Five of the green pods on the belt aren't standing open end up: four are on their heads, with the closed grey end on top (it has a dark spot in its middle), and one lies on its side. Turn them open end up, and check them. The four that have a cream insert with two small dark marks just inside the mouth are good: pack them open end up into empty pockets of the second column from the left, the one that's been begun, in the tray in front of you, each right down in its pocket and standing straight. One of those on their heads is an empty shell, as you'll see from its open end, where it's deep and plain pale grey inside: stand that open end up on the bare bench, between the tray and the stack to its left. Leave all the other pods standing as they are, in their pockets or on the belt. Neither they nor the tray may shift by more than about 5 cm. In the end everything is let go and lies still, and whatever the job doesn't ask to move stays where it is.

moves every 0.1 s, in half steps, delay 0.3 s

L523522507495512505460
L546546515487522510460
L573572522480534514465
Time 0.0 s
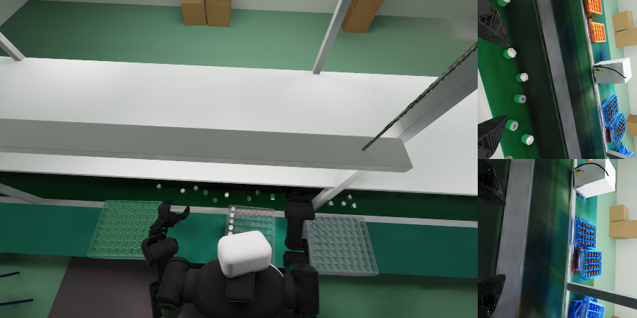C562 R570784381492557582600502509093e572775258 L425784335523558578595504469093e426775217

L590586526476544517483
L596592527474546519500
L594592527474546521500
L596592529474548521500
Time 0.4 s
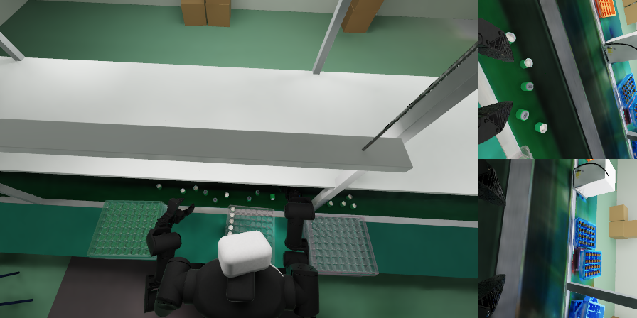C562 R570784381492557582600502509093e572775258 L438797339534569564585507448053e417773225

L594592527472546519500
L581580525476540517500
L569568522482536516500
L548548516487526512500
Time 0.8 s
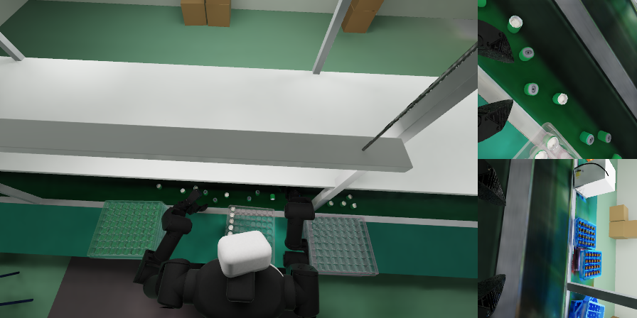C562 R570784381492557582600502509093e572775258 L457816344540584537562505422053e407768247

L532534512491516509500
L515516508496508504500
L508504503
hold
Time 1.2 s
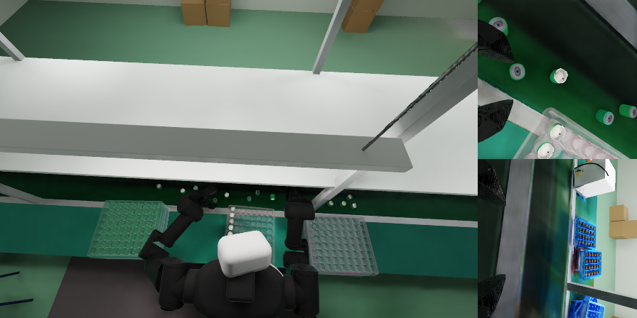C562 R570784381492557582600502509093e572775258 L468826348538590520546500411053e409765263

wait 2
L495522513
L491542525
L490552519
L495550513
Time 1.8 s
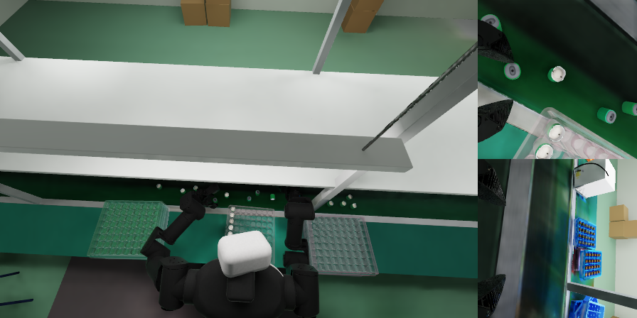C562 R570784381492557582600502509093e572775258 L469828349538591520544501410053e410765266

L499538506
L500528500
L500512500
L500504498
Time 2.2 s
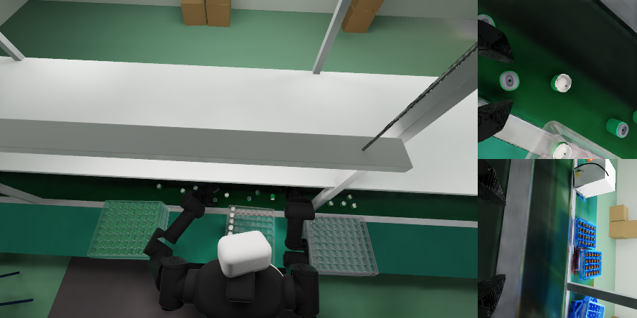C562 R570784381492557582600502509093e572775258 L467838352537591519545501411053e413766266

hold
hold
R484504486504492504460 L502500500498500500466
R467510474509482507460 L500500500498500500466
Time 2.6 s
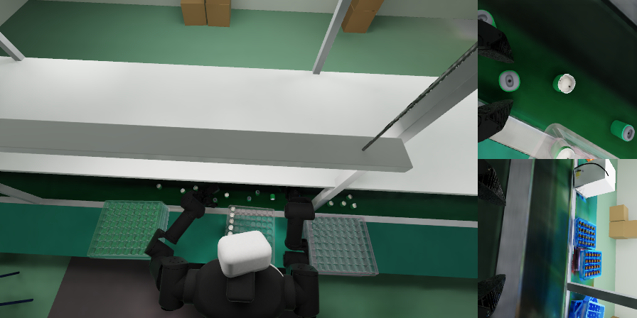C562 R570784381492557582600502509093e573775256 L467839352537591519545501411053e413767266

R452522455509474511461 L500500500500500500475
R445526444512468513479 L500502498500500500490
R442530438514466512493e553504401 L500468498500498498490
R442534438514468512500e555496407 L502436498498498498490
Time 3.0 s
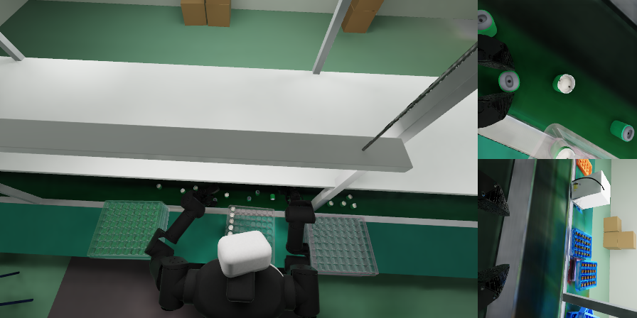C562 R563785377479550584598506521055e576777248 L467839352537591519545500411030e413766266

R446536438511468511500 L512420501492496487490
R440538437509466511500 L522422497487494475490
R438534439512466513500 L529442491480488464490
R437534441512466513500 L535456488473484455490
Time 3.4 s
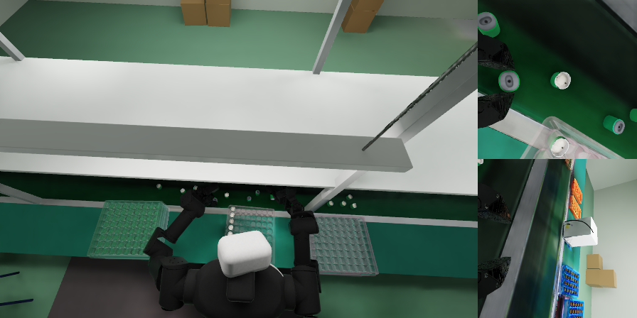C562 R549788365453536581588510546049e584777232 L469830350542590516546494411030e413765267

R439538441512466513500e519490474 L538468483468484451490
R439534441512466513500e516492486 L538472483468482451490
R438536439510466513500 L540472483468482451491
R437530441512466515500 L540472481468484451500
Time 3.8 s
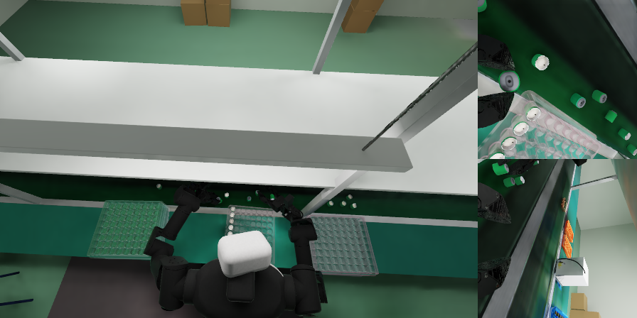C562 R536791354431522569572511569049e587776223 L477820347566575504547463420029e415766268

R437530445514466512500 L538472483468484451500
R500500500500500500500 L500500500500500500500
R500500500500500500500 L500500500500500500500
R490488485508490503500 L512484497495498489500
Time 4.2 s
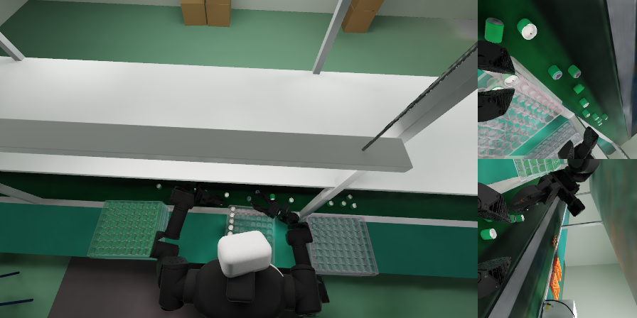C562 R523797341414508550551509586049e588776223 L486813342588547498535431437020e420769267

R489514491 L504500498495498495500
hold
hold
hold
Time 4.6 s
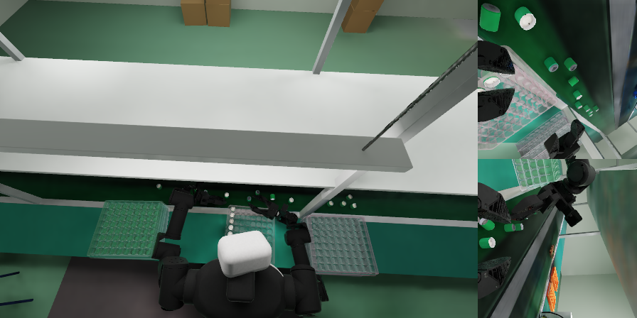C562 R523797341414508550551509586049e587776224 L486813342588547498535431437020e421770267

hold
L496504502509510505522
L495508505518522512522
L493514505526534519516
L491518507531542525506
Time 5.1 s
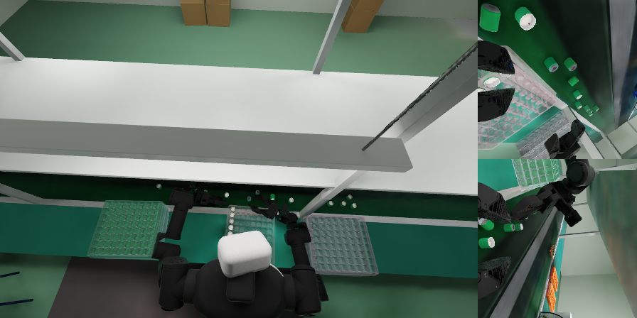C562 R523797341414508550550509586049e587776224 L486813342588548497534433434025e420769268

L491520507533544526500
L491518507535544524500
L491520505533542524500
L491520505533542526500
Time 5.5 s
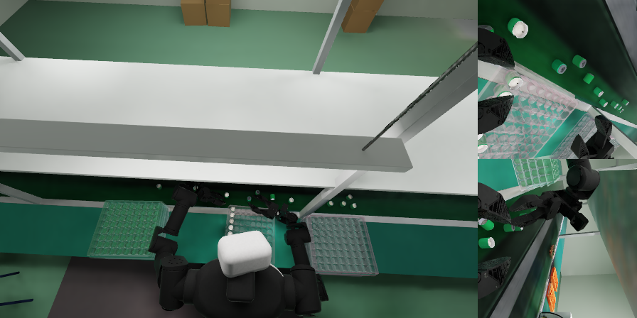C562 R523797341414508550550509586049e587776224 L484816344577563486521455413041e417764273

L491518505533544524500
L491516507533544524500
L491516507533544524500
L493516507533544524500
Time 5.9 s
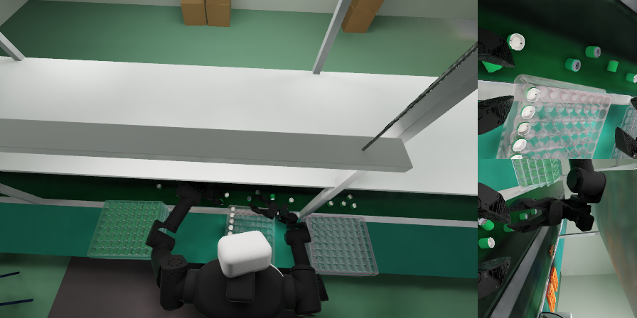C562 R523797341414508550550509586049e587776224 L482820346559579483497481402041e414760278

L491518509535544524500e484478514
L493516507535544524500e483478510
L489516507533544526500
L493516507533544524500
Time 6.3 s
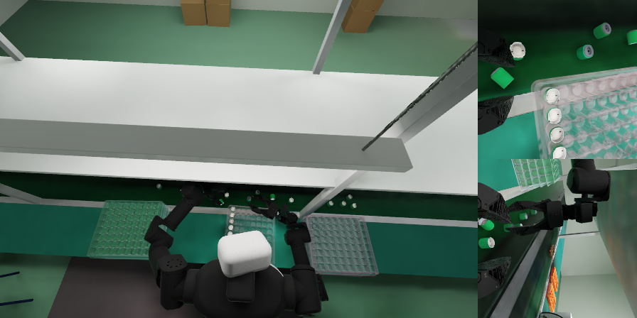C562 R523797341414508550550509586049e587776224 L480824348539592490468503405041e412757280

L493516507533544524500
L493516505533544524500
L495514505529538521500
L494512503524532517500
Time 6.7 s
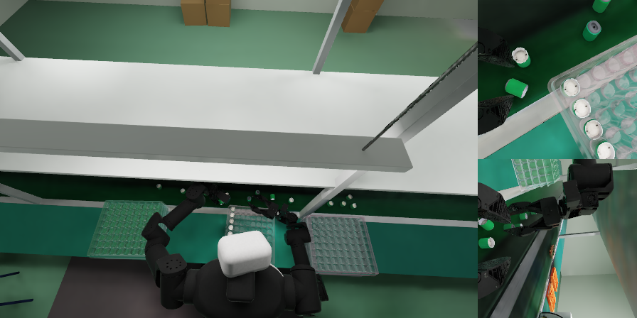C562 R523797341414508550550509586049e587776224 L477827351520598505438516423041e410754281

L496508502518524512500
L500506500511516509500
L500502502506508503500
hold
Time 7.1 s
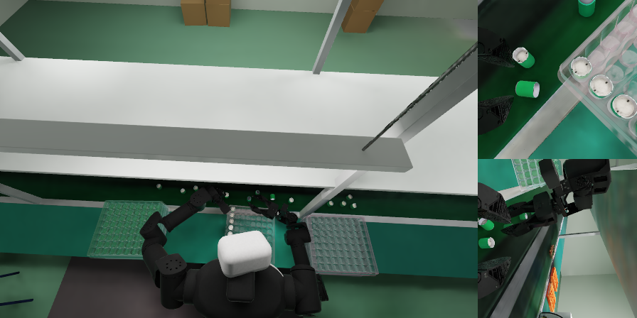C562 R523797341414508550550509586049e587776224 L476830352510598519420519444041e407752281

hold
hold
hold
L500518498498500500500
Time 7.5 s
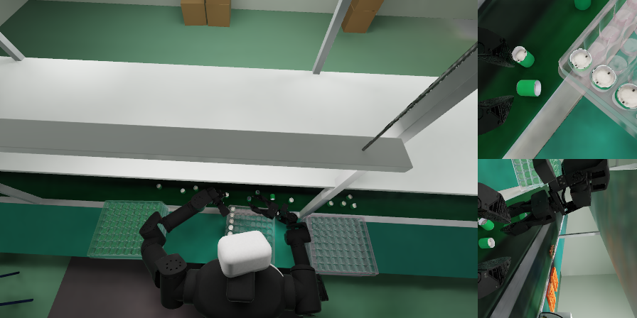C562 R523797341414508550550509586049e587776224 L476830352509597522417519447041e407752281

L500536496496500502500
L498550496494500503500
L499554494494500501500
L497542494494498503500
L499530494
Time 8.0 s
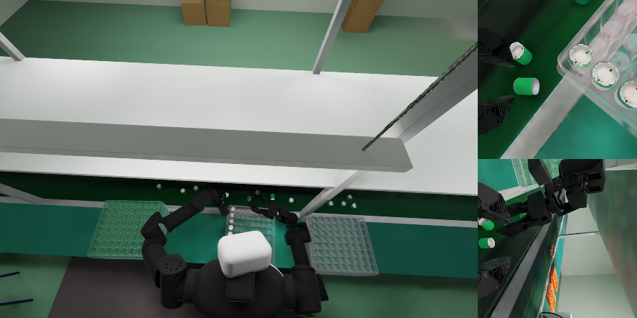C562 R523797341414508550550509586049e587776224 L476836352508598520417518447041e409753281

L502516498
L500506498
hold
hold
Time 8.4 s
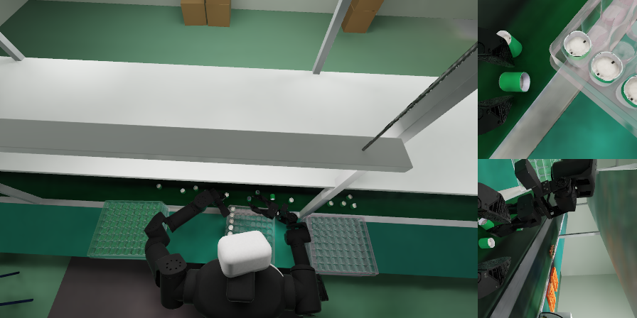C562 R523797341414508550550509586049e587776224 L475842352507598518417516446041e411754282

R492502503498506500500 L502502500498500500478
R485502506494514499500 L502502500498500500478
R474502503490518497500 L500500500500500500484
R468502504488522497500 L500500500500500500492
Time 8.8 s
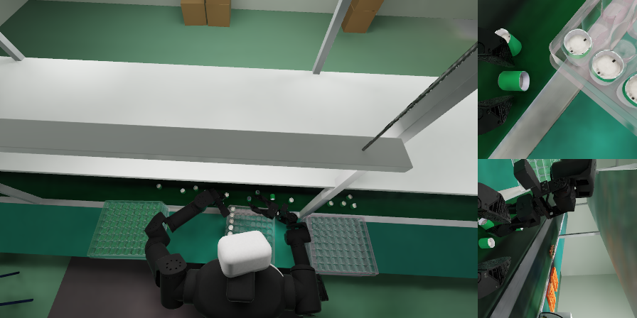C562 R523797342415508552552510585049e586776223 L475842351507598517417515446036e411754282

R464500506488524497500 L500470500500500498492
R462500504488522499500e491498479 L500440500500500498492
R464498504490522499500e496498486 L522410512491500495490
R464504502488522497500 L542398515483500492490
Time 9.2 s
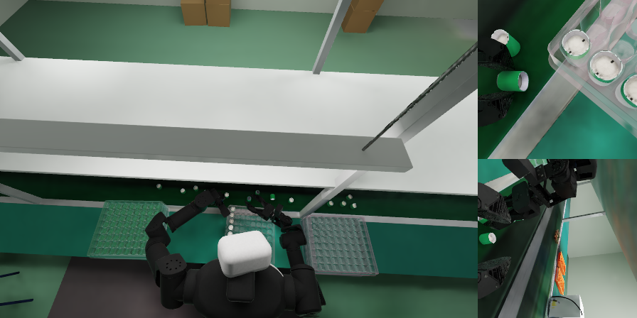C562 R517798344425516564566516574049e582777218 L476841350507598516417515446028e412753283

R462500504488522497500 L570396526476500485490
R462498506488522497500e476504499 L584404526468500482490
R468496506490520499500e491504505 L580418527470498483490
R470496504492516499500 L570430526472498487490
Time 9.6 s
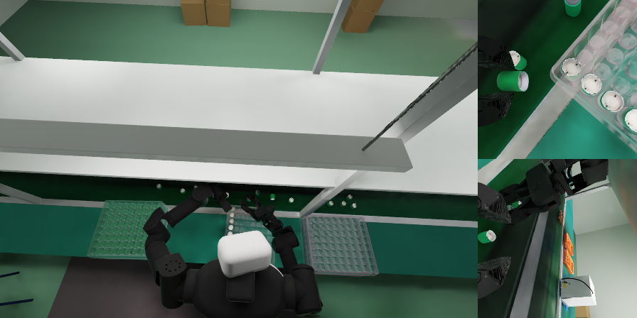C562 R511800346437524574578521559049e578777215 L483823351513599503418512444028e415749289

R478496505494512499500 L548454516479500490490
R484492504498508500500e507502511 L536466516487500493490
R496494502e520500512 L515484508494498497490
L507492505e499486508
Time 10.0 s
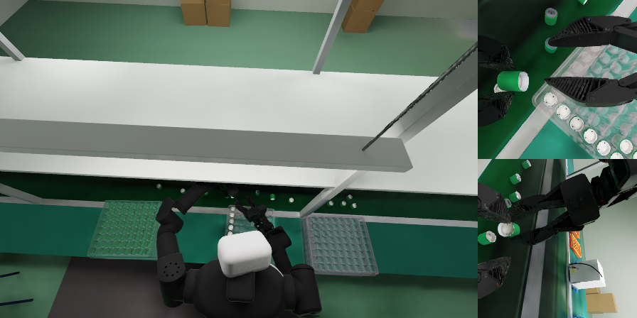C562 R505800347447530579585525547049e574778216 L497809354522596482419508442028e427745299

Le493488505
L496498502
hold
hold
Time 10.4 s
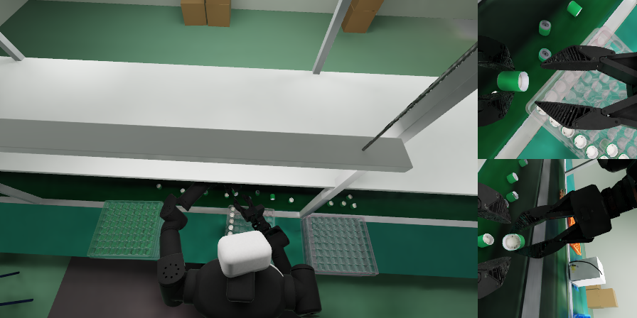C562 R504800347449530580586525545049e575778217 L499807355524595480419508441028e431742301

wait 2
R495506509
R490510517
R485512524
R483512526e515502543
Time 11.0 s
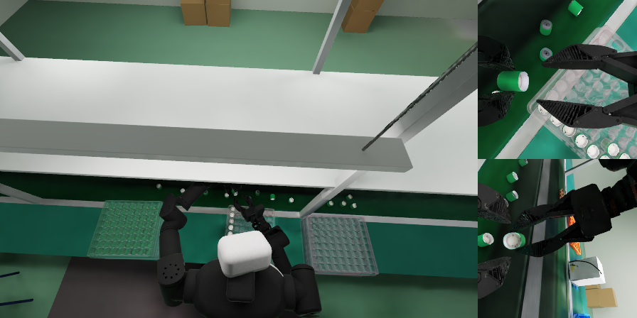C562 R504800347449530581586524545049e575778218 L499807355524595480419508441028e431741301

R486510520498500500500e527500541
R491508513
R493502507
R498502502
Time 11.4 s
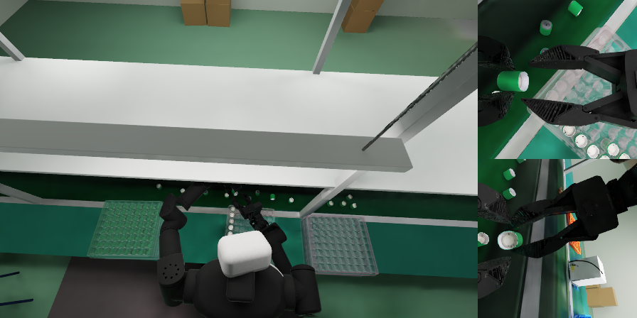C562 R502803352450531581586525544049e575779223 L499807355524595480419508441028e431741302

hold
hold
hold
R498500500500500500470
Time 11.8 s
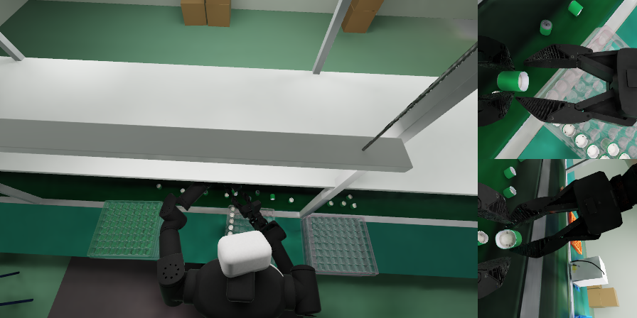C562 R501803353449531581586524545049e576779225 L499807355524595480419508441028e431741302

R496500498500500500470
R496500498500500500478
R498500500500500500491e513498507
R500500500500500500492e513498507
R500500500500498500492
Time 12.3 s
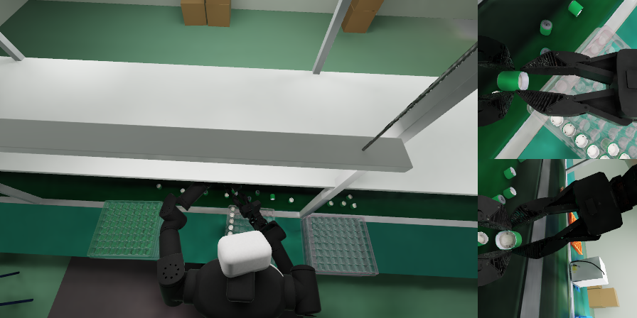C562 R501803353449531580586525545028e577779225 L499807355524595480419508441028e431741302

hold
hold
hold
hold
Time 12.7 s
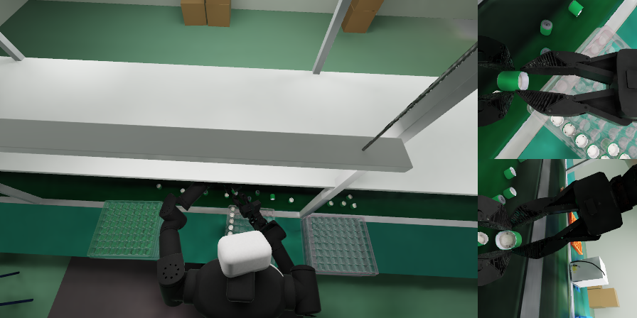C562 R501803353449531580586525545028e578779226 L499807355524595480420508441028e431741302

hold
hold
hold
L500502500500500500525
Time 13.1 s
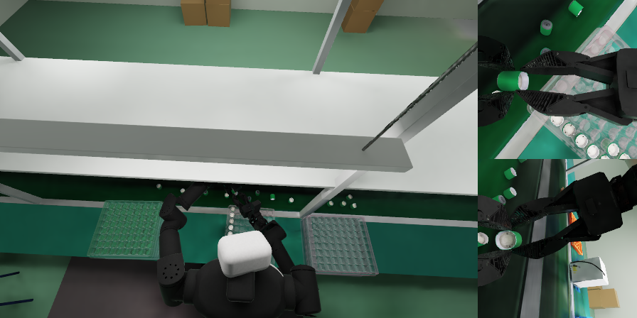C562 R501803353449531580586525545028e578779226 L499807355524595480420508441028e431741302

L500502500500500500525
L500500500500500500520
L500500500500500500508
hold
hold
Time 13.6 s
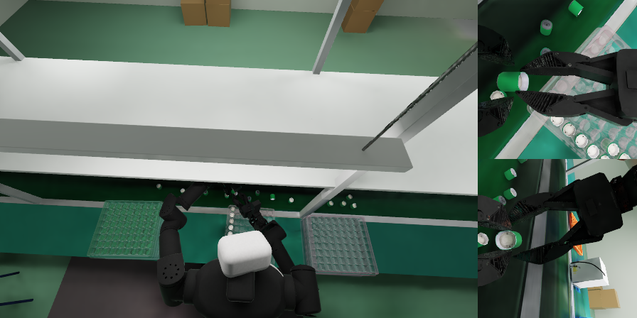C562 R501803353449531580586525545028e578779226 L499807355524595480419508441050e431741302

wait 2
R505496493 L489484511
R509494487 L480470522
R504500463483506492490 L461480529500492500500
R497508442464510482490 L446498524498482498500
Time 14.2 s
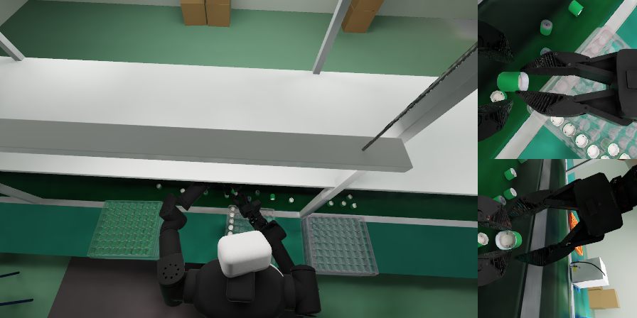C562 R501803352449531580586525545028e578779226 L498806356524595479419507442052e430741302

R489490427460512483490e463508512 L428524519494472499500e448494486
R495486422460514483490e434510518 L421538513494468497500e443498481
R496498418457512481490 L412548508494466501500
R499502420456512483490 L416550506492466499500
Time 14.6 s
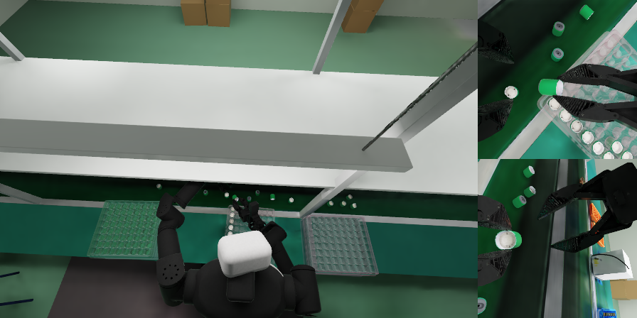C562 R502806341459555573591524533028e572779225 L490805361528594481427508433052e426739301

R500514417454514483490 L418548506492466497500
R507538409453514477490 L416548508492464497500
R502530431466508484490e533500538 L446530502496478498500
R497516458477502489490e611488573 L480510498498492500500
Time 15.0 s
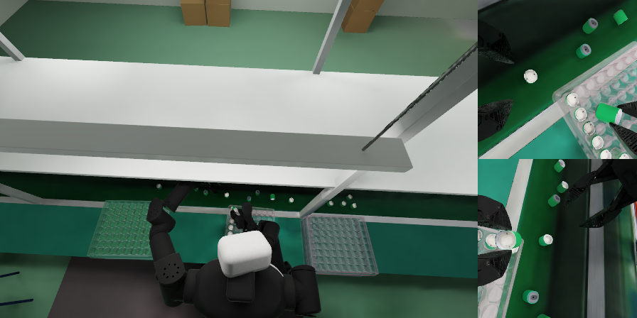C562 R502807325473578557596520519028e562780231 L473814363534593484445505417052e417741296

R516536452472506481490 L468518504498484498500
R513526460480502482490e690368725 L468518506498486498500
R535560425460508470490e624332733 L444532503494478501500
R555578417454512465490e559344692 L444532507494474497500
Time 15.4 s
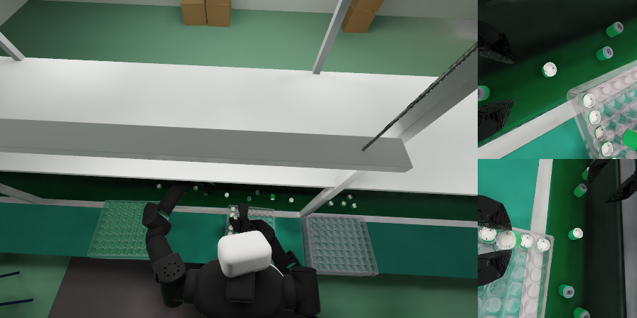C562 R498809315478588543598519511028e575774248 L466819364537592486456505410052e413742293

R555576423455512463490e506380640 L432538504494472499500
R543552455474508471490e485434576 L450526504496480498500
R511524473486502486490 L468518502496486498500
R500510482493500495490 L484510502498494500500
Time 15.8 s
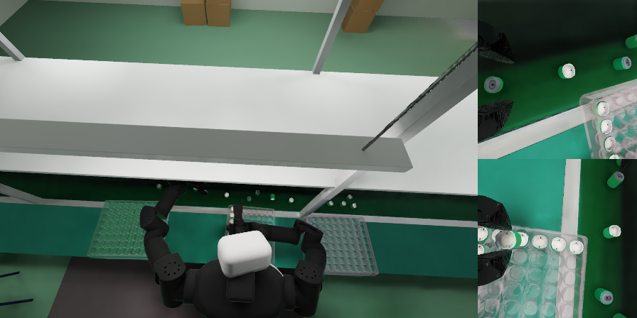C562 R501820300494599516600506500028e591757277 L454825365540591489471501404052e410743291

R500504496 L494504501
hold
hold
hold
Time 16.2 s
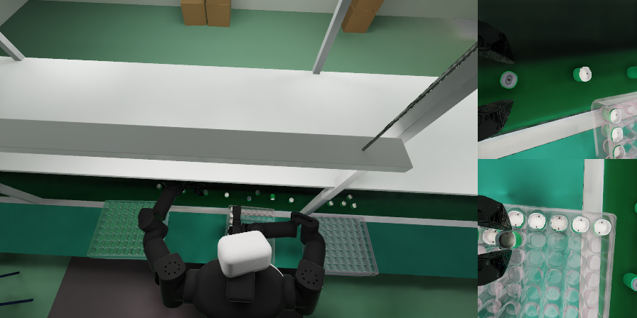C562 R503823296501599510600500499028e589751285 L450828365541591490477500403052e410744290

R496504496
R493508491
R493514491e496482517
R497520494e497474523
R504528502
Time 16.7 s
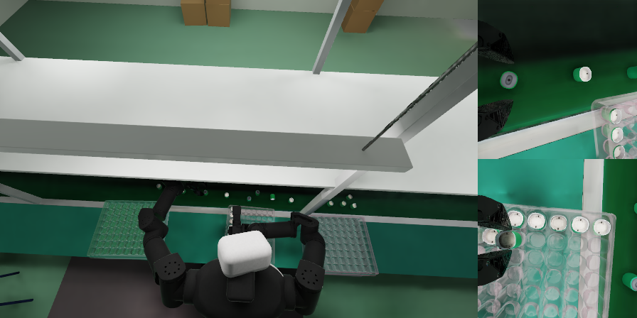C562 R502823296501599511600500499028e588750285 L450828365541591490477500403052e410744290

R502534500
R500532498e495490511
R500530496e494484515
R502520502
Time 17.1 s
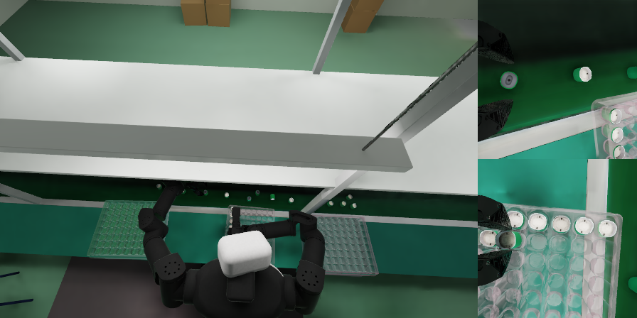C562 R502829296500599511600500499028e587748288 L450828365541591490477500403052e410744290

R502516500
R500508498
R500504498e499488508
Re499488508
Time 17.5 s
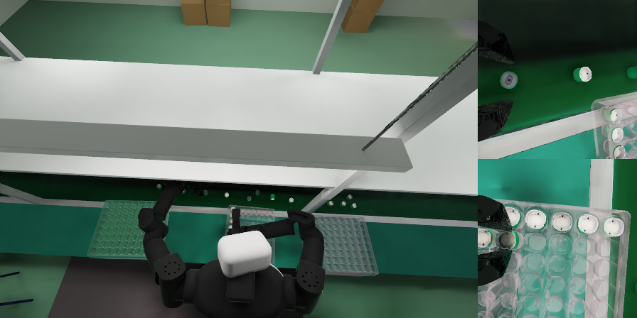C562 R502833295500599511600500499028e586747289 L450828365541591490477500403052e410744290

hold
hold
R498500496
hold
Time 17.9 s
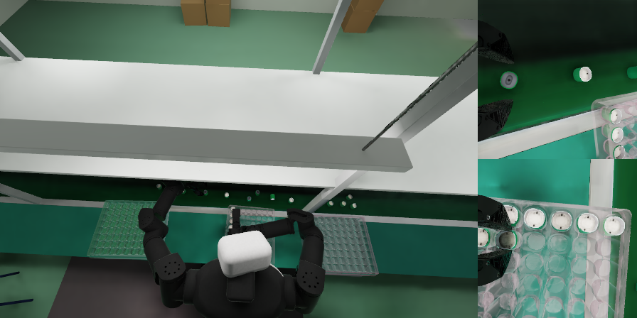C562 R502834296501599511600499499028e585746290 L450828365541591490477500403052e410744290

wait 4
R500500500498500502514 L500510500
R502500500498500502506 L498522500
R504484504 L498534500
R500470502e498468520 L498542500
R500456504e499456526 L498540502500498500500
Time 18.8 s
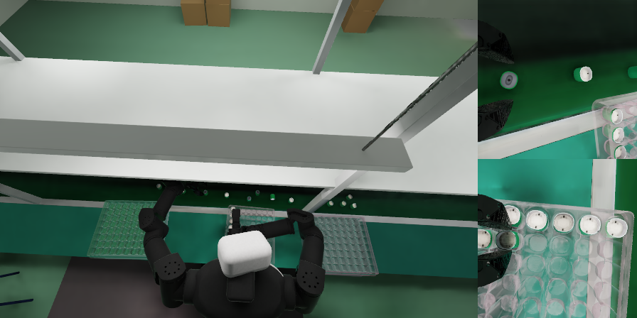C562 R502834295500600510600500499034e586744290 L450830365541591490477500403052e411744291

R503448506 L498534502
R500456504 L498524500
R500464504 L498518500
R500482504e498472514 L498508502
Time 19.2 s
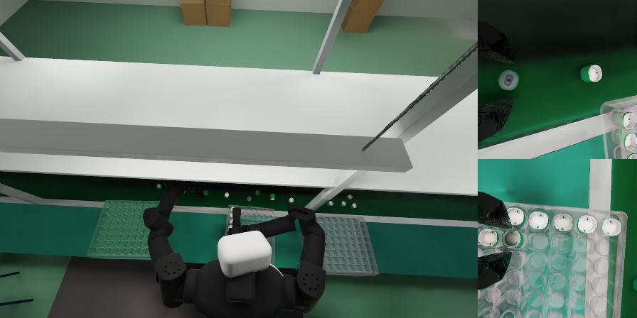C562 R502826294500600510600500500034e586740293 L450837365541591490477500403052e416746293

R500494504e496476515
R502498504
hold
hold
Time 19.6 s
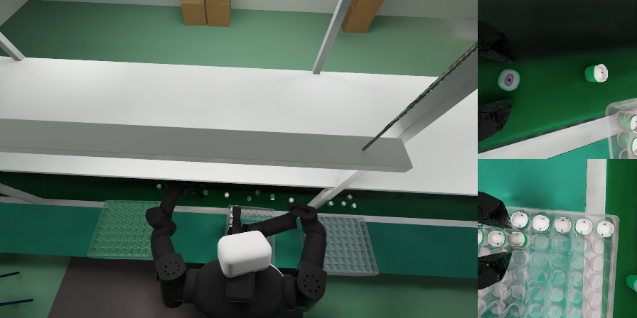C562 R502822295500599510600501499034e586736295 L450839365541591490477500403052e418746294

hold
R503494512501500512514 L500500500502500498467
R505490522503502524514 L500500500500500500467
R512482537506504536511 L498500498500498500475
R513478539507504545500 L500500500500500500490
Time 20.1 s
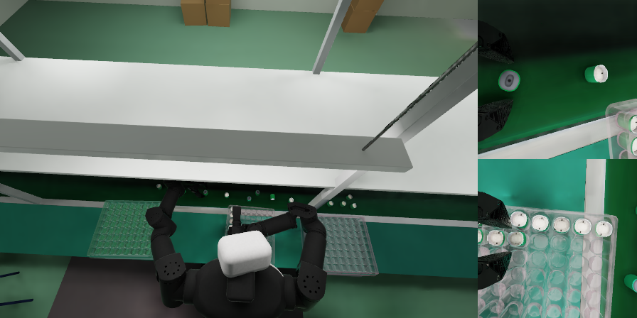C562 R502821295496599510600504500037e590734294 L450839366541591491477501403045e418746294

R519478544505506546500 L500470498500500498490
R519478542505506546500 L502436500500500498490
R517478544505506546500 L521418491496498484490
R519482542505506544500 L542418481491496473490
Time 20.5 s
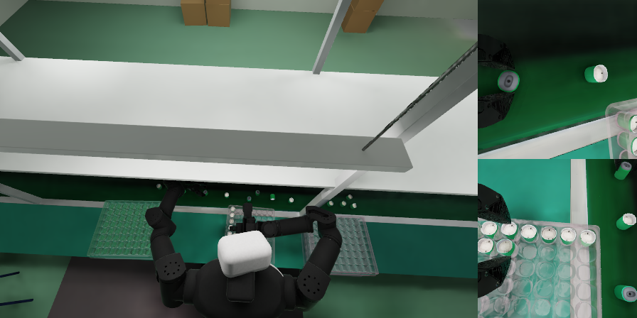C562 R503817303465593514594535498047e607731285 L450838365541591490478499403031e416746292

R522482548505506544500 L557438469485492459490
R521484544505506544500 L570450464484490450490
R524486548505506544500 L571462457480490448490
R521486544505506544500 L575462457480490448490
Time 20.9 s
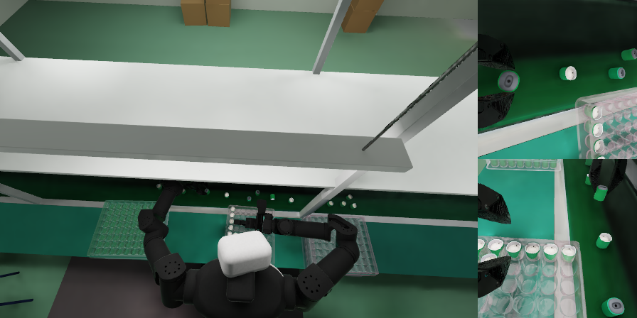C562 R504811311435574518575566498047e620728273 L458821362558580486480497402031e410746289

R524486546505506544500e505522477 L578460459480490446490
R521488542503504544500e496530486 L577460455480490446490
R524490546503506544500 L577462457480490446490
R519488544505506546500 L577462455480490446490
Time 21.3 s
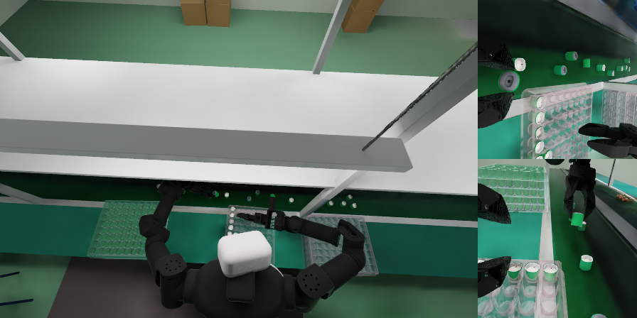C562 R506806319414546523547588500047e623729267 L474812353585549482485490402031e411752284

R517488540505506544500 L579460456480490446490
R517490540503504544500 L577460455480490446490
R514490537502504538500 L570464462482492452490
R514496535504504532500 L558470465485494457490
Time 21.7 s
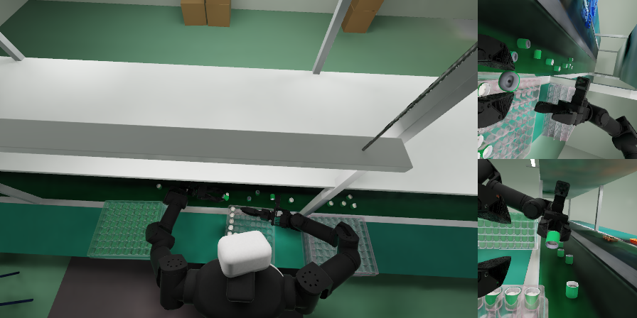C562 R510800328405512528513599502047e620736267 L490803345598509485487480403031e417761277

R509496523503502524500 L542476477488494469490
R506502515502502514500 L528486483492496481490
R505502507501502506500 L513492492497498490490
R502504504 L506496497
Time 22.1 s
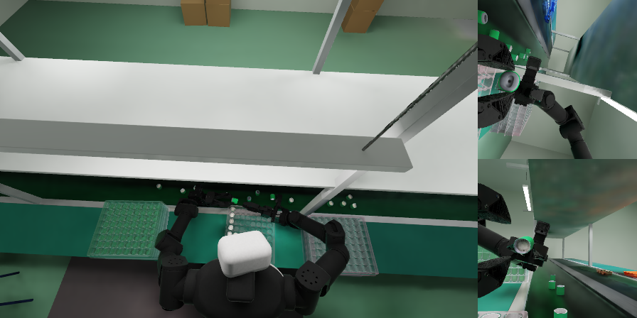C562 R512797335405487529488599505047e613743271 L502797338597478491485474405031e424769271

hold
hold
hold
R492502503
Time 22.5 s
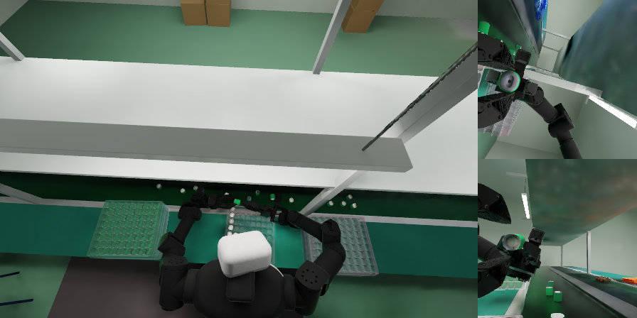C562 R512797335406484530485599506047e610745273 L503796337596474492485473405031e426770269

R480502504
R472500505
R472498505
R478498505
R484498502
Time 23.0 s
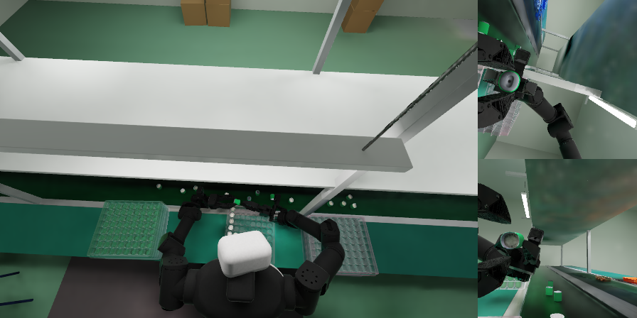C562 R509798336406485530485599505047e609746273 L503796337596474492485473405031e426771269

R492500501
hold
hold
hold
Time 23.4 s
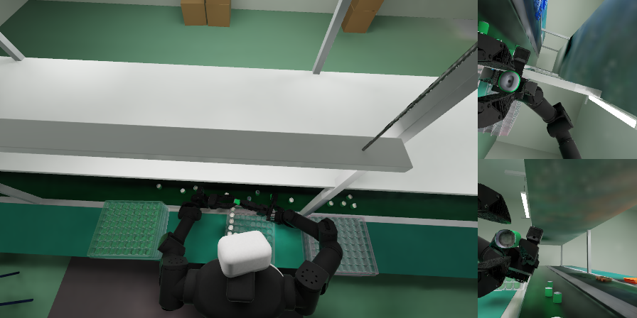C562 R506797337406484530485599505047e607747274 L503796337596474492485473405031e426771269

hold
R498498500500502500471
R496496500500500500471
R498496498498500500479
R500498500500500500491
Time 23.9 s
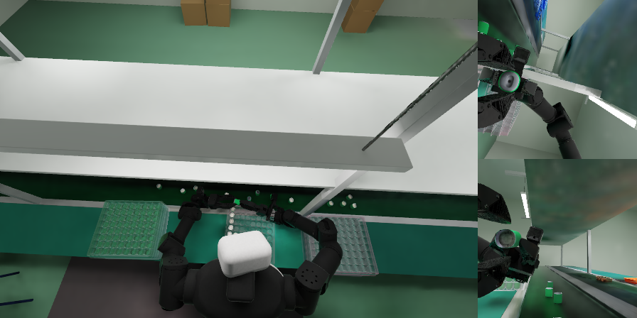C562 R506797337406485530486599506041e607747274 L503796337596474492485473405031e426771269

R500500500500500500491
R500500500500500500492
hold
hold
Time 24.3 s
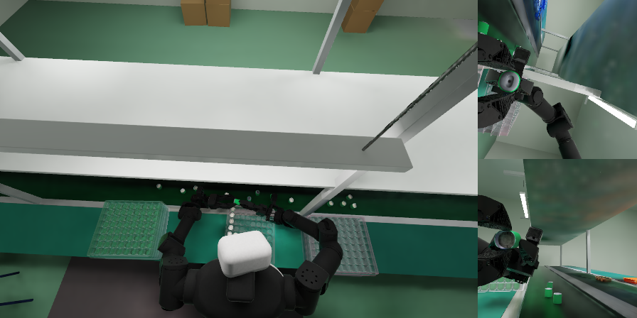C562 R505797337406484530485599505028e608747274 L503796337596474492485473405031e426771269

L500500500500500500523
L500500500500500500523
L500500500500500500518
L500500500500500500507
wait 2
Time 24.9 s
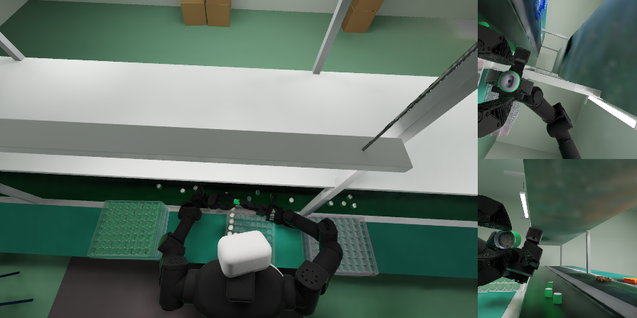C562 R505797337406484530485599505028e608747274 L503796337596474492485473405051e426771269

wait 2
R508500499 L478496505
R516502496 L459492509
R510514485497498478490 L455496511491498505500
R499526472495496456490 L464500506483496508500
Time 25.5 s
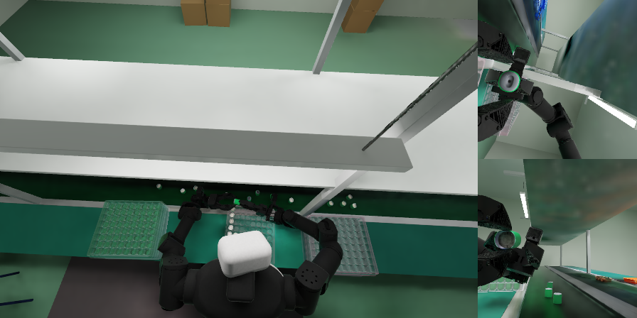C562 R505797337406484530485599505028e609745273 L503795337596473491484473405052e425770269

R494518464496496450490 L477502493475496509500
R491518461496494446490 L484504488467494512500
R491520459493494444490 L488504483465496514500
R491518461496494446490e524470485 L488504481467496514500
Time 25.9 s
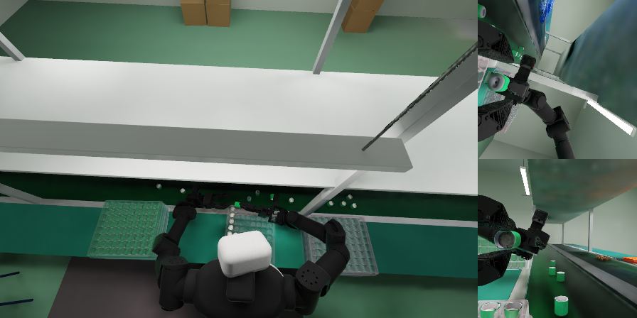C562 R506803333405511529512599501028e615740271 L496795338597477497488461409052e417768266

R491518459494494446490e513482494 L486504484465496512500
R490518463494494446490 L484506484465496512500
R488514463496494446490 L480504486465494514500
R485516461496494446490 L478504484465494514500
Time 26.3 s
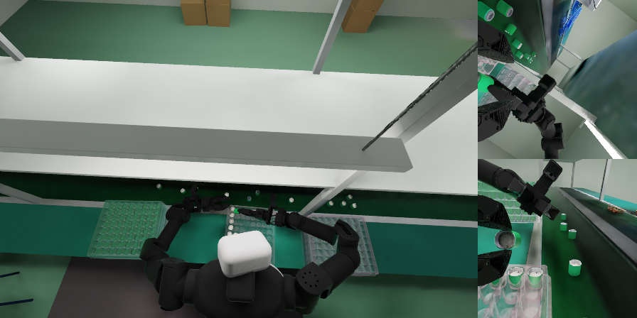C562 R506811324418553524554584497028e620733269 L494796336599486506496438422052e406765259

R485520457494494446490 L474504485465496514500
R485522457493494444490 L472506487465496514500
R485522457493492444490 L469504490465494514500
R485522457492492447490e407532561 L468504488465494514500e478482488
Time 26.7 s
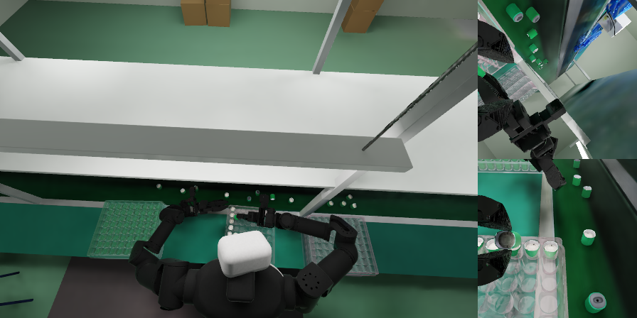C562 R506816316447583519584554495028e615732276 L490797333599498512506419441052e398760256

R488520465494494452490e407532549 L469504490471496511500e485486492
R487520471495496460490 L473500493475496509500
R491516479496498470490 L477504497481496508500
R497510488498498480490 L484502498489498505500
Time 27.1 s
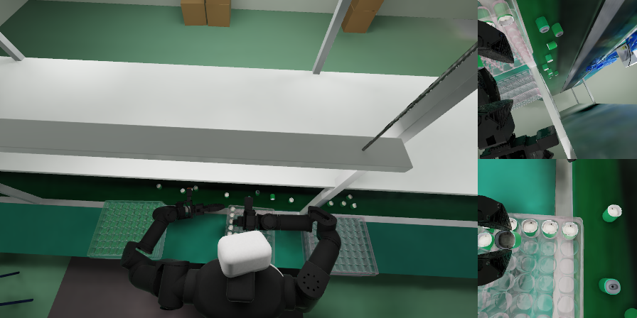C562 R504821309484598513599516497028e599736288 L485798331598510515515408463052e393755254

R502506496499500490490e474486519 L492502499494500503500
Re489484513 L494502501
R502500504 L496502502
hold
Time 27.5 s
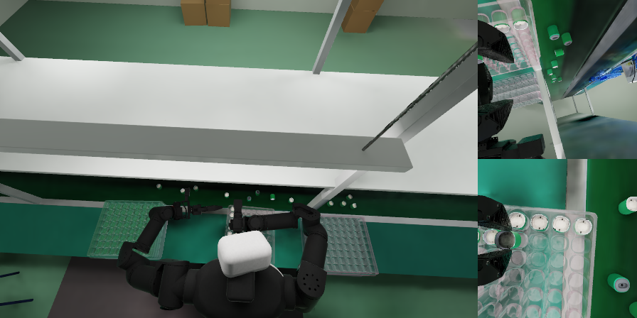C562 R503824305499600510600501498028e588738293 L482798330598516515519406473052e392753254

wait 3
R498512500
R498524498
R500532498
R502534498e487494508
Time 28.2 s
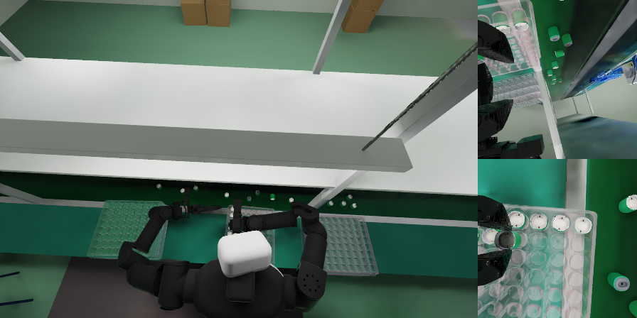C562 R503824305500599510600501499028e587737294 L482798330598516515519406473052e391753254

R502530500e487490510
R504524504
R502520504
R502516502
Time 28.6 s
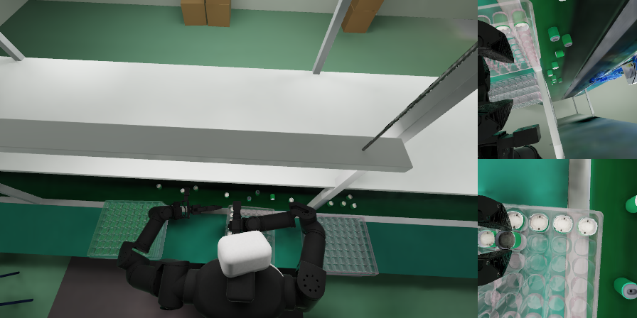C562 R503831305499599510600501499028e585738295 L481798330598516515519406473052e391753254

R502508500
hold
hold
hold
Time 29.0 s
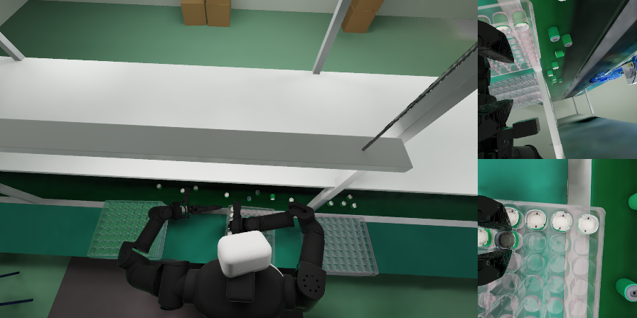C562 R503833305500599510600500498028e584738295 L481798330598516515519406473052e391753254

R502502500500498500514
R504502500500500500505
R504480502
R502460502
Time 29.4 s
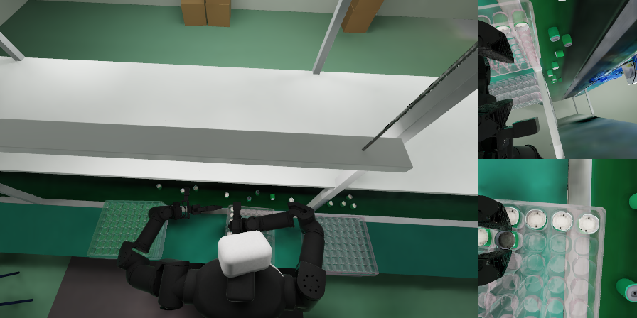C562 R503833305500599510600500499029e584738295 L481798330598516515519406473052e391753254

R507448525504496502500e514456514
R518446546508492501500e520444516
R534466581516488500500
R540490598518484502500
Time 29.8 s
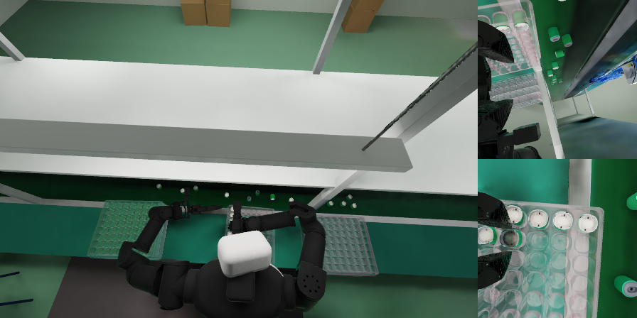C562 R504828306499599511600501500033e586734296 L481798330598516515519406473052e391753254

R554506612520484502500
R556510616520484502500
R556512616520484502500
R556510618522484501500e523494489
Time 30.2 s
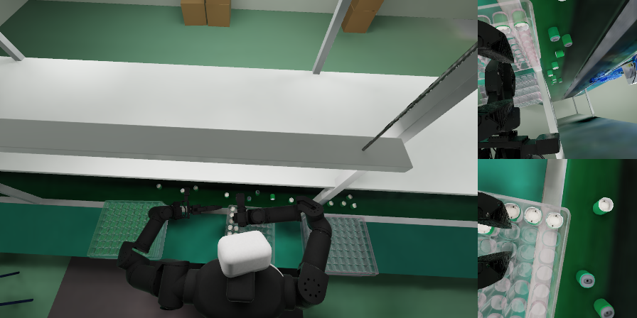C562 R510824324495597522599502512033e591726297 L481798330598516515519406473052e391753254

R552510603518486500500e519502490
R542510586514490502500
R527506561510492501500
R525504543508496499500
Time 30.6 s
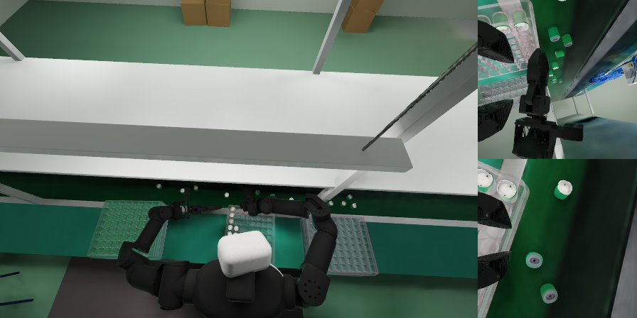C562 R521827347490593535597501525033e595722296 L481798330598516515519406473052e391753254

R511500521
R505500505
hold
hold
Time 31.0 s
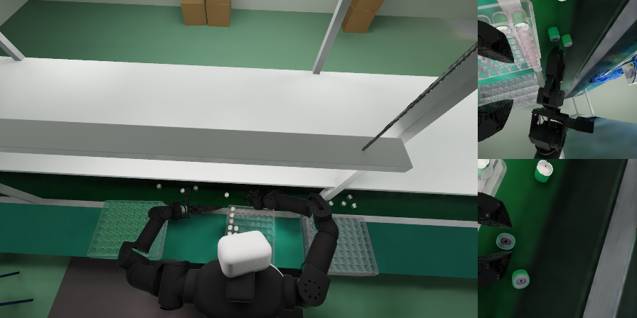C562 R524828356488591540596500529033e596722296 L481798330598516515519406473052e391753254

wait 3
R504520498500500500519
R505540493500500500519
R505554487498500498514
R499552488498500500506
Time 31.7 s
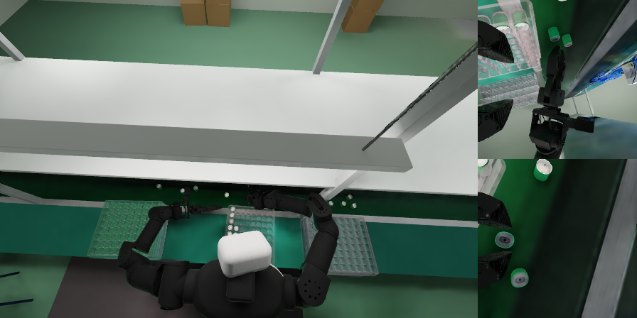C562 R525828357487590541596500529037e596723296 L481798330598516515519406473052e391753254

R497538494
R501528494
R500512496
R498504496
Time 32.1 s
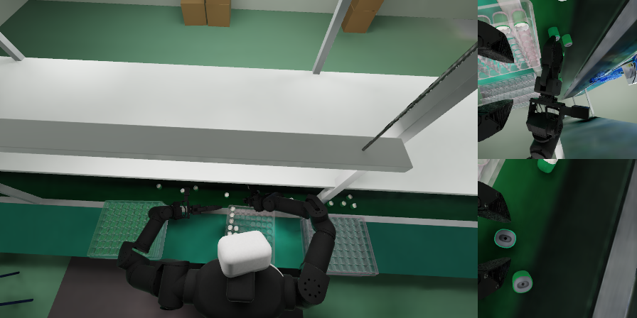C562 R526838355488591540596500529051e594727295 L481798330598516515519406473052e391753254

R498502498
R496502498
hold
R498502496
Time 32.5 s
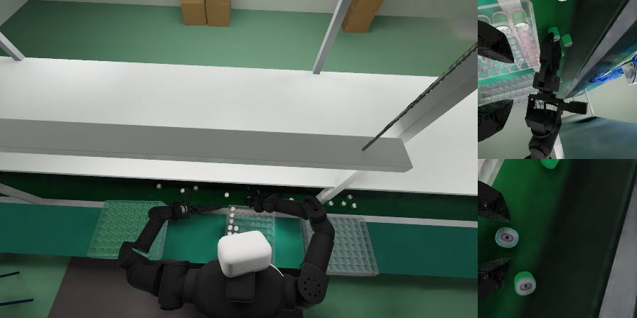C562 R526839355488591540596500529051e594728295 L481798330598516515519406473052e391753254

hold
hold
R500500500500500500467 L512496501496500496496
R500500500500500500467 L522494501491500495500
R500500500500500500476 L536492502489500491500
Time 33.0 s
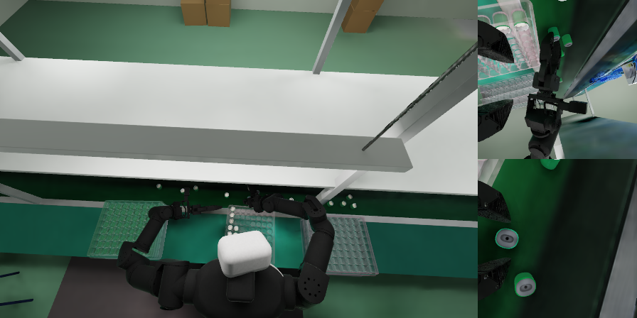C562 R525839355488591540596500529051e594728295 L481798330598516515519406473052e392754255

R500500500500500500490 L545492503484500488500
R500466498500500500490 L549492502482500486500
R498432498500500502491 L549490504484502488500
R490412499500500520490 L549490504484502488500
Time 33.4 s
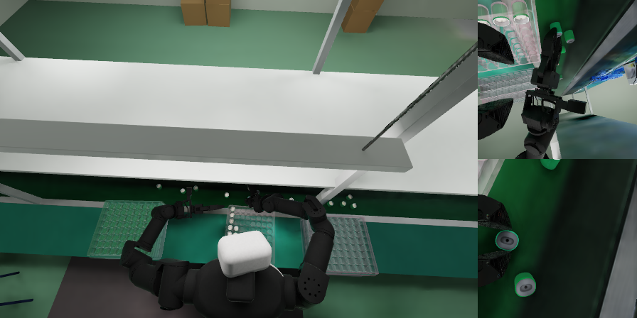C562 R525839355488591540596500529029e595727295 L487797330598512513514403481049e395756257

R487412489500502534490 L549488506484500486500
R491432477498504549490 L543492503484500488500
R483446472497502561490e586516423 L537494504487500491500
R490458467497504561490e575528417 L527496503491500493500
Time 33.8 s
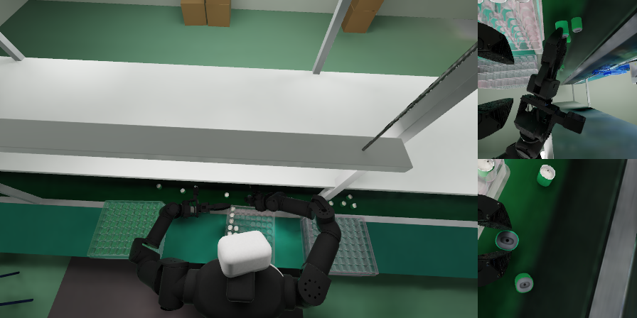C562 R524825353477589540595512528029e604724290 L497795331599504512505400493049e401761260

R488460463495504561490 L520496502495502495500
R486460463495502561490 L510498501
R490462467497504561490 L504496502
R490464465495504561490
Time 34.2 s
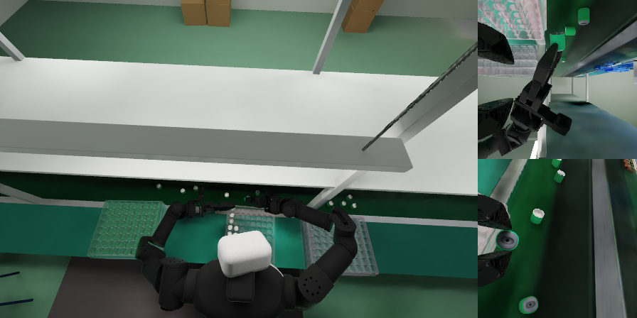C562 R519814346439570539580554527029e618725276 L502795331599500511501400500049e405763263

R490466465495504561490
R492464469495506561490
R492466467495504561490
R493474473496502553490e487550479
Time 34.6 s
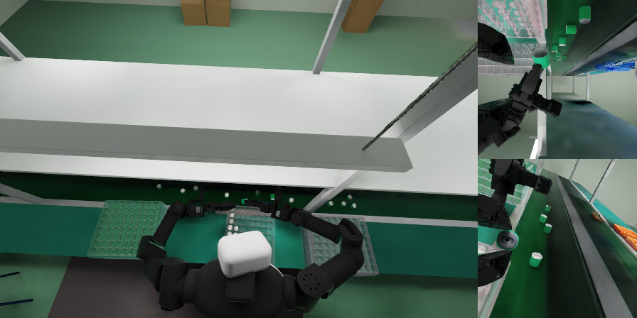C562 R515803340415535539546585525029e623731267 L503794332599500511500400500049e406763263

R491478477495502545490e482548484
R494482485496504533490
R495492489496502521490
R498496498499500510490
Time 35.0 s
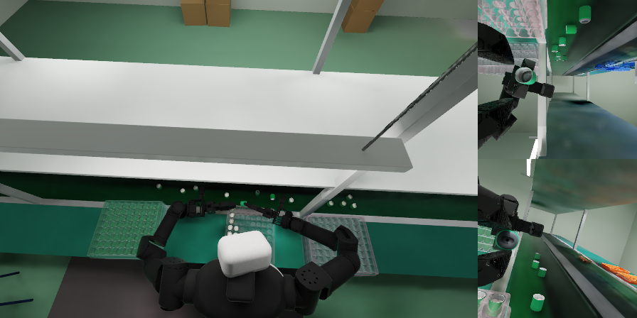C562 R514795333408499540509597523029e621738263 L503794332599500511500400500049e406763263

hold
hold
hold
hold
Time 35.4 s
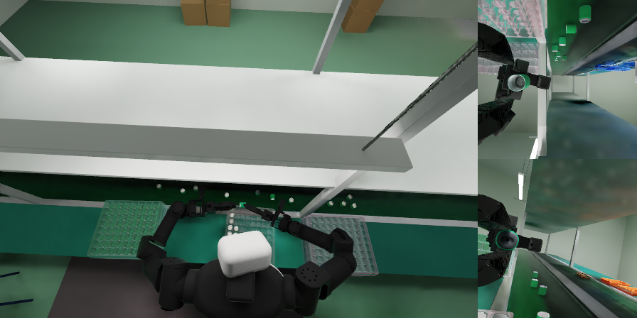C562 R513794332409491540500598521029e620742262 L503794332599500511500400500049e406763263

L510498503500488500500
L521496506500476500500
L530498498498478500500
L534496498500482498500
L528494501502490498500
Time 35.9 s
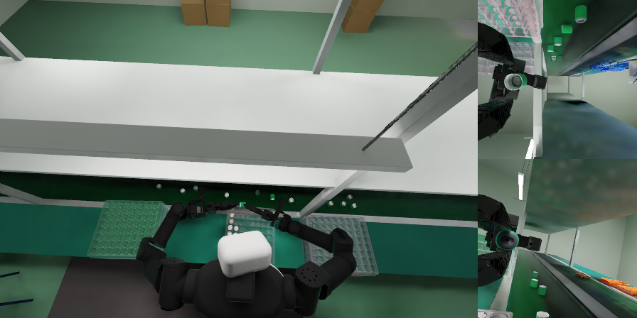C562 R513794332409491540500598521029e619742262 L505794333598500519500400500049e406765259

L522498497
L510498503
L504500500
hold
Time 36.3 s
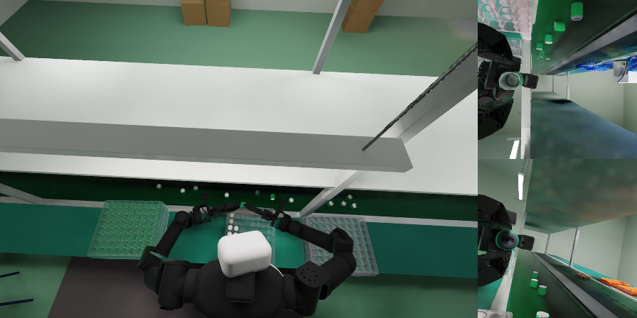C562 R513794332409491540500598521029e619742262 L511793333596500527500400500049e408768251

hold
hold
L498502502500500500471
L498504500500500500471
L500504500500500500478
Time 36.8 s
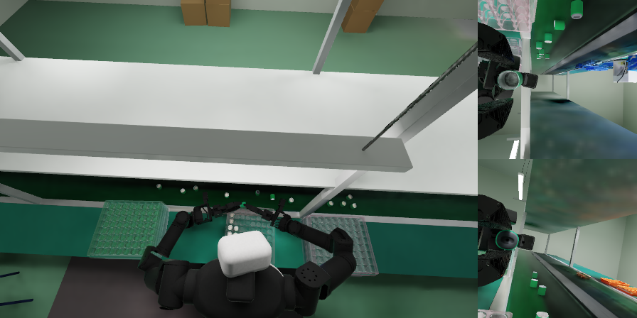C562 R513794332409491540500598521029e619742262 L511793333596500527500400500049e408769251

L500500500500500500492
L500500500500500500492
L500500500500500500492
hold
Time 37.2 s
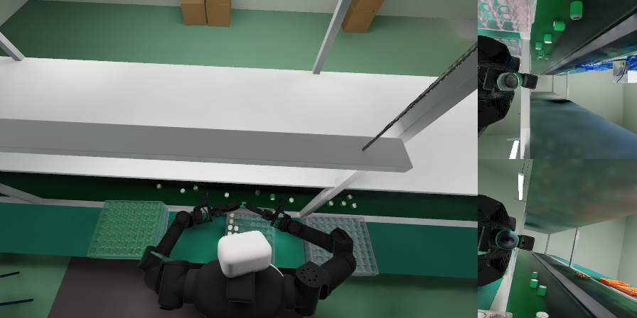C562 R513794332409491540500598521029e619742262 L511794333596500527500400500028e408769251

hold
R500500500500502500524
R500500500500502500524
R500500498500500500519
R500500498500500500507
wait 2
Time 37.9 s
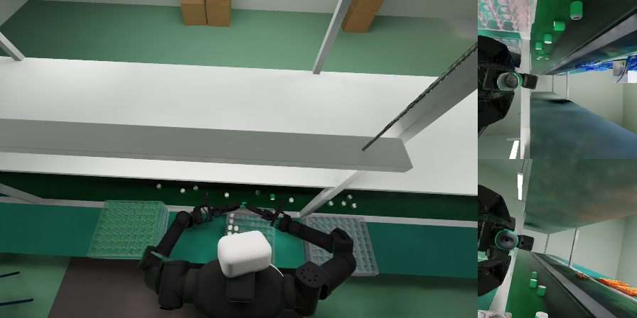C562 R513794332409491541500598522050e620742262 L511794333596500527500400500028e408769251

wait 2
R522500499 L492500501
R544500501 L484500500
R554516512500500482500 L462520488505506522490
R548528518502498464500 L443538477509510545490
R537532526504498449500 L430542470515514557490
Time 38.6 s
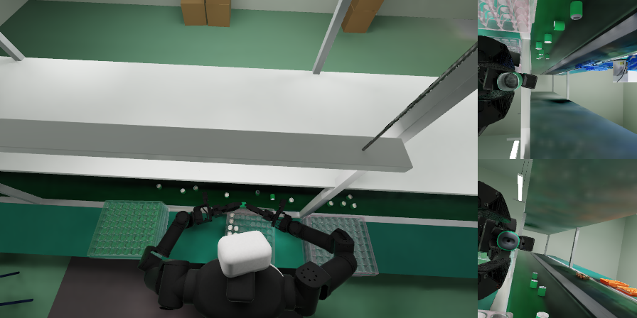C562 R517794332409491541499598521051e621740261 L510794332596499527500400500028e406767251

R526536529505498441500 L429544464515516559490
R522534534505496441500 L427546464515516561490
R523534538503496439500 L427544464515518559490
R524534546505496439500 L427544464515518559490e468462498
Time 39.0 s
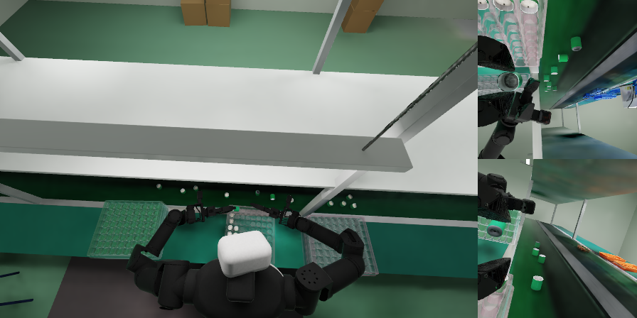C562 R525803336412524540534591522051e625732261 L497803327592534520537407490028e396759251

R522532548505496441500e486492534 L428544466517516560490e475468497
R520536554505496439500e473500545 L431542464517516558490
R519534560505496439500 L431544462515518559490
R520534568505496439500 L431544462513518559490
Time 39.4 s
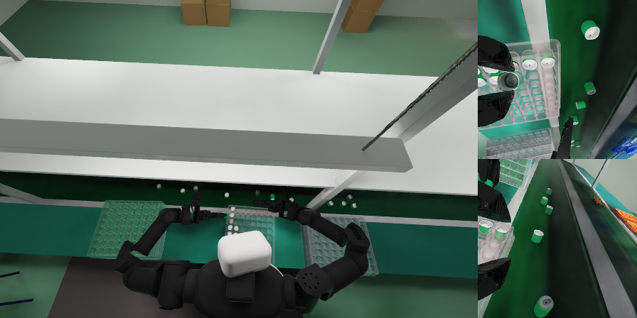C562 R532814344431561539572566524051e624727266 L482814320570570516571434475028e388751251

R523534572505496439500 L433542464513518559490
R520532564504496447500 L444538466512516551490
R517528556503496455500 L454534469511514543490
R515522543502498468500 L469524477507510529490
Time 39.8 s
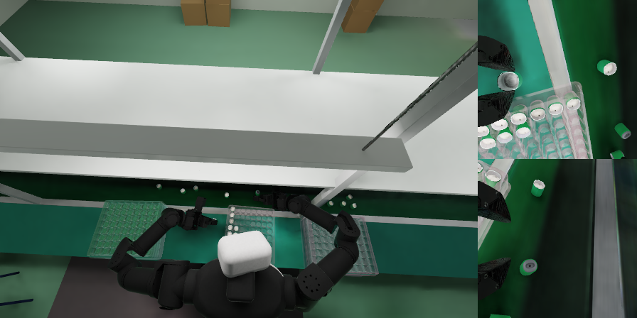C562 R537823357465585539593526527051e615727279 L465824313534592519588475461028e386747252

R508514531501498478500e459510527 L484516482504508520490
R508506515501500488500e479510511 L491508493501504510490
R499500506 L502502496
hold
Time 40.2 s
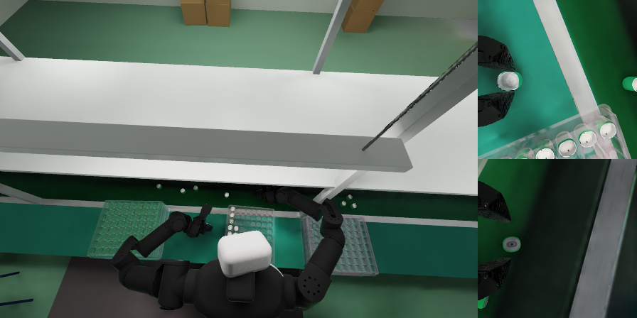C562 R541827365487591540596501529051e604727289 L457830308512597523589500454028e387748253

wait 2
L500504502
L498508502
L498512502502500500490
L500512500
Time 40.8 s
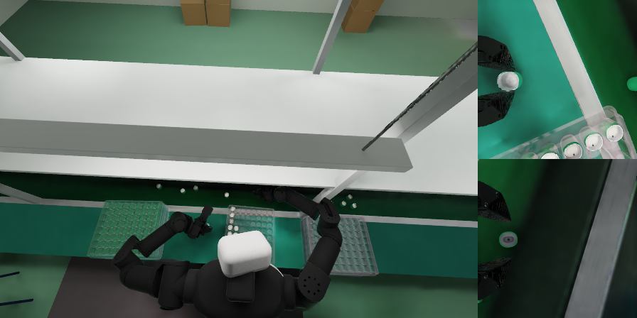C562 R541827366488591540596500529051e602728290 L457830308512597522588500453028e388749253

L502510498
L502510500
L500512500
L500514498
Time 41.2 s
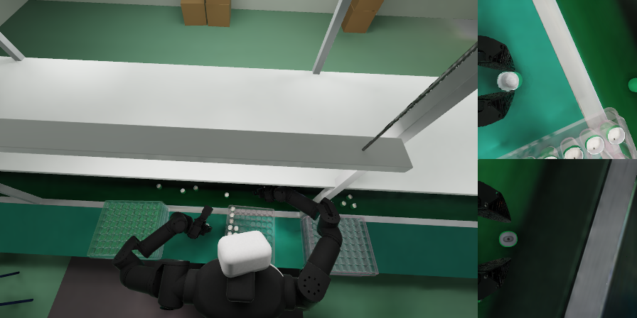C562 R541827366488591540596500529051e602728290 L457832308512597523588500453028e388749252

L502512498
L502506498
hold
hold
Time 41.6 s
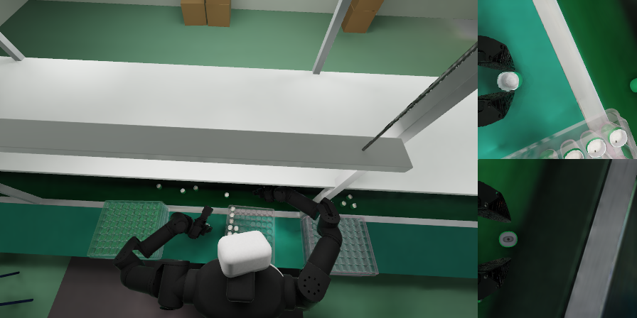C562 R541827366488591540596500529051e602728290 L457834308512597523588500453028e388750252

hold
R500512500 L500502500502500500514
R500522500 L500502500502500500506
R500536498 L500486498
R500544498 L500470500
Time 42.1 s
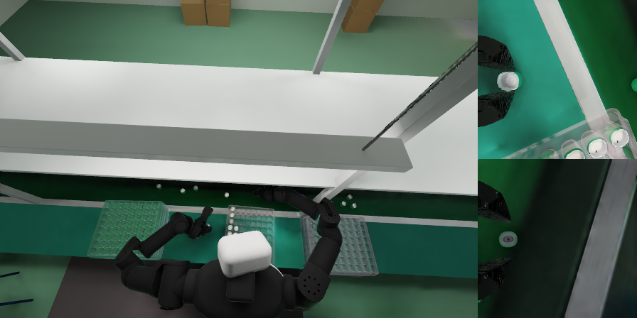C562 R540828366487591540596501529051e602729290 L457835309512596524588500453030e388750252

R502542496 L498456504
R502536498 L499448506
R502526500 L497454506
R502520498 L497466506
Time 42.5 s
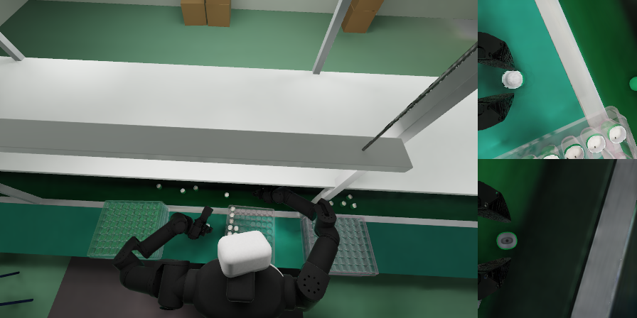C562 R540835366487591540596501529051e600732290 L457830307513597523588500453034e387749252

R502510500 L498482504
L499494506
hold
hold
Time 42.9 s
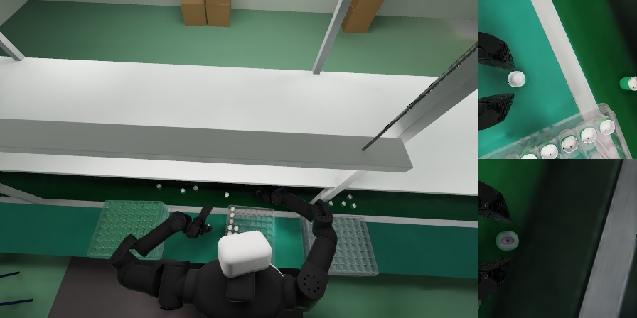C562 R540839366488591540596501529051e598734290 L457823308512596523588500453034e386746254

hold
R502500502502500498468 L509492507497498490515
R500500500502500498467 L520484514492496481515
R498500498500498500476 L523476525491492473511
R498500498500498500491 L530472531488492465500
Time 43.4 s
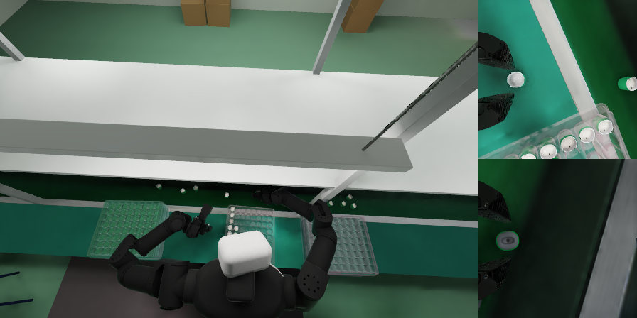C562 R540839366488591540596500528044e598734290 L459822308516596522588496453037e386745254

R502466500500500500492 L530472531488490463500
R500434500500500502492 L530472533488490463500
R486414498500504518490 L532472530486492463500
R474416485496506531490 L534472530486492463500
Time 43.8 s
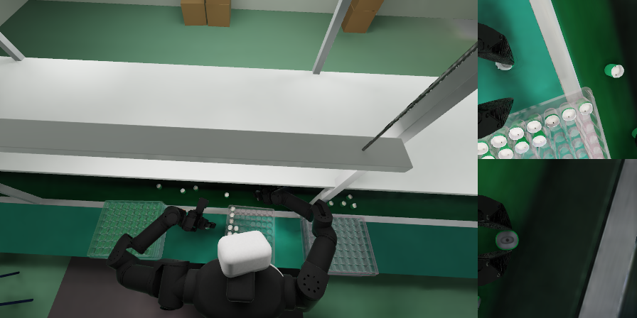C562 R540838365488591539596500529028e600732290 L466817313538591515586471459048e385745255

R468436472491510545490 L534470532488490463500
R460448466490512556490 L534472530488490463500
R463462460488512556490e548524442 L536472530485492461500
R459464457487512558490e540528443 L536472532485492461500
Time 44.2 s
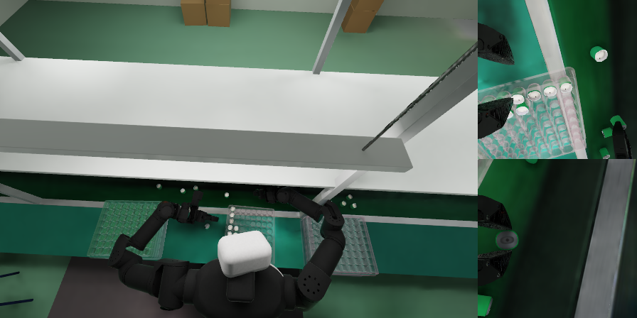C562 R535822362470588538595521525028e608729285 L474810318561578508576444468048e387746256

R457462459487514560490 L534472532486490463500
R461464458489514558490 L536474530486490463500
R461464456488512556490 L536472530485492461500
R460466454486512556490 L536472528485492461500
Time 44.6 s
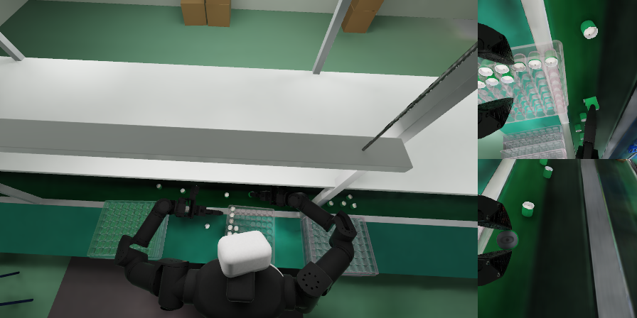C562 R526813354438571535578561513028e617732274 L481804323581559505558422479048e391751259

R461464456487512558490 L538474528486492463500
R461466456487512558490 L539476526486492463500e527516521
R461468456486512556490 L533478524486494467500e523510521
R461468456486512556490e488550465 L526486519489494473500
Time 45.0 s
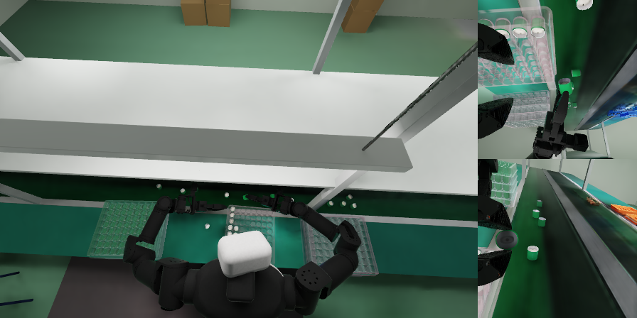C562 R517804345417542536545589501028e620737266 L489797329594534505534407491048e397756262

R463470460488510552490e482550468 L522488514492496481500
R470476467489508544490 L515494508494498487500
R480484480491506529490 L507496505497498492500
R486490486494506521490 L504502500
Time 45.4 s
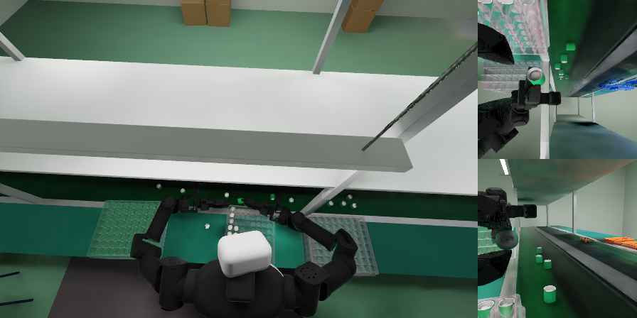C562 R508796337409509541506599491028e619745260 L495793333599515507515401500048e402759265

R495494495499504510490 Le492492503
Le493492505
L500504498
hold
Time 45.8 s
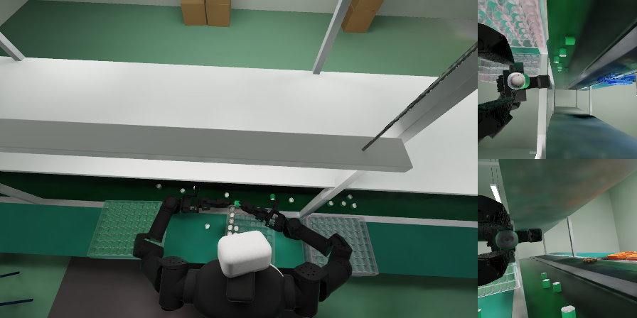C562 R505794333410496544489599487028e617749257 L496792334599511508511401501048e403759266

hold
hold
hold
hold
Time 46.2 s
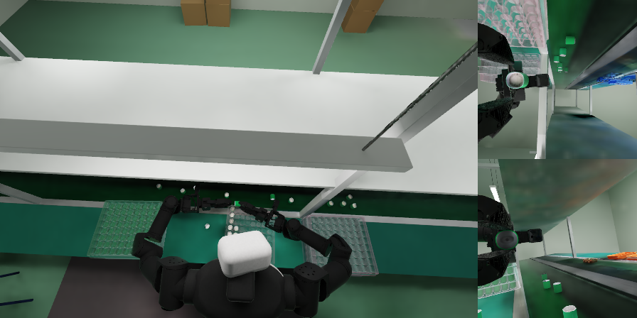C562 R505794334410496544489599487028e617750257 L496792334599511508511401501048e402759266

hold
L510502501
L520502500
L530502498
L532502498
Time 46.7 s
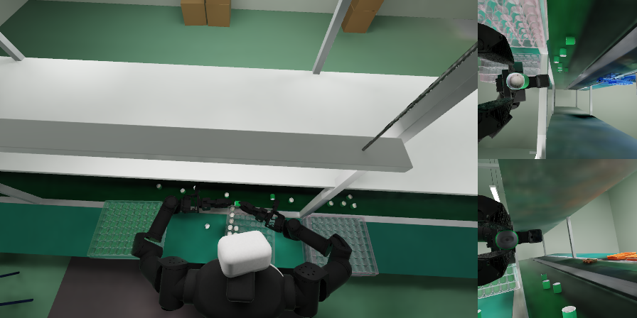C562 R505794334410496544489599487028e617750257 L496793334599512508512401501048e403759266

L526502499
L520500500
L512498499
L506498497
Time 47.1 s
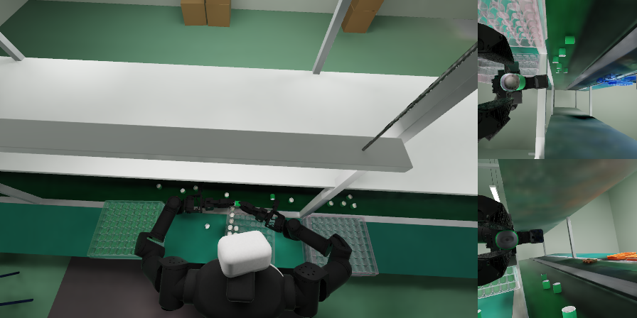C562 R505794334410496544489599487028e617750257 L501793334599512508511401501048e405760267

hold
hold
hold
L504500500500502500472
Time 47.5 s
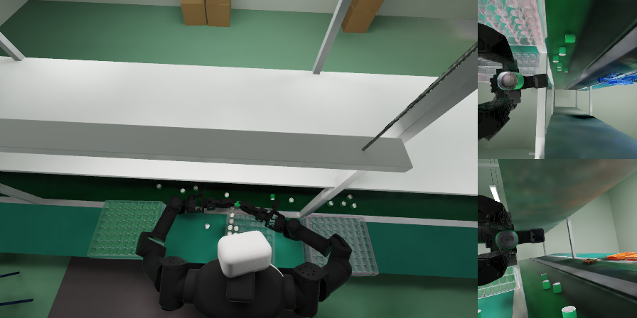C562 R505794334410496544489599487028e617750257 L503793334599511508511401501048e406761267

L506500499500502500472
L504500500500500500479
L502500500500500500492
L502500500500500500492
L502500500500502500492
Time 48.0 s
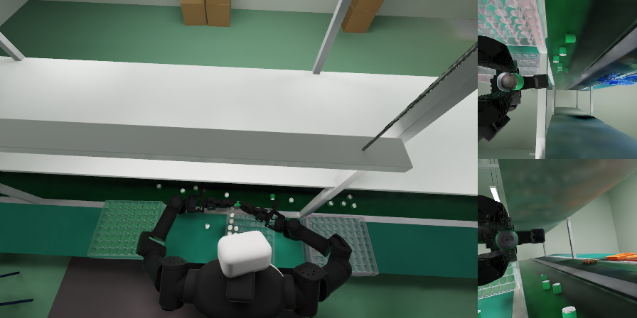C562 R505794334411496544489599487028e617750257 L503793334599512508512401501028e406761267

hold
hold
hold
hold
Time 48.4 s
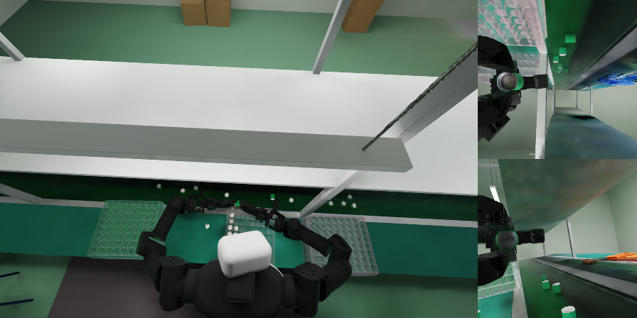C562 R505794334411496545489599487028e617750257 L503793335599512507512401501028e406761268

R500500500498500500525
R500500500498500500525
R500498500500500502519
R500498500500500502507
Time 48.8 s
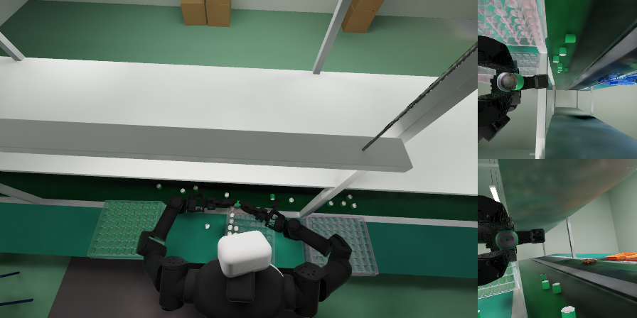C562 R505794334411496545489599487031e617750257 L504793334599512507512401501028e406761268

hold
hold
hold
hold
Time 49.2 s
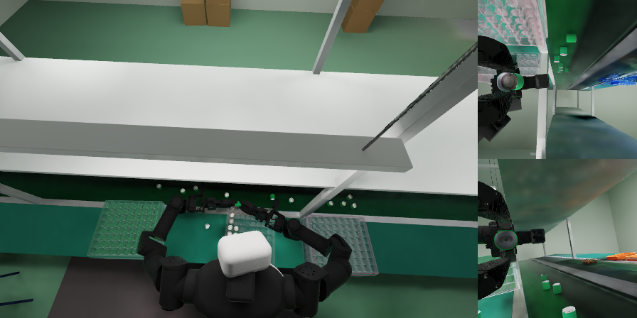C562 R505794334411496545489598487051e617749257 L504793334599511507511401501028e406761268

R520502500 L490498501
R542504499 L482498500
R539522526500498480500 L487514493502500518490
R520532548498494464500 L498528486504502536490
R500528568499490454500 L505528477507504543490
R491536580499490444500 L505532473508506547490
R495532579499488442500 L506534469506506548490
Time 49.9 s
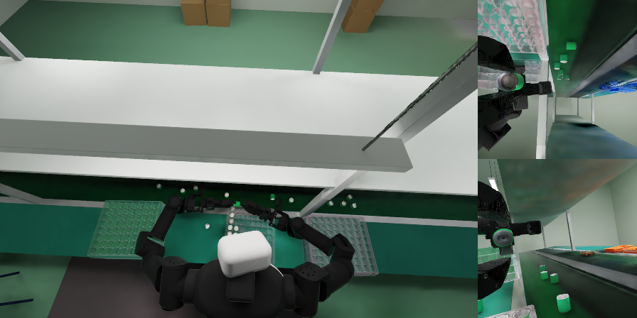C562 R511799337409508542502599485051e618746260 L502796333597524507524403500028e404759267

R504532572497488442500 L507532471506506548490
R526534567499488442500e465480561 L509530471506508548490
R539534558499488442500e461480559 L509530473506508548490
R567536553499490442500 L511530473508506547490
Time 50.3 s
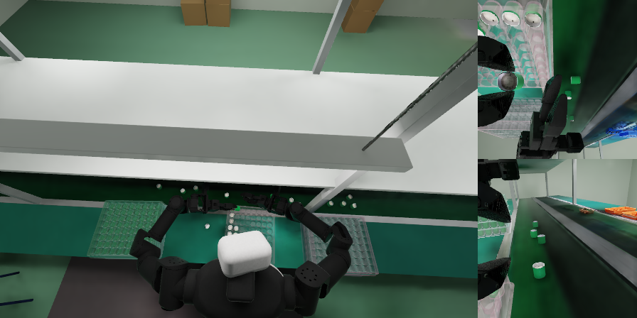C562 R511809352419548533545588483051e614742271 L502804328582557506558418495028e401757267

R581534541497488442500 L515528470508506547490
R606538530497490442500 L516528468505508546490
R617536522499488442500 L515528470505508546490
R630538513497488442500 L515530470506506548490
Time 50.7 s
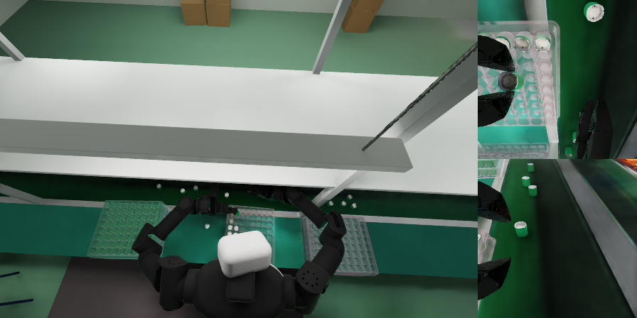C562 R524818360444579524579559487051e607736282 L502812324555583507584446489028e405757271

R632534509498490446500 L517530470506506548490
R619530504499492454500e489496509 L517526472503508540490e556498544
R603526500498494462500e491504505 L513524476502506534490e533456573
R566518498497496476500 L503518488503504528490
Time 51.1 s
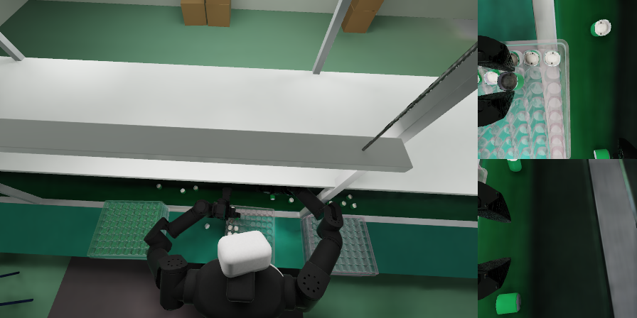C562 R550826363480596519597522494051e603731288 L502819319521597509597480485028e414759278

R548512498498498484500 L497514490505506522490
R524506501501498492500 L499508494501502510490
R508502501
hold
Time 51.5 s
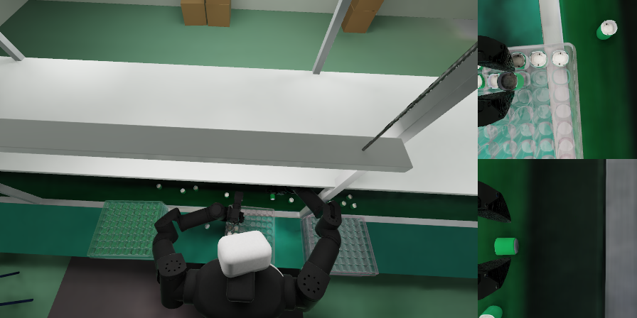C562 R566830362499599517600501498051e602730289 L504822316503599510598499482028e421755288

hold
hold
L498514500
L496528502
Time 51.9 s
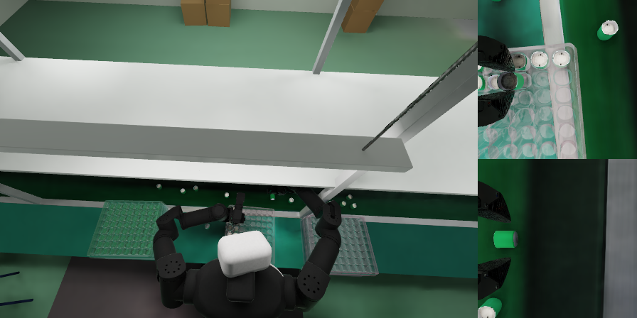C562 R567830362500598518600500499051e602730290 L504823315502599510598500481028e422753290

L496536500e502486514
L500538498e504482518
L494532503
L494530501
L500522498
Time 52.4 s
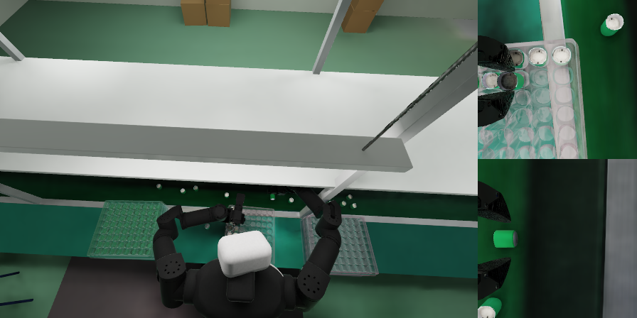C562 R567830362500598518600500499051e602730289 L504829316502599510598500482028e422752291

L500518496e506486515
L502510496e504482516
L496502502
hold
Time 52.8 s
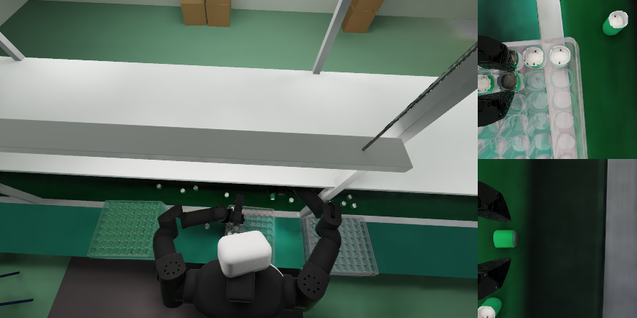C562 R567830362500598518600500499051e602730289 L504834315502599510598500482028e422751292

hold
hold
R500514496 L502500500500500502514
R497528490498498498500 L504500500500500502506
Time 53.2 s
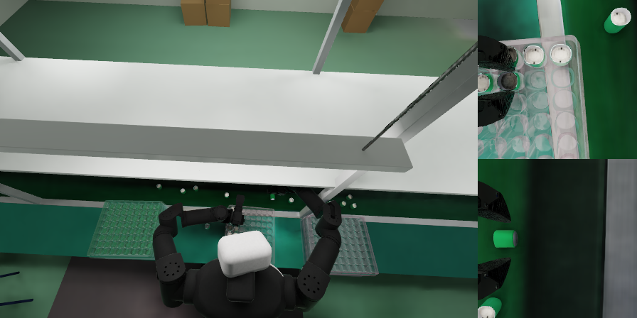C562 R567830362500598518600500499051e602730289 L504834316501599510598501482028e422750293

R496540486 L502486500
R495544491 L498472500e494472519
R501540494 L502456502e491462523
R502534496 L498448504
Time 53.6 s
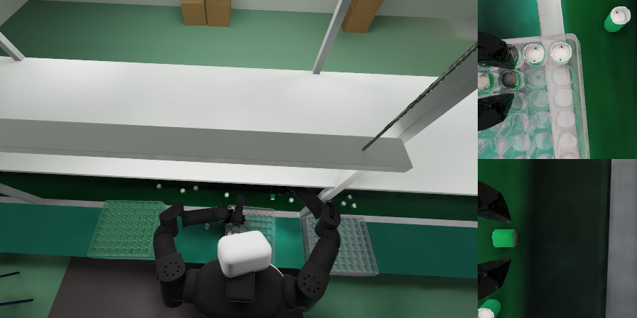C562 R566834361501599517600500500051e601731290 L504833315500599510598501481034e423748294

R500524500 L498456502
R500518498 L500464504
R500510498 L500480504e498474514
L500494504e499478512
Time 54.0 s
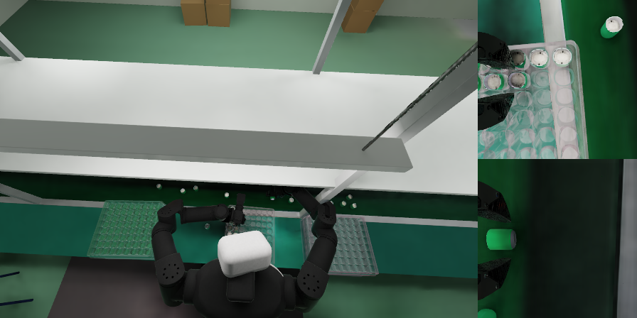C562 R567841361501599517600499500051e599734290 L504824315500599510598501481034e422743297

L496500502
hold
hold
hold
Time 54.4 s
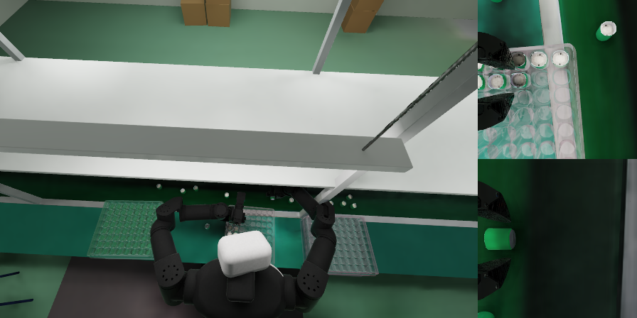C562 R567842361501599517600499499051e598734290 L504822316501599510598501482034e421740299

R500500500500500500468 L496494504505496491515
R500500500500500500468 L495488509512492482515
R500500500500500500476 L489482513519486476511
R500500500500500500489 L491476513523484471500e429494460
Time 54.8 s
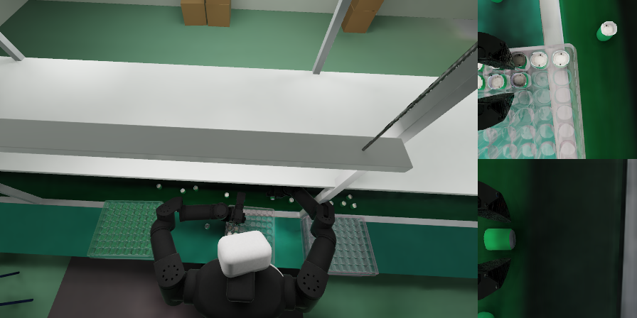C562 R567842361501599517600499499043e598735290 L504821316503599512598499482037e418740297

R496466500500502502489 L489476511523482469500e430494454
R494432499500502502489 L487478512525484469500
R459414495497510510490 L485480508523484471500
R426414485492520517490 L485480506521482471500
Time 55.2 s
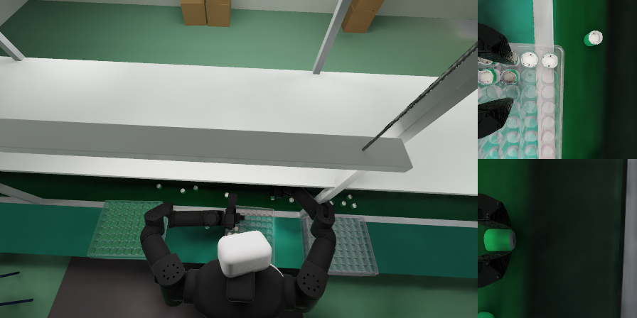C562 R567841360501599516600499499031e599734290 L503816321521593530598480492048e406740290

R392432470487530526490 L487480508523482469500
R375450462485536530490 L487482508523484469500
R365462451484536532490e499548476 L485486506521484469500
R363462450484536532490e493554475 L485484508521482471500
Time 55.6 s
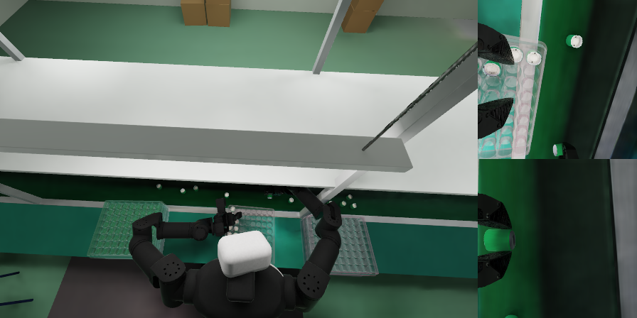C562 R553824357492599511598510483031e603733288 L502810326536578551591459498048e396741279

R361460452484536534490 L485486506521482471500
R361456450484534534490 L487486508523482469500e498534448
R380462456485530528490 L485494508519484476500e503534455
R395468460487526524490 L489496507516486478500
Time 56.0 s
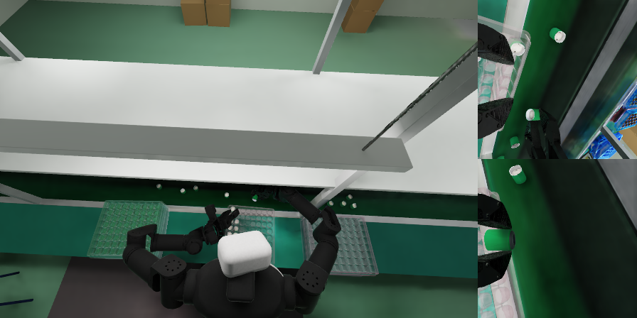C562 R526817349472596505584527454030e602741284 L500804329545557569579438499048e391745268

R424476471490518517490 L495492507512490484500
R445482478494510515490 L496498502507494491500
R475488491497506508490 L500498502503498494500
R491494495e495512495
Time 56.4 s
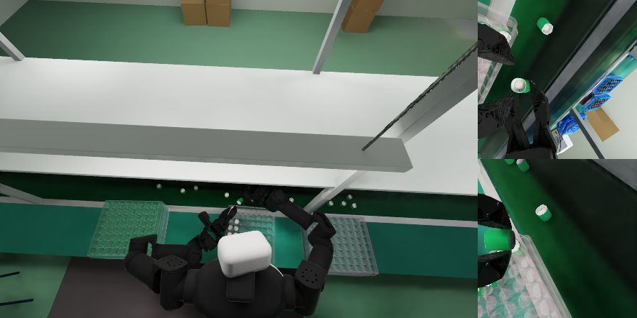C562 R505810342457590504568535435030e598747281 L497801331545540580568427498048e392750262

R498496498e496508496
R498498498
hold
hold
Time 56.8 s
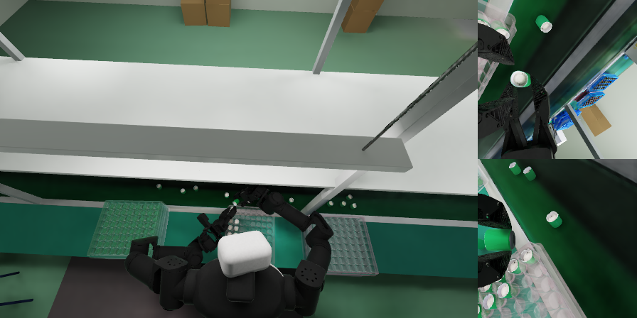C562 R502809341454589504564536433030e597750280 L497801331546538580566425497048e393752261

hold
L506508513
L511516529
L514516535
L516512532
L513510523
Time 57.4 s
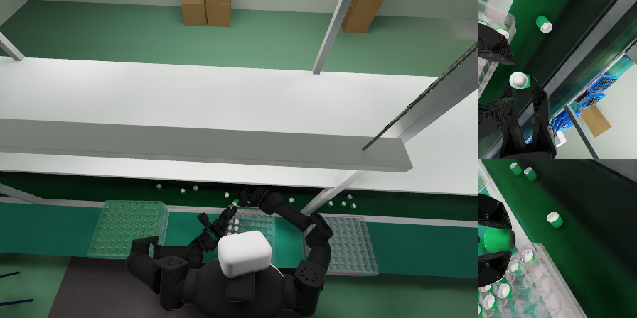C562 R502809341454589504564536433031e597750280 L498803334546538580566425498048e394753262

L510504515
L505502507
L504500504
L502500500
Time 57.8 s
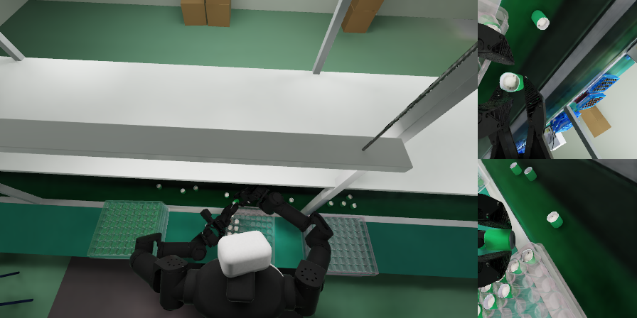C562 R502809341454589504564536433031e597750280 L500805338546538581566425498048e397754264

hold
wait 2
L500500500500502500472
L500500500500502500472
L498500500500500502479
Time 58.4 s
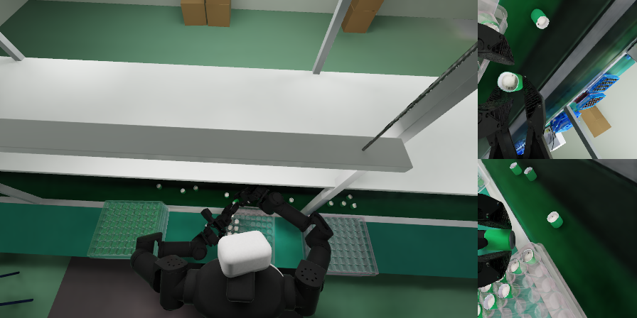C562 R502809341454589504564536433031e597750280 L501805339546538581566425498048e397755264

L500500500498500500492
L500500500498500500492
L500500500500500500492
hold
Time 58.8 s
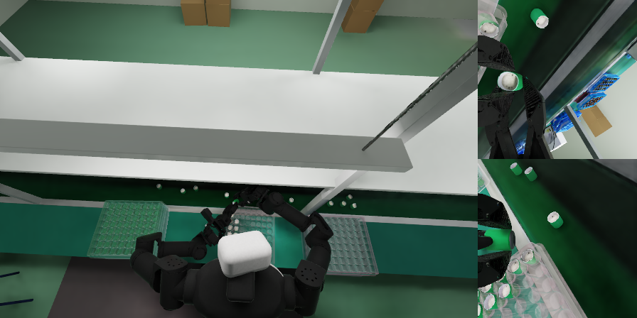C562 R502809340454589504564536433031e597750280 L501805339546538580566425498029e397754265

hold
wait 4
R498500500500500500522
R498500500500500500522
R500500500500500500518
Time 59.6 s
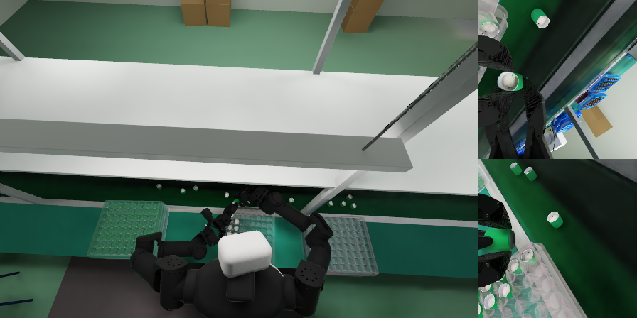C562 R502809340454589504564536433031e597750280 L501805339546538580566425498029e397754265

R502500500500500498507
hold
hold
hold
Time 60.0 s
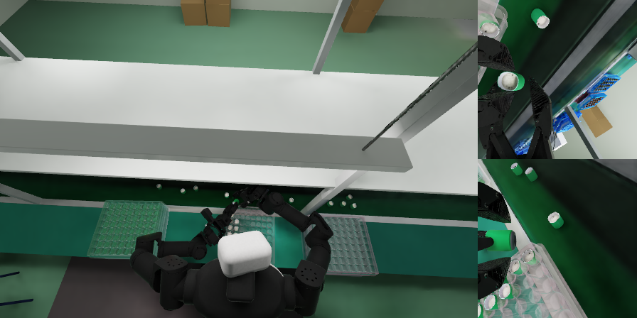C562 R502809340454589504565536433051e597750280 L501805339546538580566425498029e397754265

hold
R515486506 L495496495
R530472515 L491492489
R533470524 L498508484488508516490
R527478527 L506524481475518531490
R522490534 L511516489474522535490
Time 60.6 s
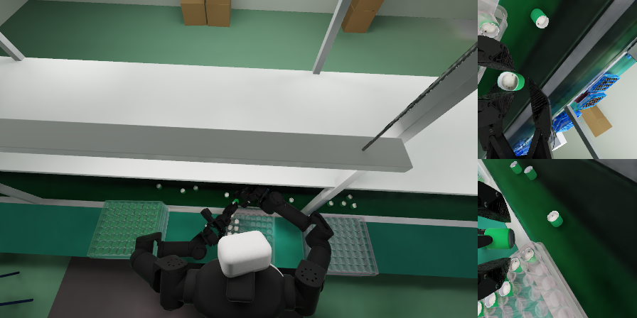C562 R505807341455589503565536433051e598749281 L500804338546538580566425497029e396753266

R523496544 L509514491472522538490
R522498546 L511514491472524538490
R520496546 L513512494472524538490
R518496546 L515514494472524540490
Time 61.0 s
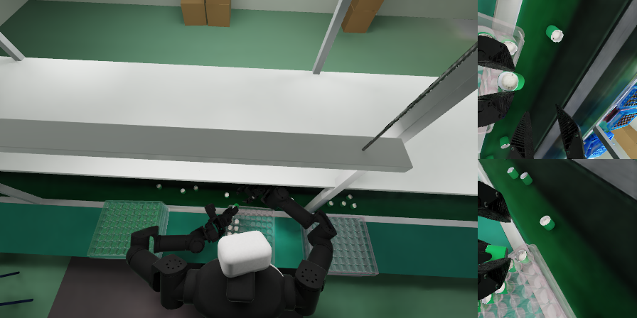C562 R509804348455589504565536433051e598746282 L501813332542566562584445502029e395747272

R518496546e478498515 L516514496472524540490e560494565
R517498542e477500513 L515516494472524538490e572498566
R514500537 L518518496472522538490
R511500527 L514516498476520533490
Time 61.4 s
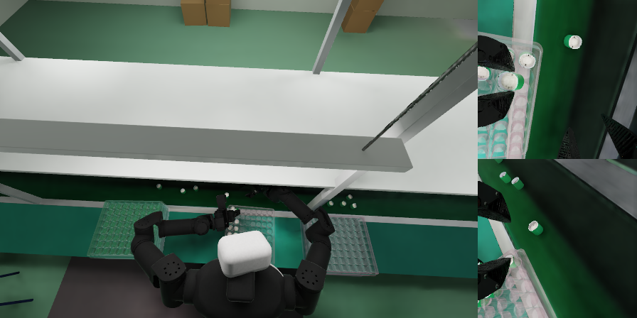C562 R513803357455589504566536434051e595744286 L502818328527589536596472495029e403742285

R508498519 L514516496479518529490
R503498510 L506514497484512522490
R500498504 L506508497490508515490
L500504500495504509490e522480520
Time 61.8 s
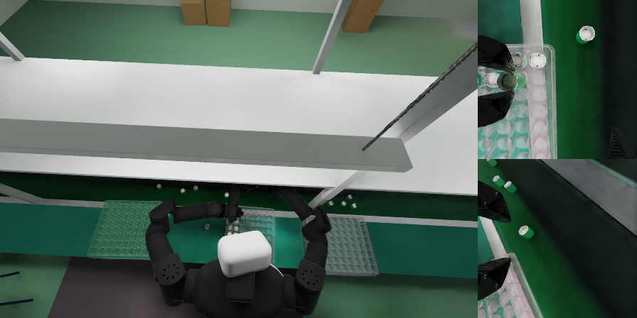C562 R515804362455589504565536433051e592743288 L504823326508599515599495485029e417741296

Le508482513
hold
hold
hold
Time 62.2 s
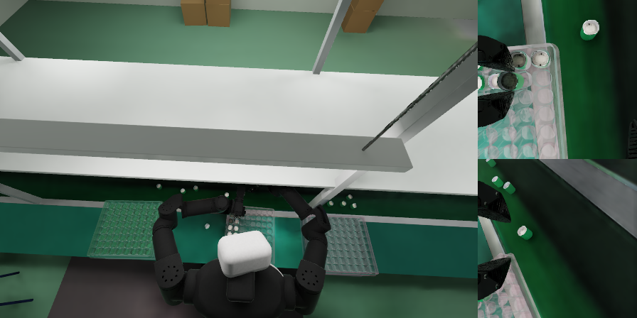C562 R516804363455589504565536433051e592743289 L505824325502599510598500481029e424739301

hold
L502512502
L502524502
L498532500
L498536496
L498532498
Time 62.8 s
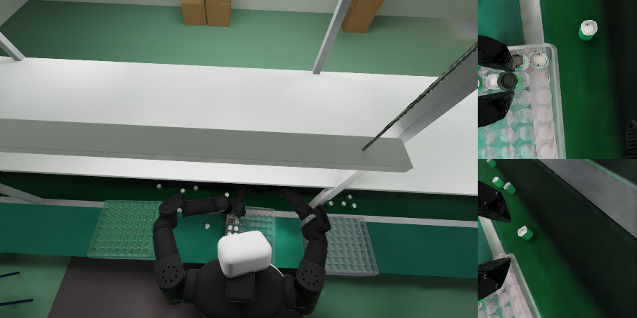C562 R515803363455589504565536433051e592743289 L505826326502599510598500481029e425739301

L500528496e506496503
L500522498e505492505
L496514500
L498508500
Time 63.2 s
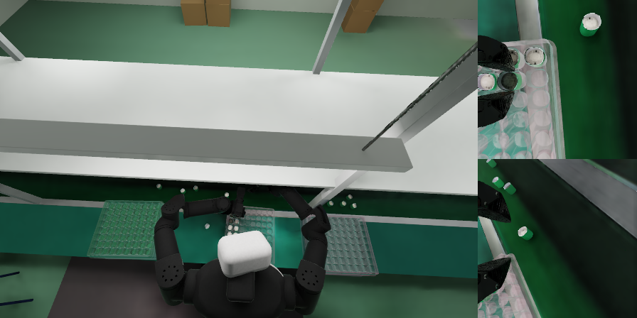C562 R515803363455589504565536433051e592743289 L505832326502599510598500481029e426740301

hold
hold
hold
L500500500502500500514
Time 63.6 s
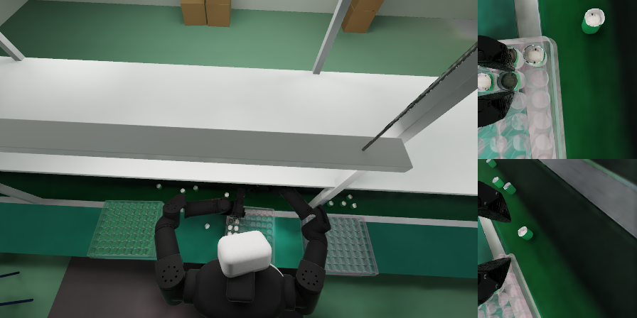C562 R515803363455589504565536433051e592743289 L505834326502599510598500481029e427739301

L502500500502500500506
L502484498
L500468500
L489438507
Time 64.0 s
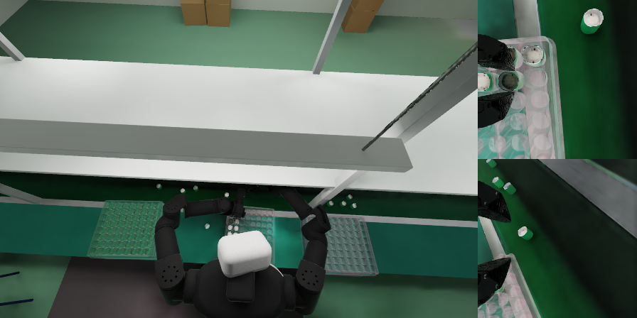C562 R515803363455589504565536433051e592743289 L505834326502599511598500481035e427739302

L475418513
L466422518
L464434518e460450503
L465456514e468454504
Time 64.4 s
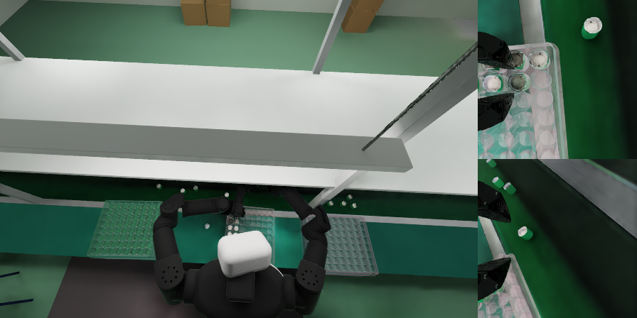C562 R515803363455589504565536433051e592743289 L503824326501600510598501481034e423735302

L469470514
L482488504
L494494503
hold
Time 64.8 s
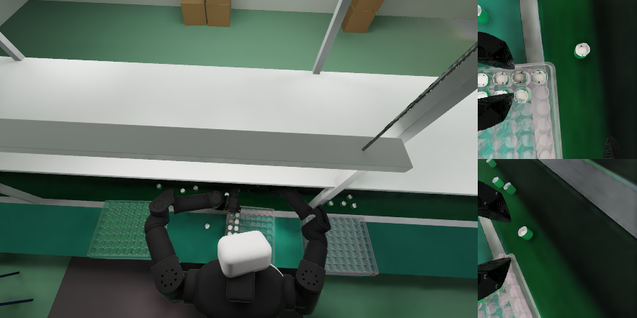C562 R515803363455589504565536433051e592743289 L496814328502599511598500481034e417728302

hold
hold
hold
hold
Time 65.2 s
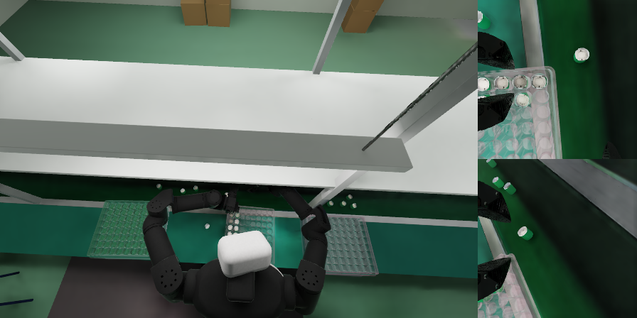C562 R515803363455589504565536433051e592743289 L495813329502599511598500481034e416727302

hold
hold
hold
hold
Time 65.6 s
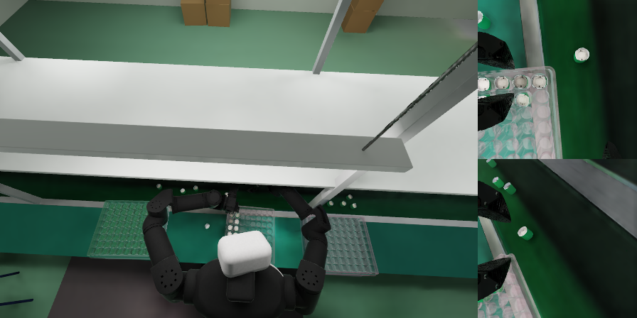C562 R515803363455589504565536433051e592743289 L495813329502599511598500481034e416727302

hold
hold
hold
hold
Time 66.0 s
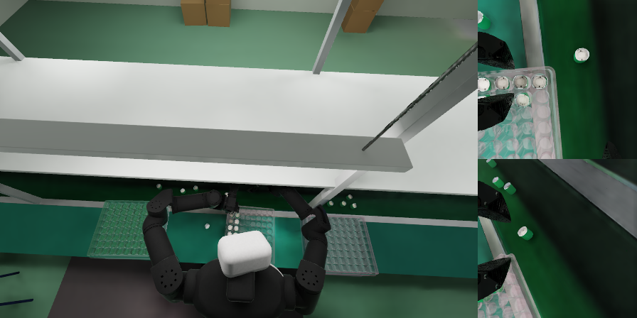C562 R515803363455589504565536433051e592743289 L495813329502599511598500481034e416727302

done
